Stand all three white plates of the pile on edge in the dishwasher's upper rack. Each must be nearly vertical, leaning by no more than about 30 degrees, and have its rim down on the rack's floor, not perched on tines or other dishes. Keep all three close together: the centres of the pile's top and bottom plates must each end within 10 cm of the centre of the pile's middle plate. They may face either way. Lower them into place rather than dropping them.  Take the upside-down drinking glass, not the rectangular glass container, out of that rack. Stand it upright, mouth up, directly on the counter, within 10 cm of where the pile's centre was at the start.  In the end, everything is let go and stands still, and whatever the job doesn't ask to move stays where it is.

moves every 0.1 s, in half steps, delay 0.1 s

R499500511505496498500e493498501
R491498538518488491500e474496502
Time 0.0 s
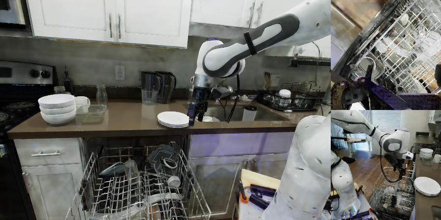C520 R537578415494600495441492420088e622473340

R477494574537476481500e445492505
R455488608552460473500e416488515
R427486624561448469500e392488525
R400486624561440469500e382492540
R383492608553438471500e385496548
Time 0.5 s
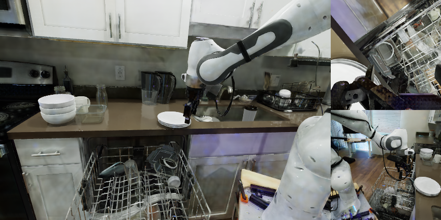C520 R531576428503598522459521411088e615472340

R384498584542444476500e401500552
R407500562529458483500e425502544
R441498544516476490500e454504532
R470494532507488495500
R487490525505494498500
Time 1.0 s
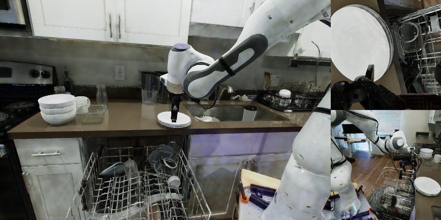C520 R515577438505590543488544411088e602472346

R493488521505496498500
R495490518
R493490517
R495492513
R495496509
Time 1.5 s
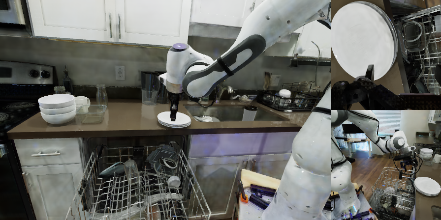C520 R514576440505589545490546412088e601472347

R497500505
hold
hold
hold
hold
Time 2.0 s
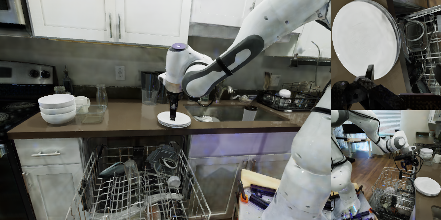C520 R514576441505589546491546412088e600472348

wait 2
R501512507499500502460
R502524514499500502460
R506550528498500499460
R509572539498500499460
R509584543498502499467
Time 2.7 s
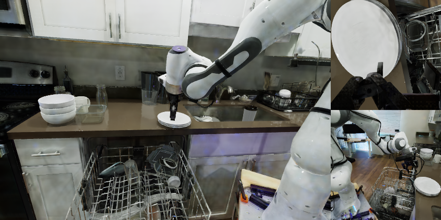C520 R514579443505589546492546412058e598472350

R506586544499504502477
R504562531499504502487
R499546524
R499534520
R498524517
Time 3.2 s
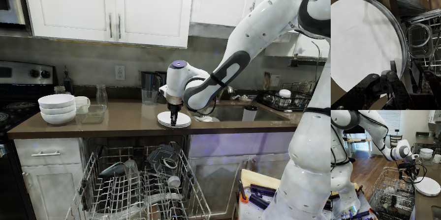C520 R515592449505589545493545411030e593474359

R500520513501506503500
R500514509501506503500
R499508506
R500504504
hold
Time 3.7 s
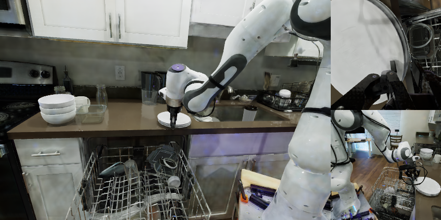C520 R515595451505589545493545411030e591475361

R501500503501504503470
R501500503501504503470
R501500503501502503474
R500502500501502503484
R499502497500500500492
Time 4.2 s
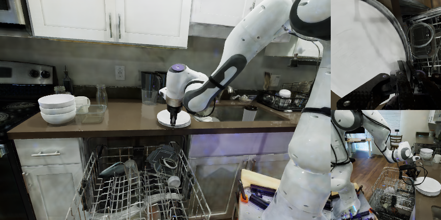C520 R515594452505589545491546412008e591475361

R497506489498498499493
R498506487498498499493
R498506487498498499493
R497506489
R497506489
R498506490
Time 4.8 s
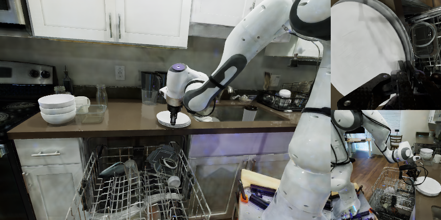C520 R515594452505589546490546412007e591475362

R500506491
R502500492
R504494493
R504482493
R504470493
R504458493
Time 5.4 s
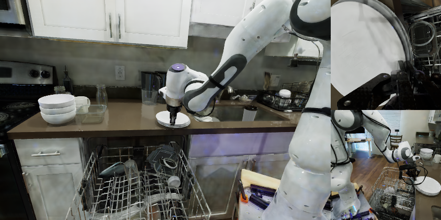C520 R514594452504589546491546412007e591475361

R505446494
R509450496
R512454499
R514462503
R515466506
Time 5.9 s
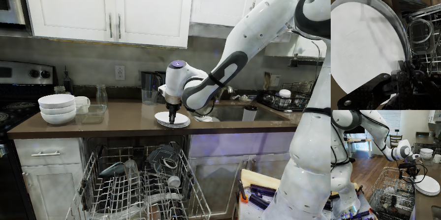C520 R513591450503589545491545411006e592474359

R517468507
R517468507
R515470506
R512478506
R509488505
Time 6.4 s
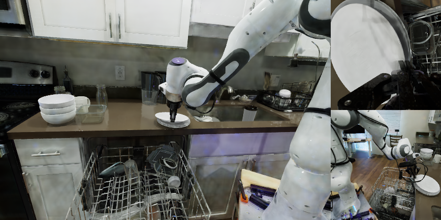C520 R514587450504589545492545411005e594474358

R504498505
R503502504
R501504503
R501504503
R498504486
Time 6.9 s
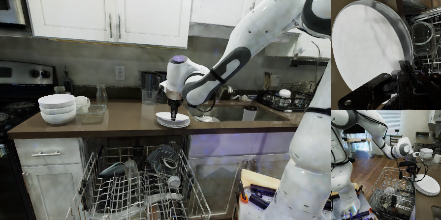C520 R515586451505589545491545411005e594473357

R498502470
R495500453
R494498443
R494496443
R496496455
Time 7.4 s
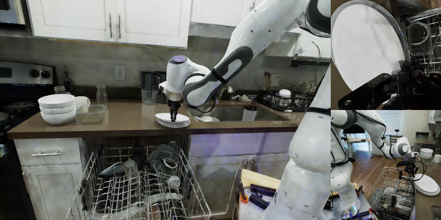C520 R515587446505589545493545411005e595473355

R496498460
R496500464
R496502464
R494504468
R496508473
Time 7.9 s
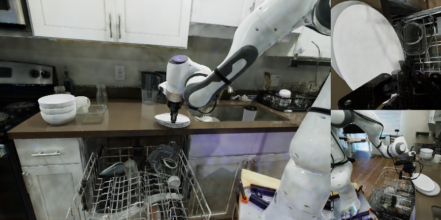C520 R515586441505589545493545411005e596473352

R495512479
R495516484
R495520484
R494520486
R493518487
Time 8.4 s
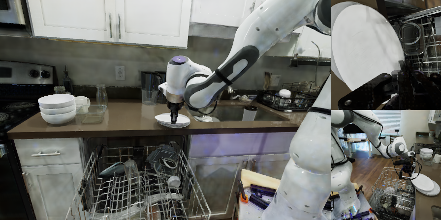C520 R515587440505589545492545411005e597472351

R492516489501502503526
R491514491501502503526
R491514491501502503523
R489510494501500503513
R492506498
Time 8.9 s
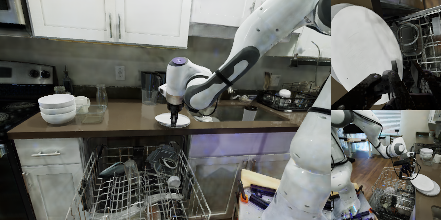C520 R515588438505589545491545411028e597472351

R494504503
R497504505
R499502506
hold
hold
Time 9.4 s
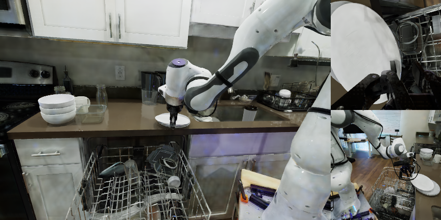C520 R514589439504589545491545411030e596473352

hold
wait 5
R498500504510500498500
R499500506519500499500
R497504510532502499500
R496510507539502498500
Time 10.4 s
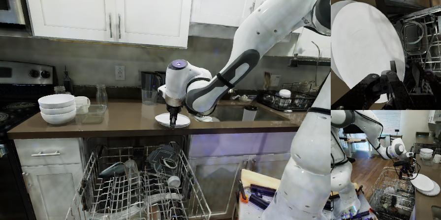C520 R514589440505586551492551414030e596473352

R497514505544502498500
R498514508547504497500
R501510512549506496500
R500506513551506497500
R498504512546504499500
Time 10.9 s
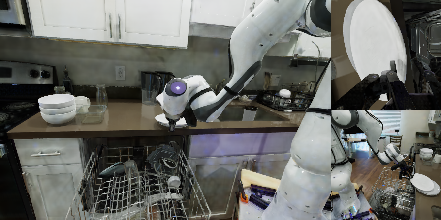C520 R513590442506568573493574433030e592473354

R497504510539504498500
R501502507525504499500
R502500505514504498500
R503496504507504499500
R503494504505502498500
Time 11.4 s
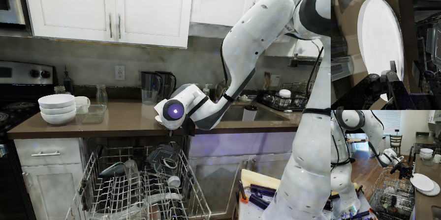C520 R513592443507553584493584447030e588475357

R501494503504502500470
R501494503504502500470
R500496500504502500474
R500498500503502499484
R500500500500500500495
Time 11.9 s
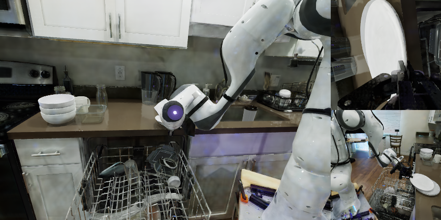C520 R513591444507552585493586449005e588475357

R499500502500500500495
R499500502500500500495
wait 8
R500492500
R500482500
R498462495
R498442490
R490432463496500500495
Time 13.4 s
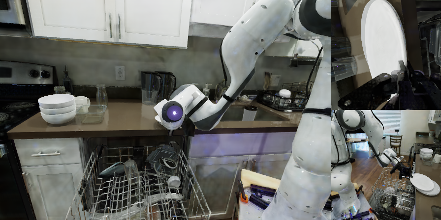C520 R513591444507551586493586449005e588475356

R483426437492498498495
R483434433492498498495
R480442422491496500495
R482452414491496500495
R481458407490496497495
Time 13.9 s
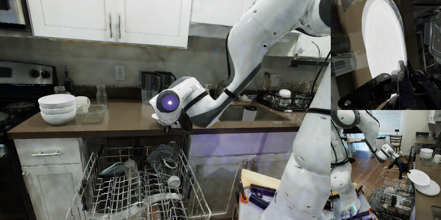C520 R508584434507555583492583445005e591473350

R492464428493496496495
R493462427493498496495
R494460425493500496495
R491458414491500495495
R493458431495498497495
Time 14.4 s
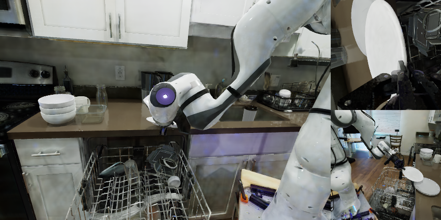C520 R503582420506561579493579439005e594473346

R485458429493498496495
R482460425490498497495
R480462422487498495495
R472468415482496495495
R466472414478494495495
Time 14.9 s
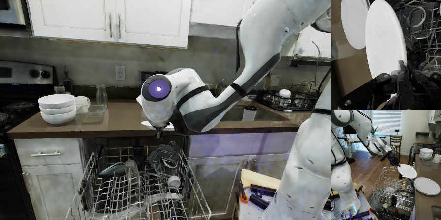C520 R498580406505567574494575434005e595472342

R472476432479496496495
R466486435473494495495
R457498435466494496495
R446514434457492496495
R435526435450488497495
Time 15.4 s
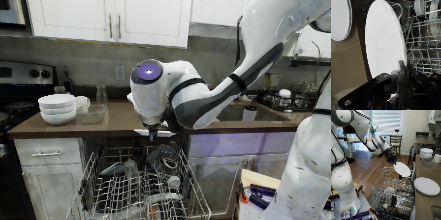C520 R492580393504578563497563423005e594473342

R429534438445486496495
R424538442443486497495
R421538443442488499495
R419538444444488500495
R417536443444488500495
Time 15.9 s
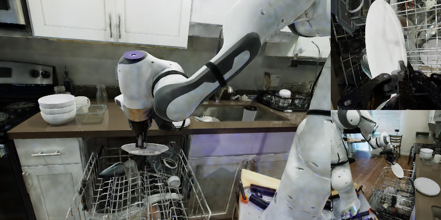C520 R482589382504594535504535406005e586475349

R417536443444486500495
R416534445443486502495
R415534447443488502495
R419530449446488504495
R426526452452490502495
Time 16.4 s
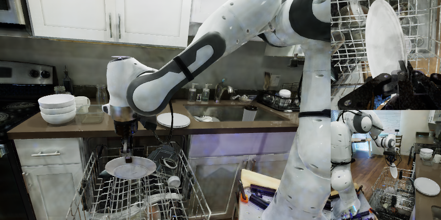C520 R470598371505600502510501401005e575480358

R437518456457492500495
R454504467470494500495
R461496471474494502495
R466492474477494501495
R471490474477494501495
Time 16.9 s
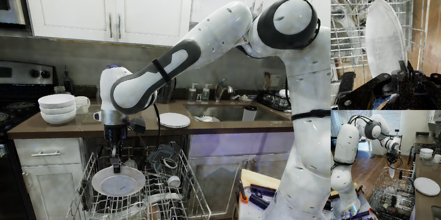C520 R462605366505598482514482403005e566487366

R474490475479496501495
R475490478481496501495
R477490479481496501495
R478490477481496501495
R480490478482496500495
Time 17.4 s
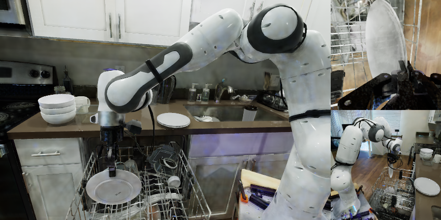C520 R459607363506596473515473405005e563490370

R482486482486496502495
R485484485490498502495
R489480487492498503495
R492478489493498501495
R494478490493498501495
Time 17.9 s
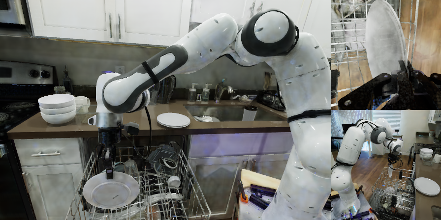C520 R457608362506595470516469406005e561492372

R494478490493498501495
R495482493
R497488494
R499494497
hold
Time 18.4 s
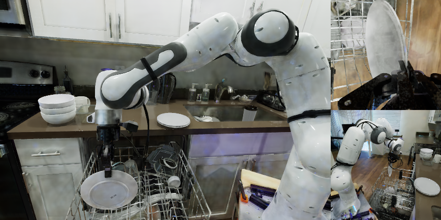C520 R456605361506594467517466407005e561492372

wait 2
R503514499
R504528500
R504556502
R503584504
R499606506
R498618508
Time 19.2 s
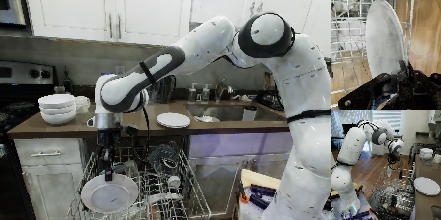C520 R457610360508593465517464408005e559494373

R498594508505500503495
R497588510507500504495
R496578512509500505495
R496572512509498505495
R499568511509498505495
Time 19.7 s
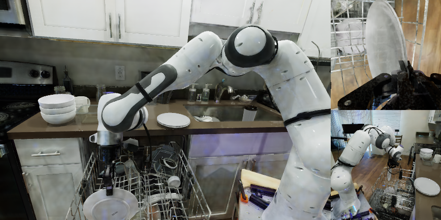C520 R457627360507593464515463408005e554501376

R500560509507498504495
R500554509508498502495
R500546509508498502495
R499536506508498502495
R495534506507498504495
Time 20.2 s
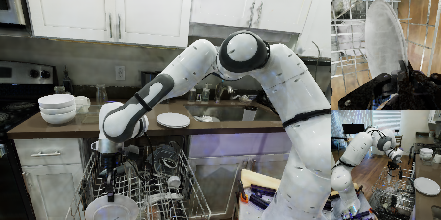C520 R457633361507593464515463408005e551504378

R495532506507498504495
R495534506507498504495
R495536506507498504495
R495534506507498504495
R495528506507498504495
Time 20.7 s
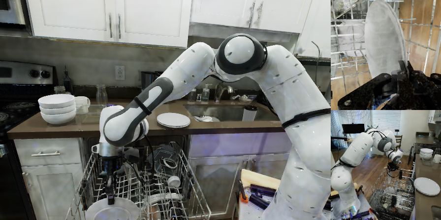C520 R457636361507593464515464408005e550506378

R495522506505498503495
R495518506505498503495
R493516505505498503495
R493516505506498501495
R493514505506498501495
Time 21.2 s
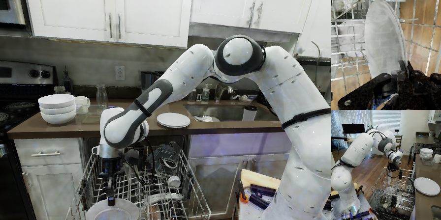C520 R457638361507593465516464408005e550507378

R495510504
R496506503
R498506504
R500506504
R500506504
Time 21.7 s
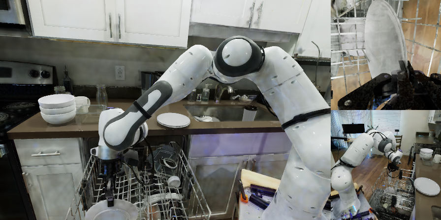C520 R457639361507594466518466408005e549507378

R501506503
R501506503
R503506504
R503506504
R503506504500500500529
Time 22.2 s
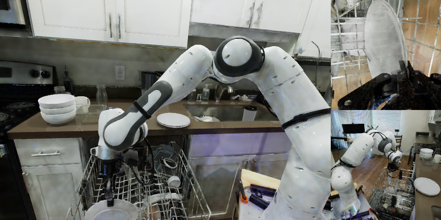C520 R456639361506594467517466407005e549507378

R504506502500500500529
R502504501500500500527
R502498496500500500516
R499492493499500502507
R498490495
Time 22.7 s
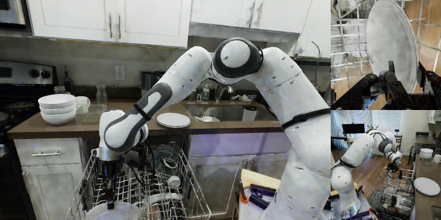C520 R457641362506594467516467407034e549508378

R500490496
R502490496
R502490496
R504490497
R504492497
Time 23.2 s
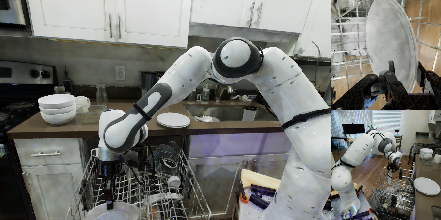C520 R456640362506594467517467407034e549508378

R505494498
R507482499
R508470497
R512436502
R518406505499502497500
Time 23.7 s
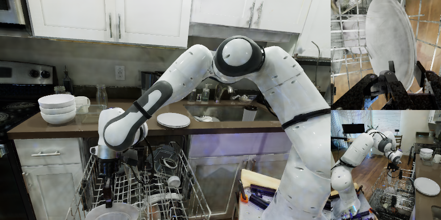C520 R455638362505595468517468407034e550506378

R538388527506504497500
R557382546512506495500
R580386564518506496500
R592390575522508496500
R602398582525510495500
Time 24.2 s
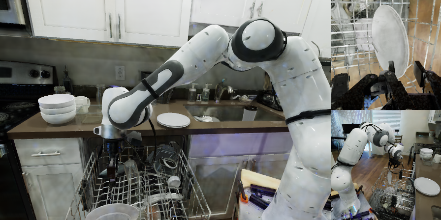C520 R460617372503597476515475404034e561493373

R606402587527510496500
R609410593530510495500
R611414598531510496500
R603430592531510496500
R594442583530508495500
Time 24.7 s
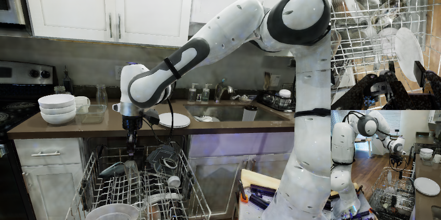C520 R475600389501600492508492401034e576481364

R586452574527508496500
R562470550520504497500
R559472551519504499500
R557474559521506499500
R562470571523506499500
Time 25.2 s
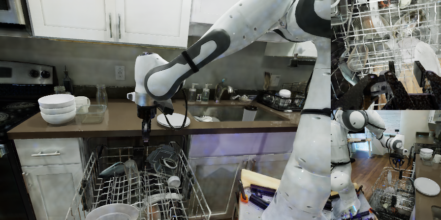C520 R485593399502600504504504400034e585476357

R549476557520504501500
R549474557520504501500
R550472560522506500500
R557468568524506501500
R546474555520504501500
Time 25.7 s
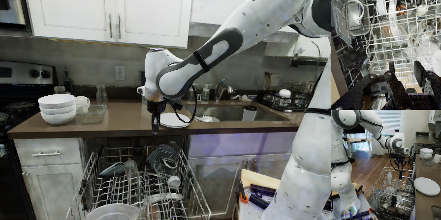C520 R494588410503599515500515401034e591474353

R547472556520504501500
R552470561521506502500
R556468570524506501500
R546474555520504501500
R544476559520504501500
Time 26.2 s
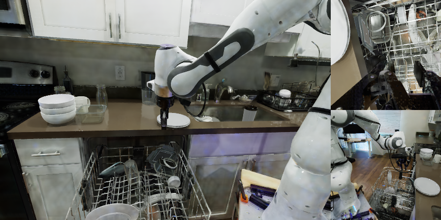C520 R503583421504596527496527404034e596472348

R541476560520504501500
R541478564520504501500
R535482554517504502500
R524488549515502501500
R516494542513502500500
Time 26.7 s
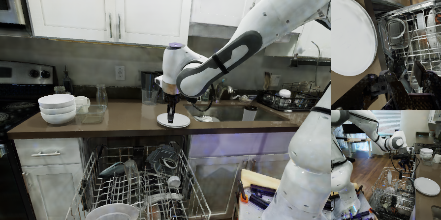C520 R511579431504593537493537407034e599472346

R511498540511502501500
R507500538509500500500
R505500534509500500500
R501502532506500501500
R500504530506500501500
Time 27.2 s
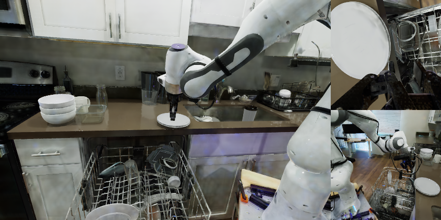C520 R513578437505590542491543410034e599472346

R499506529
R499506529504500500500
R497508523
R494508520
R492508516
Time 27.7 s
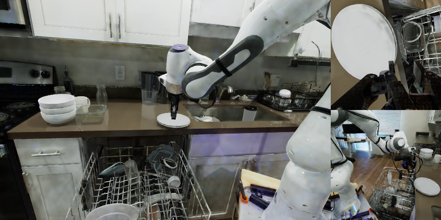C520 R514577440505589544490545411034e599472346

R491506513
R492506512
R493502510
R494500508
R495496506
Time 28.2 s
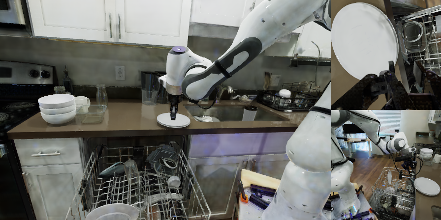C520 R514579441505589545491545411034e598472347

R496496503
hold
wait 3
R503512504
R503526511
R506550523
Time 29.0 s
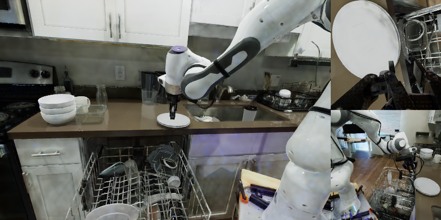C520 R513578442505589545491545411034e597472349

R505572534
R504582540
R502586539
R498562526
R493544521
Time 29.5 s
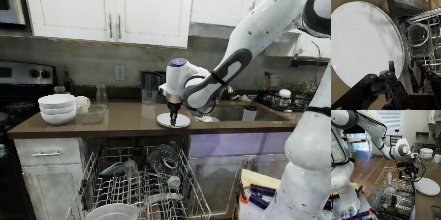C520 R515590448506589545491546411034e594474357

R491532518
R493522514
R494518511
R495512506
R494506503
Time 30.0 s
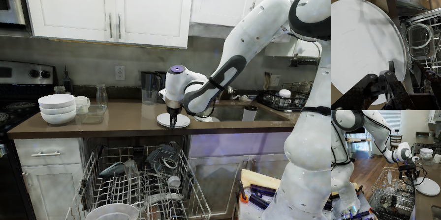C520 R515597451506589545491545411034e591475362

R495502502
R495500502
R495500502501500503466
R497500501501500503466
R499502502502500501470
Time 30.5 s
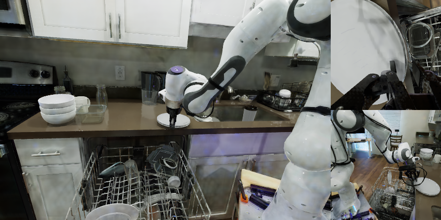C520 R514597451505589545491545411020e591475363

R500502500500500500480
R501504498500500500490
R503506495498498499492
R503506495498498499492
R503506495498498499492
R503506495
R503506495
R503506495
R503506495
R501500494
R501494494
R501480494
R502468492
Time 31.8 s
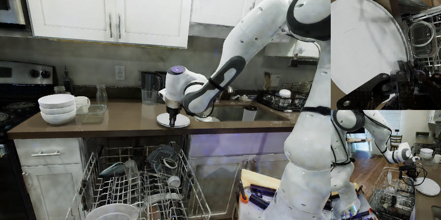C520 R514596452505589546490546412008e591475363

R502456492
R500444491
R502448492
R504452493
R505460494
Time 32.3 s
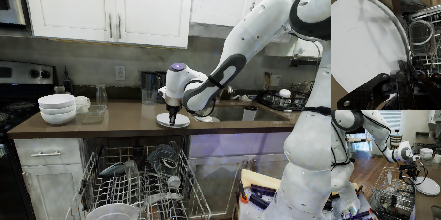C520 R514594451503590544491544411008e591475362

R506466492
R506468492
R506468492
R507470495
R506478497
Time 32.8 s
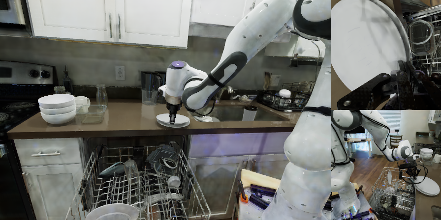C520 R514591451504589545492545411007e592474360

R504488497
hold
hold
R500504500
R500504500
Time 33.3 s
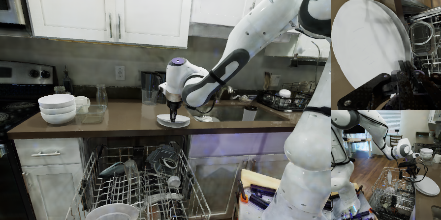C520 R515589450505589545491545411006e593474358

R500504500
R500504500
R500504500
R500504500
R500504500
R500504500
R500504500
R500504500
R500504500
R500504500
R500504500
R500504500
R498504486
R496502469
R494500454
R493496444
R494490443
R496486455
R499486463
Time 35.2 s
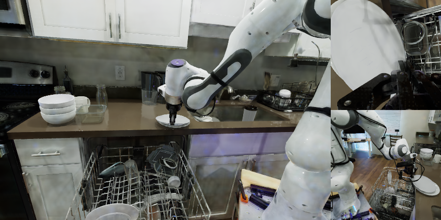C520 R513590444505590544492544411006e594473356

R500486470
R500488473
R499488477
R500492482
R500496487
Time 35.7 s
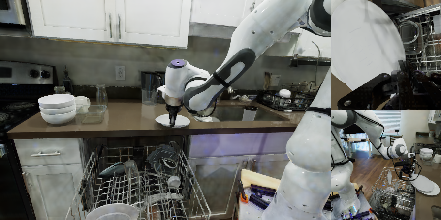C520 R513590440504590544492544411006e595473353

R499502488
R498506490
R500506491
R499506493
R499506493503502499524
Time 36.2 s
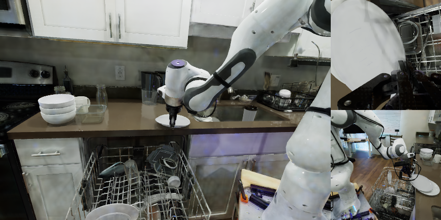C520 R513590439504590544492544411006e595473353

R499506493503502499524
R499504493504502500523
R496500495504502502513
R493494501
R495492504
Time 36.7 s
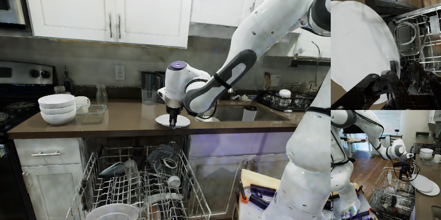C520 R513592437505590544491544411030e595473353

R498492508
R500494509
R498494508
R497494505
R495494504
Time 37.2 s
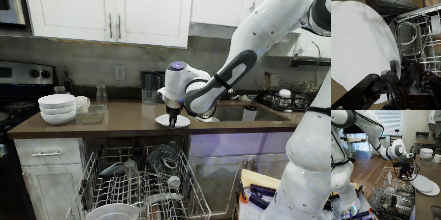C520 R514592438505589545491545411030e595473353

R496496503
hold
hold
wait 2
R499502502508500497500
R500504504517500498500
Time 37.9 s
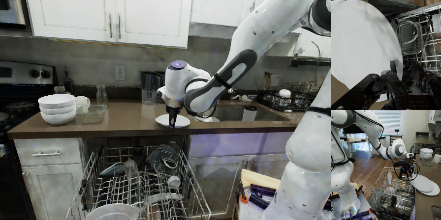C520 R513591438504589546491546412030e595473353

R501506507530500498500
R503512508539502495500
R505518507543502495500
R508520506546504494500
R507520508546504494500
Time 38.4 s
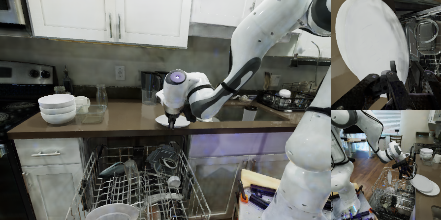C520 R512590441505576565493565424030e593473353

R506518510547504495500
R503514508542504497500
R500514504536504496500
R500512500523504499500
R501510498513502498500
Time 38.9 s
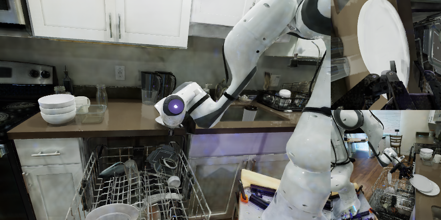C520 R513592443507556583494583444030e589475356

R501506498505502498500
R503504499
R503504499504502497470
R503504499503502499470
R501506498503502499474
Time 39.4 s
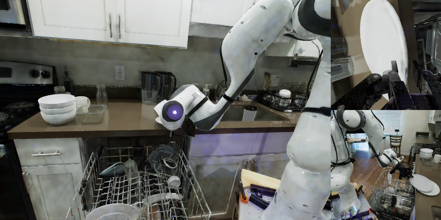C520 R513592443508553584494585447021e588475358

R501506498501500498484
R502504501501500498495
R502504501498500499495
R502504501498500499495
hold
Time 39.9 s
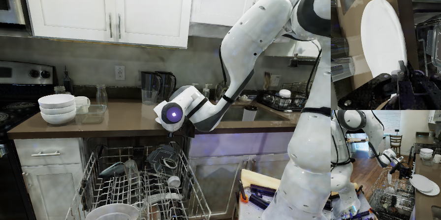C520 R513592443508552585494586448005e587475358

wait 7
R499494497
R499486497
R499464493
R498444487
R488434462496500500495
R479426437495498502495
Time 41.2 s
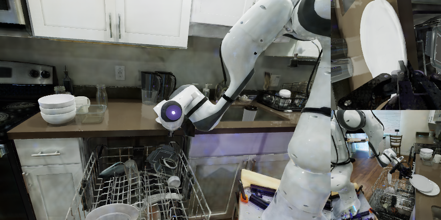C520 R513592442509554584495584446005e588475357

R476428438
R473430427499496502495
R474436419497496501495
R476440411496498500495
R487446434
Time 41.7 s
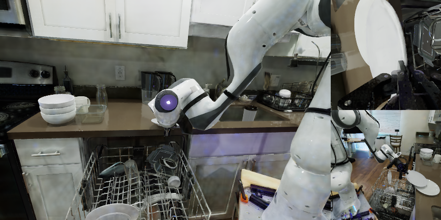C520 R507587430508560580495580440005e591473350

R487444434500498500495
R487446430501500498495
R483444419498500499495
R488448435
R482450434498498499495
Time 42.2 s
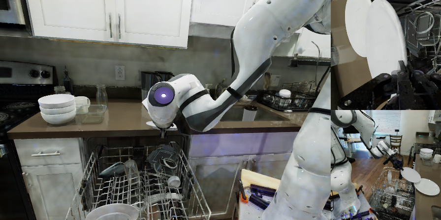C520 R502585416506565576496576435005e593473345

R479448433496500498495
R476448433495500497495
R466452426490498497495
R459458422486498497495
R470462441488498498495
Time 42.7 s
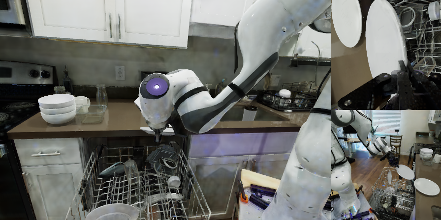C520 R497583403505572570497570429005e594473343

R463474449481498497495
R455486452472496497495
R443502453463494497495
R431512455456492498495
R425520459452490497495
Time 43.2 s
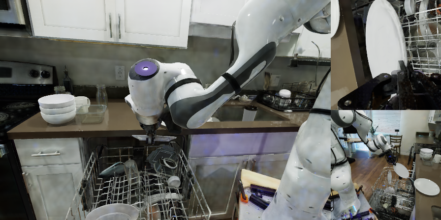C520 R490584392505583556500556417005e592473344

R421526461449490498495
R418526462448490500495
R417526461448490500495
R417526461448490500495
R416524463448490500495
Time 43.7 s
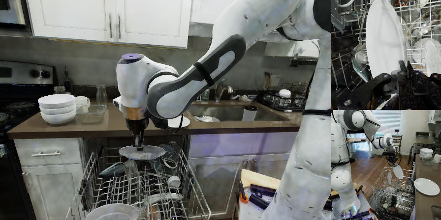C520 R479593384505596526506526404005e582476353

R414524462447490502495
R415522460447490502495
R419518460448492500495
R428512460454492498495
R436504462460492499495
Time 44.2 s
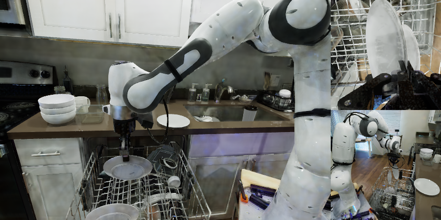C520 R466602378504600495512495401005e571483365

R452490471471494499495
R460484473475496501495
R466478474478496500495
R471474474478496500495
R473474475480496499495
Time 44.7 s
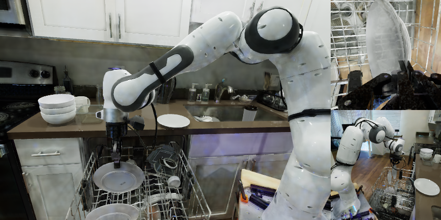C520 R459607375505598478515478404005e564491374

R474474475480496499495
R476474476482498500495
R476474476482498500495
R479472480484498501495
R484470483487498500495
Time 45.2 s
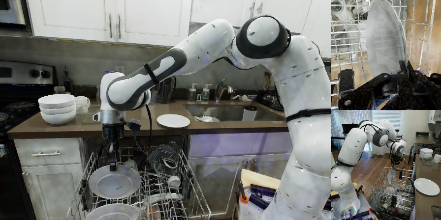C520 R456609373506596472515471405005e561495377

R488466485491498500495
R492462485491498500495
R492460485493498501495
R494460486493498501495
R494462486
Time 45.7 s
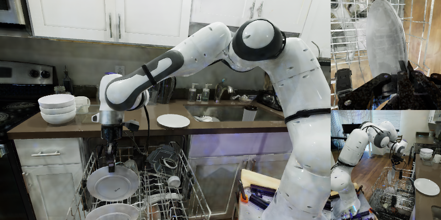C520 R455610373506595469516469406005e560496378

R497466489
R499476493
R504488497
R504496500
R506500501
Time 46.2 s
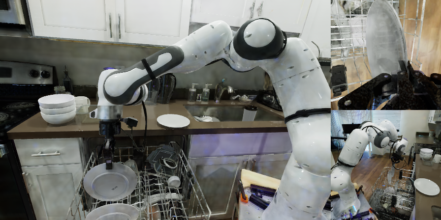C520 R454605371506594466517466408005e560496379

R506500501
R506500501
R506500501
R506500501
R504502500
R504502500
R504502500
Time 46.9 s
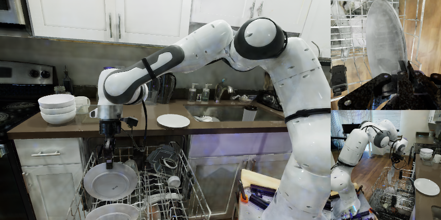C520 R454605371506594466517466408005e561496378

hold
hold
hold
hold
R497502501
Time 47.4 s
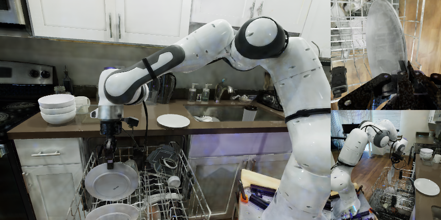C520 R455605371506594467517466407005e561495378

R496502500
R496502500
R497516501
R496530503
R496560503
R495584502
R491602500
R487614500
R487612500
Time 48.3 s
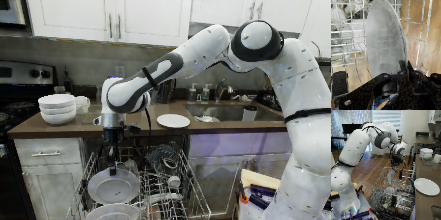C520 R457615372506594466515465407005e559498380

R484602501
R486584502
R483570502
R483556502504496500495
R482548504504496500495
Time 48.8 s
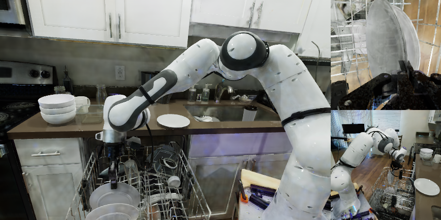C520 R457629372506593465515465408005e555504383

R480542503504496500495
R480534503
R478534502
R478534502
R478536504
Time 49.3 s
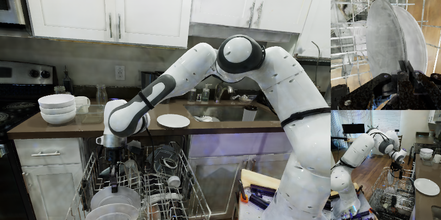C520 R457634372506594465515465408005e553507384

R478538504
R478534502
R478530502
R479524501
R480520503
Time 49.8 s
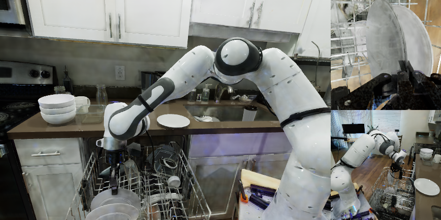C520 R457636372506594465515465408005e552508384

R480518503
R481518501
R482518500
R488514498
R493508501
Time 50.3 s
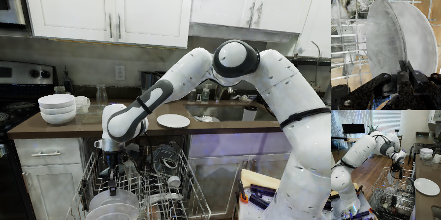C520 R455638372506594467517466407005e551510384

hold
hold
R504502502
R504502500
R504502500
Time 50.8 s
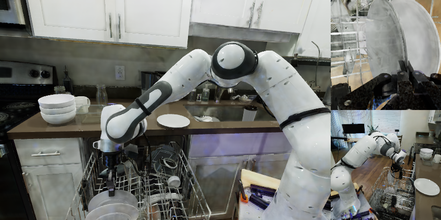C520 R454639372506594467517467407005e550511384

R504502500
R504502500
R504502500
R504502500
R504502500
R504502500
R504502500
R504502500
R504502500
R504500500
R504500500500500500529
R504500500500500500529
R503500499500500500527
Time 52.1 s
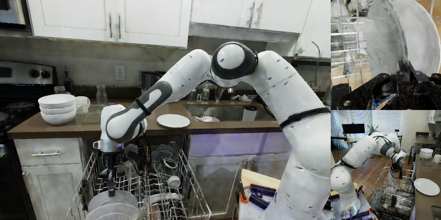C520 R454639372506594467516467407012e550511384

R503498499500500500516
R501496498500500500507
R501494498
R501494498
R501494498
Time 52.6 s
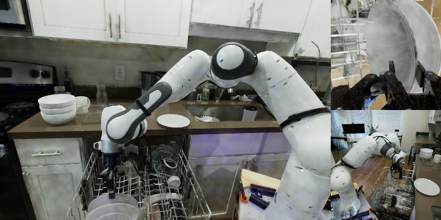C520 R455640372506594467516466407034e550511385

R501494498
R501494498
R501494498
R501494498
R501480498
R501466498
R507436504502500501500
R512410506504502500500
R535400525516504499488
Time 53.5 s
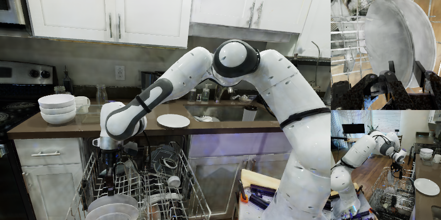C520 R454635373506595468517467407034e552508383

R556400540527506500488
R573416551536506501491
R581432558541506499500
R576448558540506501500
R571456559539506502500
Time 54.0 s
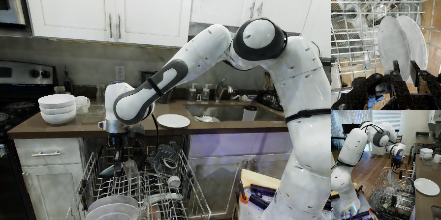C520 R462618381506599484514483402022e561494377

R568460560540506505500
R560464554537506506500
R560462554539506507500
R560460554542506506500
R553464546537506506500
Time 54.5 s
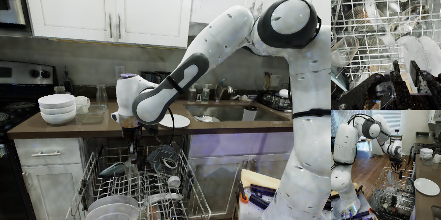C520 R475610394506599511510510401022e572484367

R555464546537506506500
R556464549539504507500
R546470542535504507500
R549470544537504508500
R550470546538504509500
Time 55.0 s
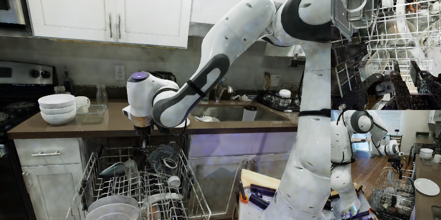C520 R485605404506594532507532405022e579479360

R541476537532502508500
R545474539532502508500
R548472543535502507500
R540476536530502507500
R547474540534502504500
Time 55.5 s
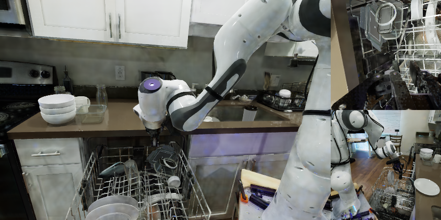C520 R495600414506584554503554416022e584476356

R551470545537504503500
R544472536532504503500
R549472541534504504500
R551468545537504503500
R543474538532502503500
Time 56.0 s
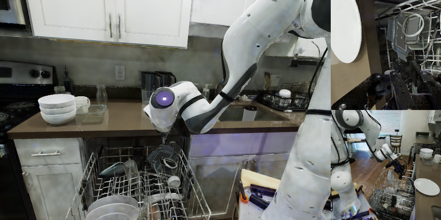C520 R505596423507570571499571430022e588474353

R539484543532502503500
R532492546530502502500
R525498547529504501500
R514510543522502500500
R503520538515502501500
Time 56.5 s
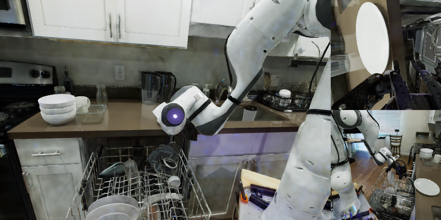C520 R514591434508551586496586449022e589474353

R495528531509502500500
R492530528507502499500
R489528526
R485526524504500500500
R483524525504500500500
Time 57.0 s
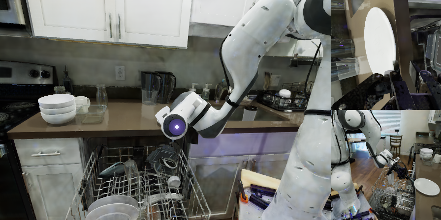C520 R516593438509545589496589456022e586475355

R483524525
R482524522503500499500
R482522518
R482520513
R482520509
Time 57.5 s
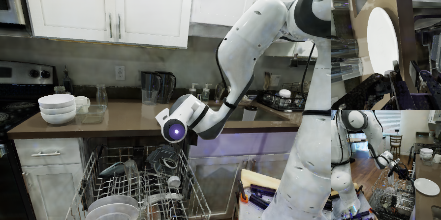C520 R516594441509541591495591459022e584476358

R480518508
R484516505
R488512505
R495508502
hold
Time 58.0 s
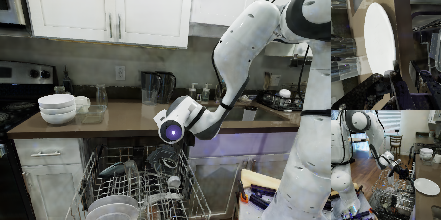C520 R514596442509542590495591458022e582477360

hold
R501496498
R501496498
R501496498
R501496498
R501496498
R501496498
R501496498
R501496498
R501496498
R502496496
R502498496
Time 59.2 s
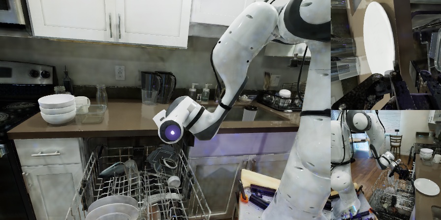C520 R514596442509542590495591458022e581478360

R502500496
R502502496
R502502496
R502502496
R502502496
R503504504
R502506513
R502508526
R505512539
R504514545
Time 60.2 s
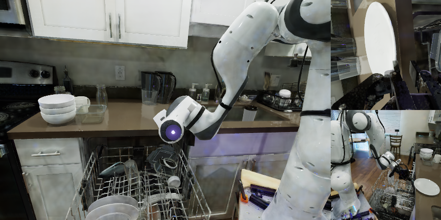C520 R514596444509541591496591459022e581477360

R501516546
R498516539
R492516537
R489514535
R489514535
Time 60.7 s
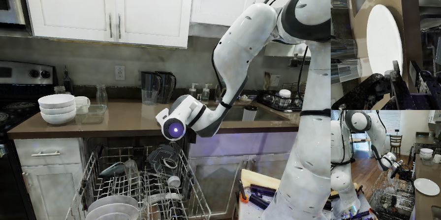C520 R516596448509541591497591459022e582478361

R488514532
R490514533
R490514533
R491514531
R491514527
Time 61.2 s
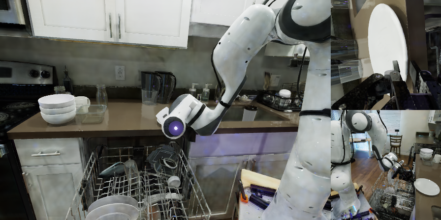C520 R516596451509541591496591459022e582478362

R488514523
R488514519
R488514519
R489514517
R489514517
R490514515
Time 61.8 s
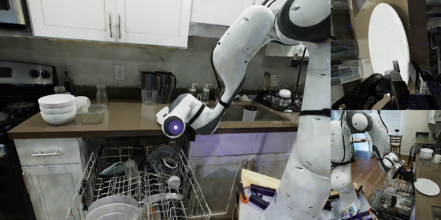C520 R516596452509541591496591459022e581478363

R492512512
R495508506
R497502501
hold
R500496496
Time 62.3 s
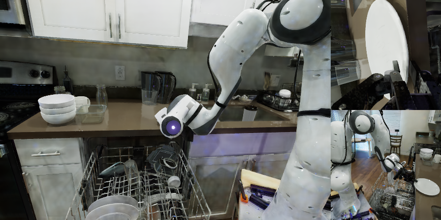C520 R515598455510542590496591458022e579480366

R502494496
R502496496
R502494496
R502494496
R502494496
R504494497
R504496497
R505496498
R505498498
R505500498
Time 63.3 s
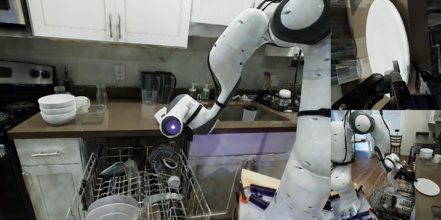C520 R514598454509542590495591458022e579479365

R505500498
R505502498
R504500497
hold
R500500500500500500478
R500500500500500500478
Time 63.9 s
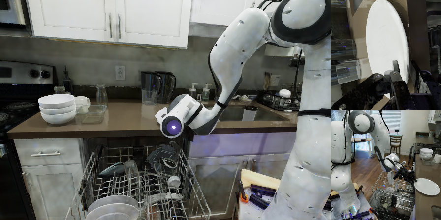C520 R515598454509542590496591458020e580479365

R500500500500500500481
R499500502500500500492
R499500502500500500495
R499500502500500500495
R499500502500500500495
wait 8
R497490501
R498482499
R496460491
R495440484
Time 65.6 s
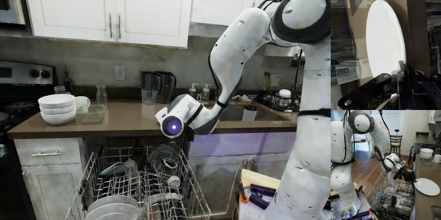C520 R515598454509543590496590458005e581479364

R487436455496500500495
R482436430491500500495
R483446419489500499495
R484452409489500499495
R484458404489500499495
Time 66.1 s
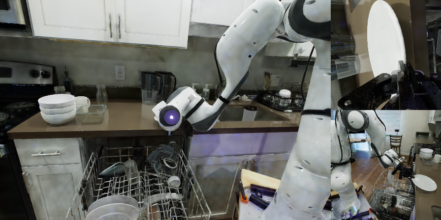C520 R511591446508548588497588452005e585476359

R482462400487500500495
R488470424491500500495
R488468424491500500495
R487470421489500499495
R484470409487500500495
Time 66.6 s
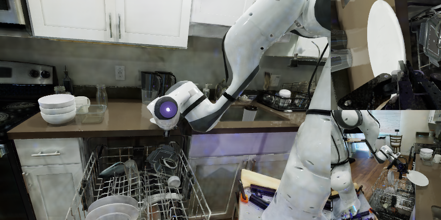C520 R507587431507555583497584445005e589474352

R487470426491500500495
R486470423489498499495
R485470420488500498495
R483470412486500497495
R473472405480498499495
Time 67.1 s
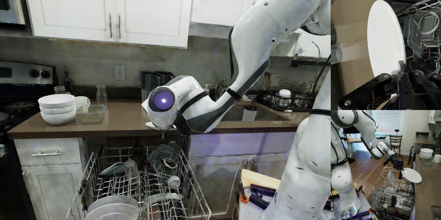C520 R502585417506562578499578438005e593473347

R464472405478498500495
R465474423480498499495
R454484433474498498495
R446496438467496499495
R434510445456496498495
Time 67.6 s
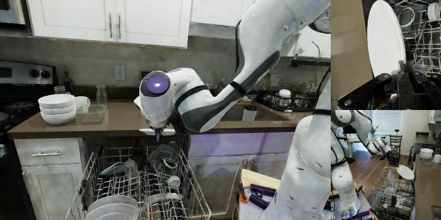C520 R497583402504573569501569427005e595473344

R424522451452494497495
R417532461448494496495
R411540467445494494495
R410546469444494496495
R407548470442494495495
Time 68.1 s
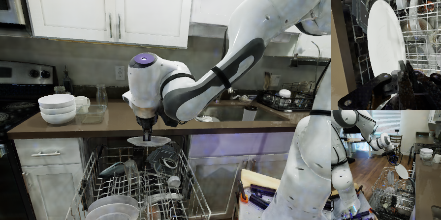C520 R485586394502590544506544410005e589474348

R406548469442494495495
R404548468442492495495
R405546466442492495495
R407546463440492494495
R432534467456496493495
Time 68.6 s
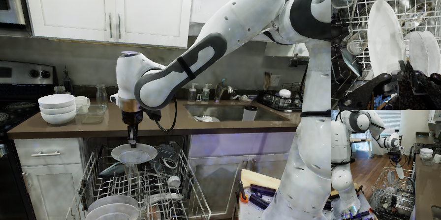C520 R471594390501599512511512401005e577479358

R437532465459496492495
R443528462459496492495
R445524458459496492495
R457516466468496492495
R460516468470498493495
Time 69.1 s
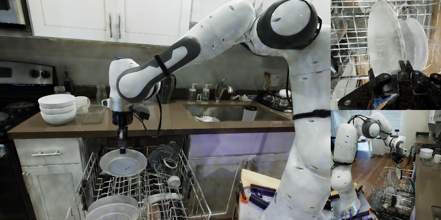C520 R462599387502600490515490402005e568486367

R466514466472498492495
R469512464472498492495
R471510465474498493495
R473510466476498494495
R475510467477498492495
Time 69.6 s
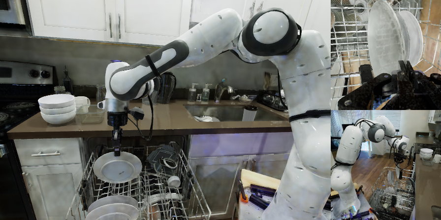C520 R456602386503598479517479404005e563491372

R477510466477498492495
R479508467479498493495
R484506469481500493495
R489502469485500494495
R493500469486500493495
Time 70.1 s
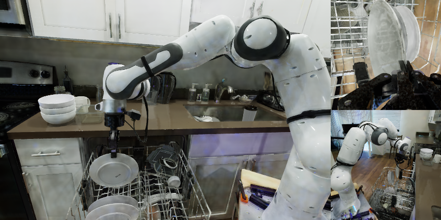C520 R454603385503596474518474405005e560494375

R496498469488500494495
R498498470488500494495
R498500470488500494495
R499502477491500495495
R497504485496500495495
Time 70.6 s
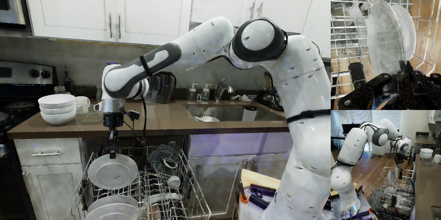C520 R453603383504595470517470406005e559495376

R499502493
R499502497
R499500497
hold
hold
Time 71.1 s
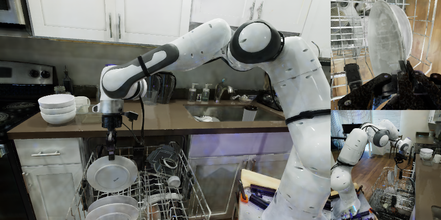C520 R453604381506595468518468407005e558497376

hold
R503500504
R504500505
R503498504
R503498504
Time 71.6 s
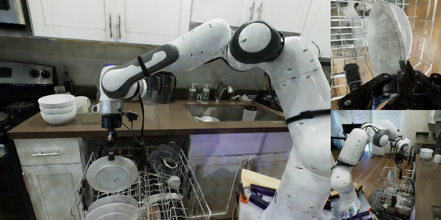C520 R453604381506595468517468407005e558497376

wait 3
R500510500
R499522502502502501495
R497552501
R497578501
R496604503
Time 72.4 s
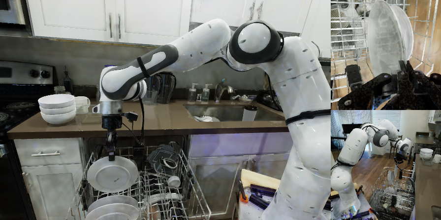C520 R453605382506595469516468407005e557497376

R496618503
R496592503
R497586505
R497578505504496505495
R496570507504496505495
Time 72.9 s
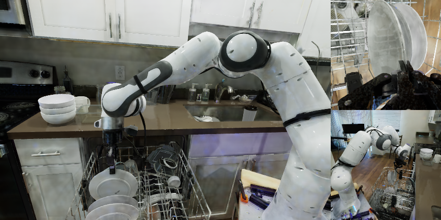C520 R453621381506594467514467407005e553503379

R497568505504496505495
R497562505504494505495
R497556505504494505495
R497548505503494504495
R498538504503494504495
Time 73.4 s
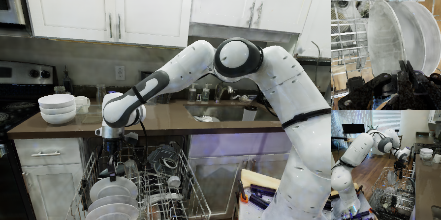C520 R453631382506594468513467406005e550507380

R495532504503494504495
R495532506504494505495
R493532505504494505495
R493536505504494505495
R493534505503494504495
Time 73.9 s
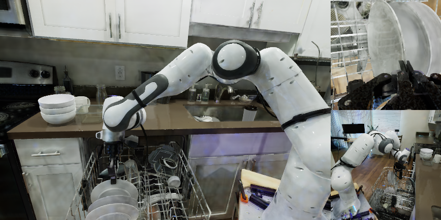C520 R453633382506595468513467406005e550509381

R493528505503494504495
R493522505503494504495
R490518506503494506495
R490516506503494506495
R491516504504494505495
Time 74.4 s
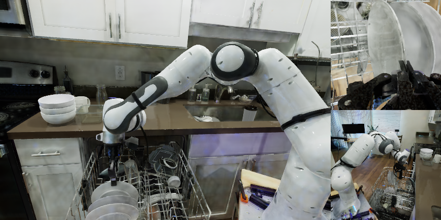C520 R453635382506595468513468406005e549510381

R495516502503494504495
R496512500
R496506498
hold
hold
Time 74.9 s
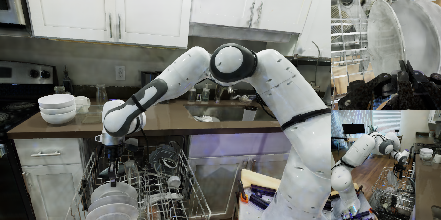C520 R453637383506595470516469406005e548511381

R498502499497500501529
R498502499497500501529
R498502499497502501527
R502502501498502499517
R505504503498502499507
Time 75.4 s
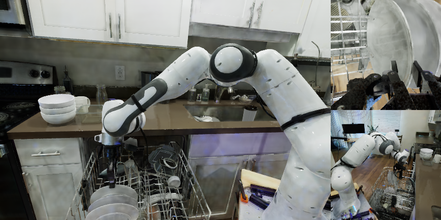C520 R452637382505595470517469406031e548511381

R505502503
R504502500
R504502500
R504500497
hold
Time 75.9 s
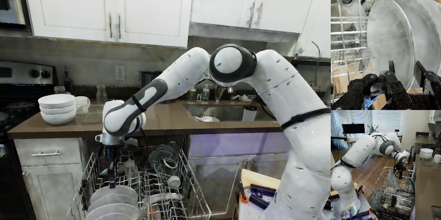C520 R452637383505595469516469406034e549511382

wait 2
R504484497
R503468499
R503436499503498499500
R505404503
R513394509514490494500
R521396516524484492500
R527414521535478489500
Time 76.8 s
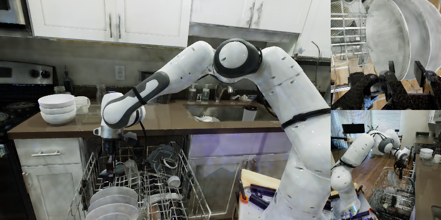C520 R451628384505596472519471406034e551507380

R530430525543474486500
R534444526549472485500
R534448529550472486500
R535450532550470486500
R538452535549470487500
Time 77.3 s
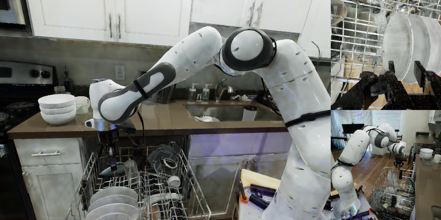C520 R453617388513599497535493407034e552501373

R540458536548468486540
R540464536547466488540
R540472536545464487540
R541480535542462488540
R539484534540462487531
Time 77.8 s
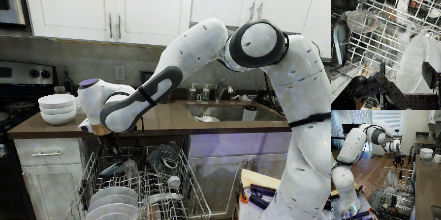C520 R456613394516595527556514418062e552497366

R537488533540460487521
R533490533538458488511
R529492531537456490500
R527494530535456489500
R527494530533454488500
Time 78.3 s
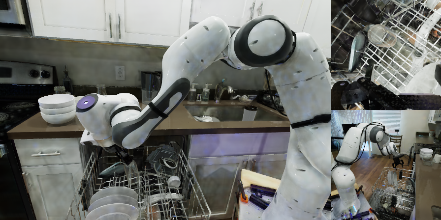C520 R459614400514584552576524440088e553496362

R527496530532454487500
R526496527532454485500
R526498527531454484500
R526498525531452484500
R524500524529452483500
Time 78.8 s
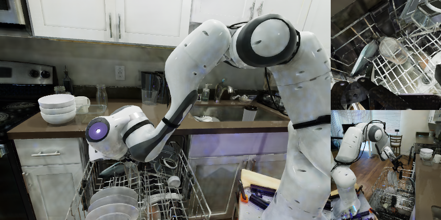C520 R462617406505571571591526468088e552495359

R524500524528452485500
R525502522528454485500
R525502522527454487500
R524504519527454487500
R522508518526454489500
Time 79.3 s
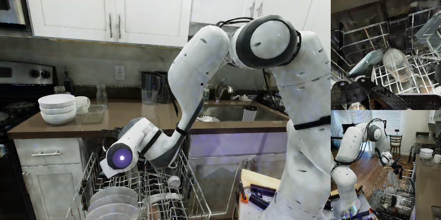C520 R465620412489556582599517501088e552495358

R522510518526454489500
R520514517525454491500
R520518517525454491500
R520522517525454491500
R517530515525454491500
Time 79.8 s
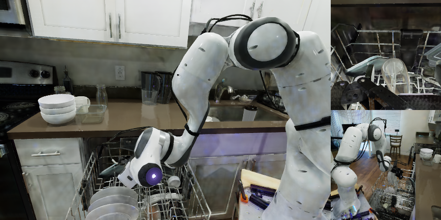C520 R467624417466542584593504535088e551496358

R514536516525454491500
R509544514524456492500
R505548512521460495500
R503544508517466498500
R500538504514470498500
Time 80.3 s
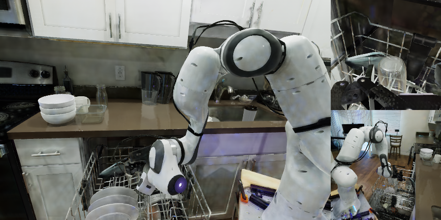C520 R469632420448534578582493557088e548500360

R498528504512476499500
R497520501509480500500
R497516501506484501500
R496512500505486503500
R497512501504486502500
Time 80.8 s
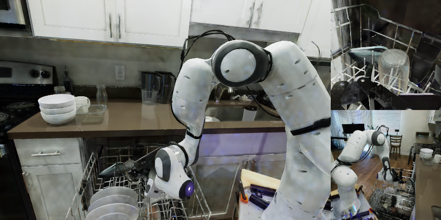C520 R469639421439530573573487567088e544506361

R496512503504486502500
R496510503504488502500
R496506503503492504500
R496500500501494503500e492506485
R496498500
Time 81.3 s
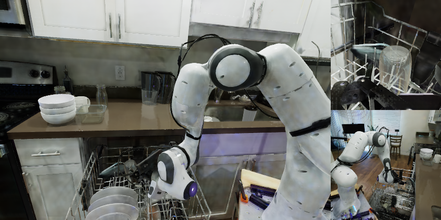C520 R469642422435529570569484571088e542508362

R494494499
R495494497
R496496498
hold
hold
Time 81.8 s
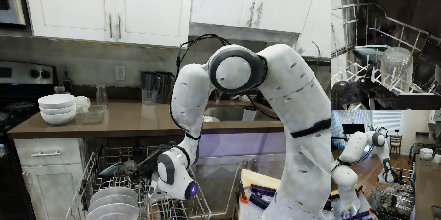C520 R468641422433528569568485572088e542508360

hold
hold
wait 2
R497510505
R489518512
R478532525
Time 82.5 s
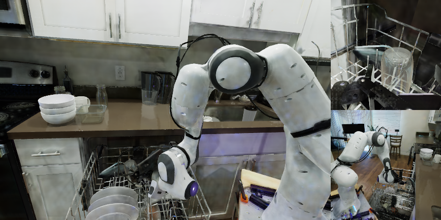C520 R468641422433528569567485572088e541509360

R466542534
R470540532
R468540535e474548507
R470534536e477544506
R470528532
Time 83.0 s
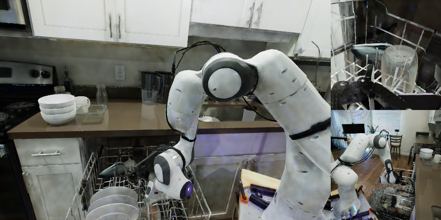C520 R465646426433528568567485572088e538514361

R469522525
R472520519
R476518517
R477516518
R483514516e488524494
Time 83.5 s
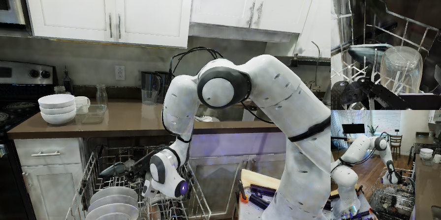C520 R461649430433528569567485572088e536518362

R483514516e488524492
R483514516
R484512510
R487510507
R493508505
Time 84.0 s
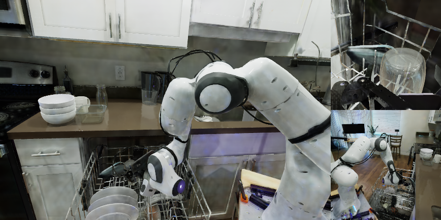C520 R459650432433528568567485572088e535521361

R494506503
R496506503
R497504501
hold
hold
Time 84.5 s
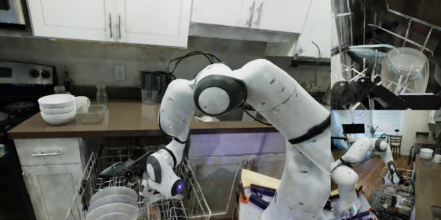C520 R458651433433528568567485573088e534522361

hold
hold
R502498501500502500460
R502498501500502500460
R502498501500502500460
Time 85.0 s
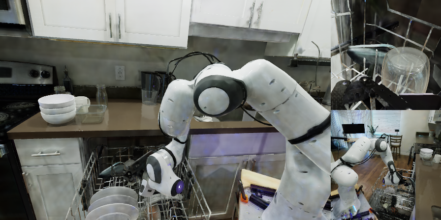C520 R457651433433528568567485573080e534522361

R502498501500502500460
R503498499500502500460
R503498499500502500460
R503498499500502500460
hold
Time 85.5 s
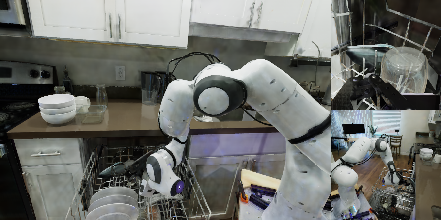C520 R458651433433528569568486572068e534522361

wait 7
R500490500
R500480500
R500456500
R498430499
R498406499
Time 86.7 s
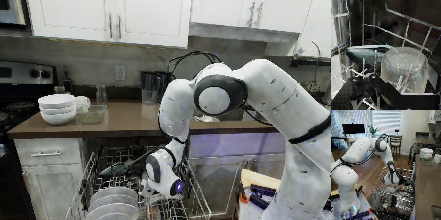C520 R457650433434529569568486572068e535521361

R502392501
R505384503501500503490e545414478
R508384502498500504490e549414476
R508386497491502513490
R507388495483506520490
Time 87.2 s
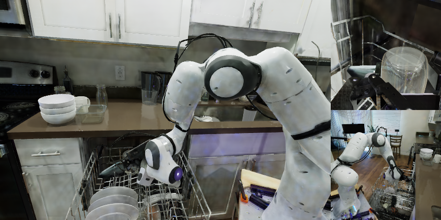C520 R456634434434529569569487571068e540510360

R507418495463514541490
R511444497447520558490
R512470499428528578490
R511484501414534591490
R507486504406538602490
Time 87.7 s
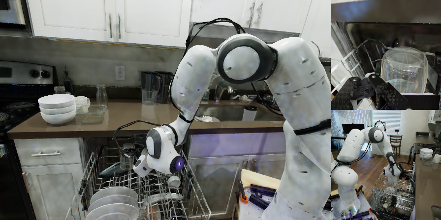C520 R456624433435530570576529559068e547502361

R502480505403540609490
R500476504400540615490
R498474504401542617490
R499474502402542616490
R499474502403540614490
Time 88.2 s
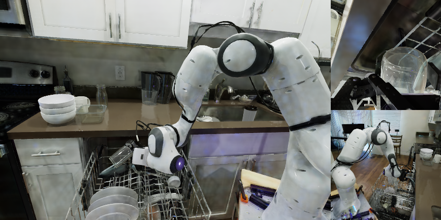C520 R457625434436531570542591498068e550501369

R498476499413536603490
R499476502422532594490
R525454504450530580490
R550434508474530568490
R573418507489532555490
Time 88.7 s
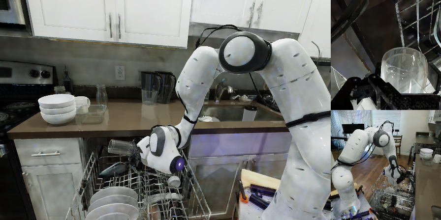C520 R458624434436529571481584449068e554500375

R589408506497534550490
R595400504499536549490
R597396505500536547490
R597398508501536546490
R597398508503536547490
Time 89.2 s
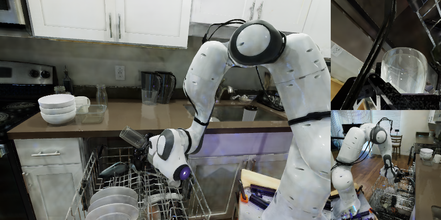C520 R474611436450515585443569455068e559494371

R596398510503536547490
R596398510503536547490
R596398510503534547490
R596398510506534546490
R596398510506536546490
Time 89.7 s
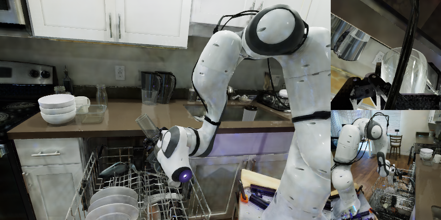C520 R489599438468507595420552469068e564488367

R596398510506536546490
R587408518506534544490
R580414528509534543490
R564438554513532540490
R549458575515530537490
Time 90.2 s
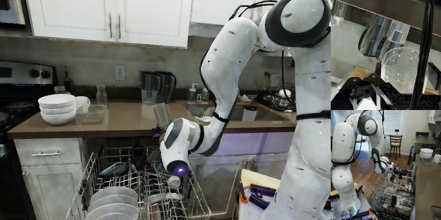C520 R504587441490502600405529490068e570483362

R529474565513522527490
R514492577515520523490
R503502581516520522490
R498508582517520520490
R494508567515516515490
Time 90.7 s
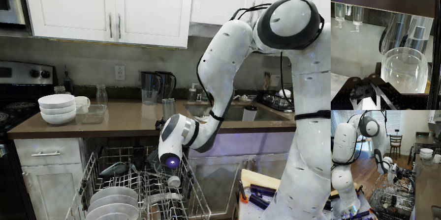C520 R510584452504497600401514504068e569485366

R494508560513514514490
R495502554514512512490
R495498549514510512490
R497496546515510510490
R498494539513510509490
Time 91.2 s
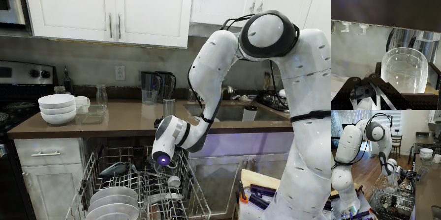C520 R510587461511495599401507511068e563490372

R498494535512508506490e483528532
R499492533512508506490e488526532
R498492530512508506490
R495492531512506506490
R493492526512504506490
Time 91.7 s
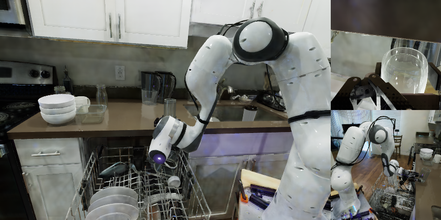C520 R510589466516493598401503516068e562493376

R493490519511502506490
R494488512510502503490
R493484510510500503490
R494484508511500501490
R495484509511500501490
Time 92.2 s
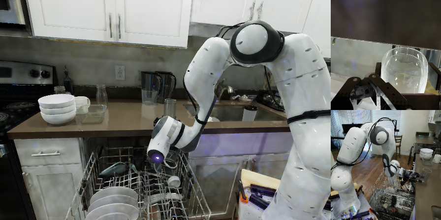C520 R510589468517493598401502517068e561495377

R494488508508500502490
R494494508506498501490
R495496506
R496498503
hold
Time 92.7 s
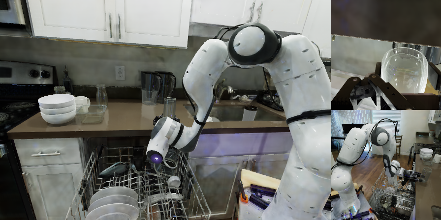C520 R510588469517489598402500517068e560496378

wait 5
R501504498
R501510498
R501516498
R500518500
R500520500
R500522500
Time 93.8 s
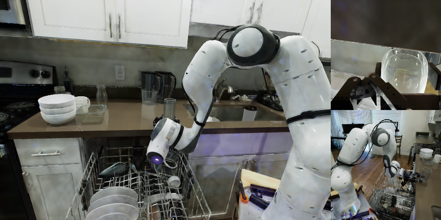C520 R510589469517489598401500517068e560497379

R499522502e493520521
R499524502e492522523
R498520504
R500522504
R498520504
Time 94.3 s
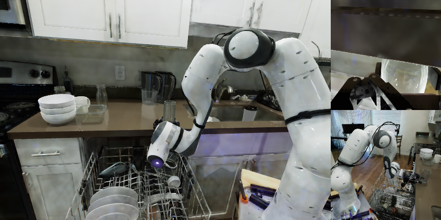C520 R510592468516489598401500517068e559499381

R499520502
R497522501
R499524502e496524525
R499522502e497524528
R498518504
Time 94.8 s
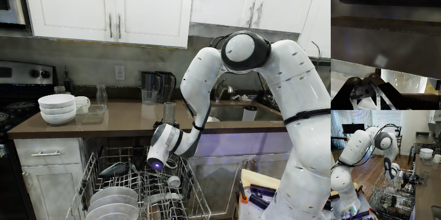C520 R510595468516489598401500516068e558501383

R500512504
R500510504
R499510502
R500510500
R500510500
R500510500
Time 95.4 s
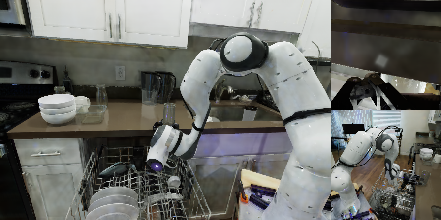C520 R510596469517488598401500517068e558502385

R500510500
R500510500
R500500500500500500490
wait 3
R500500500500500500521
R500500500500500500521
R500500500500500500521
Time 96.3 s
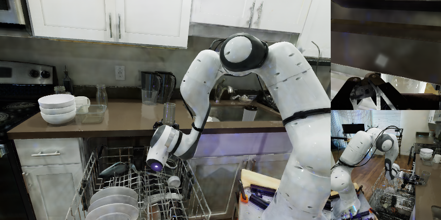C520 R510596469517488598401500517071e558502385

R500500500500500500513
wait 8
R499500493
R498498486
R494496468
R493492449
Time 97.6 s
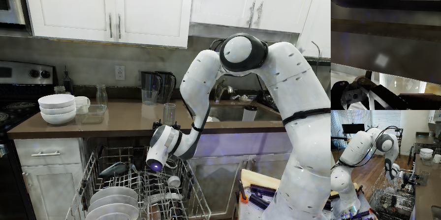C520 R509596468517488598401499517088e558503385

R495486432
R499480423e503484481
R504476432e504484484
R508472441
R514472455
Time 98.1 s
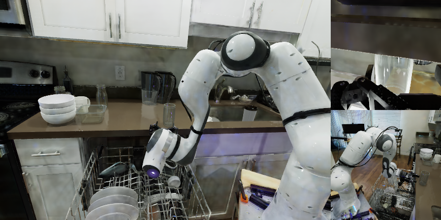C520 R505595458515488598401499515088e557502383

R518470465
R518470469
R519468472
R518468473e518476491
R518466473e520476492
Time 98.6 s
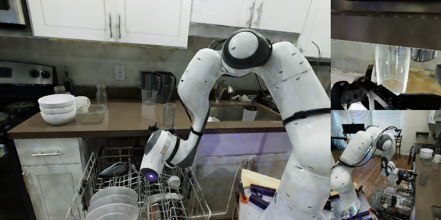C520 R504594453515488598401498515088e557502382

R518468473
R518472478
R520474483
R521476486
R522476489
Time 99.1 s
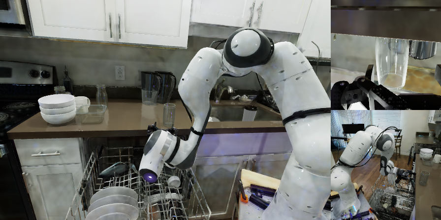C520 R503592450515488598401498515088e558501382

R522476491
R521476490
R517480493
R512484495
R506492497
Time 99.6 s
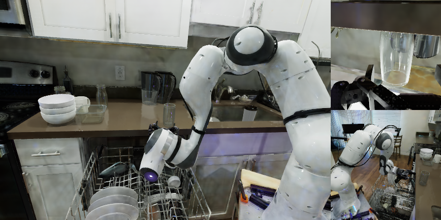C520 R506590449517488598401499517088e559499381

hold
R499504502
R496506503
R496506503
R496506503
R496506503
R496506503
R496506503
R496506503
R496506503
R496506503
R496506503
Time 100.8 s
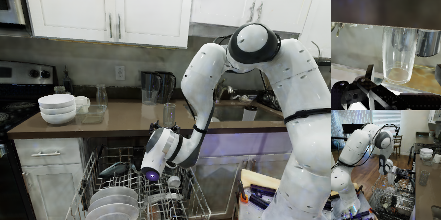C520 R507589449517488598401500517088e559498380

R496504503
R496502503
R496502503
hold
hold
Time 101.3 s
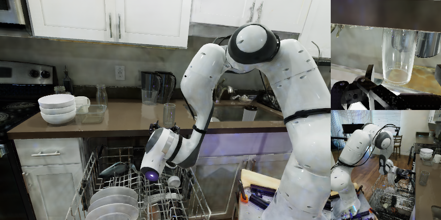C520 R506590449517488598401500517088e559498381

hold
hold
hold
hold
hold
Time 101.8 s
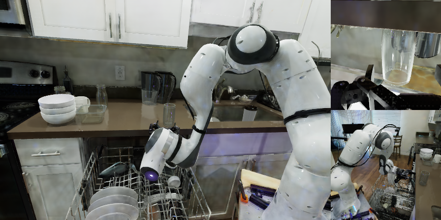C520 R506590449517488598402500517088e559499381

hold
hold
hold
hold
hold
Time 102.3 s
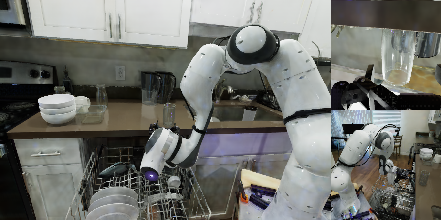C520 R506590449517488598402500517088e559499381

hold
hold
hold
hold
hold
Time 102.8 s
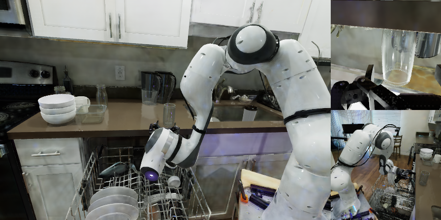C520 R506590449517488598402500517088e559499381

done
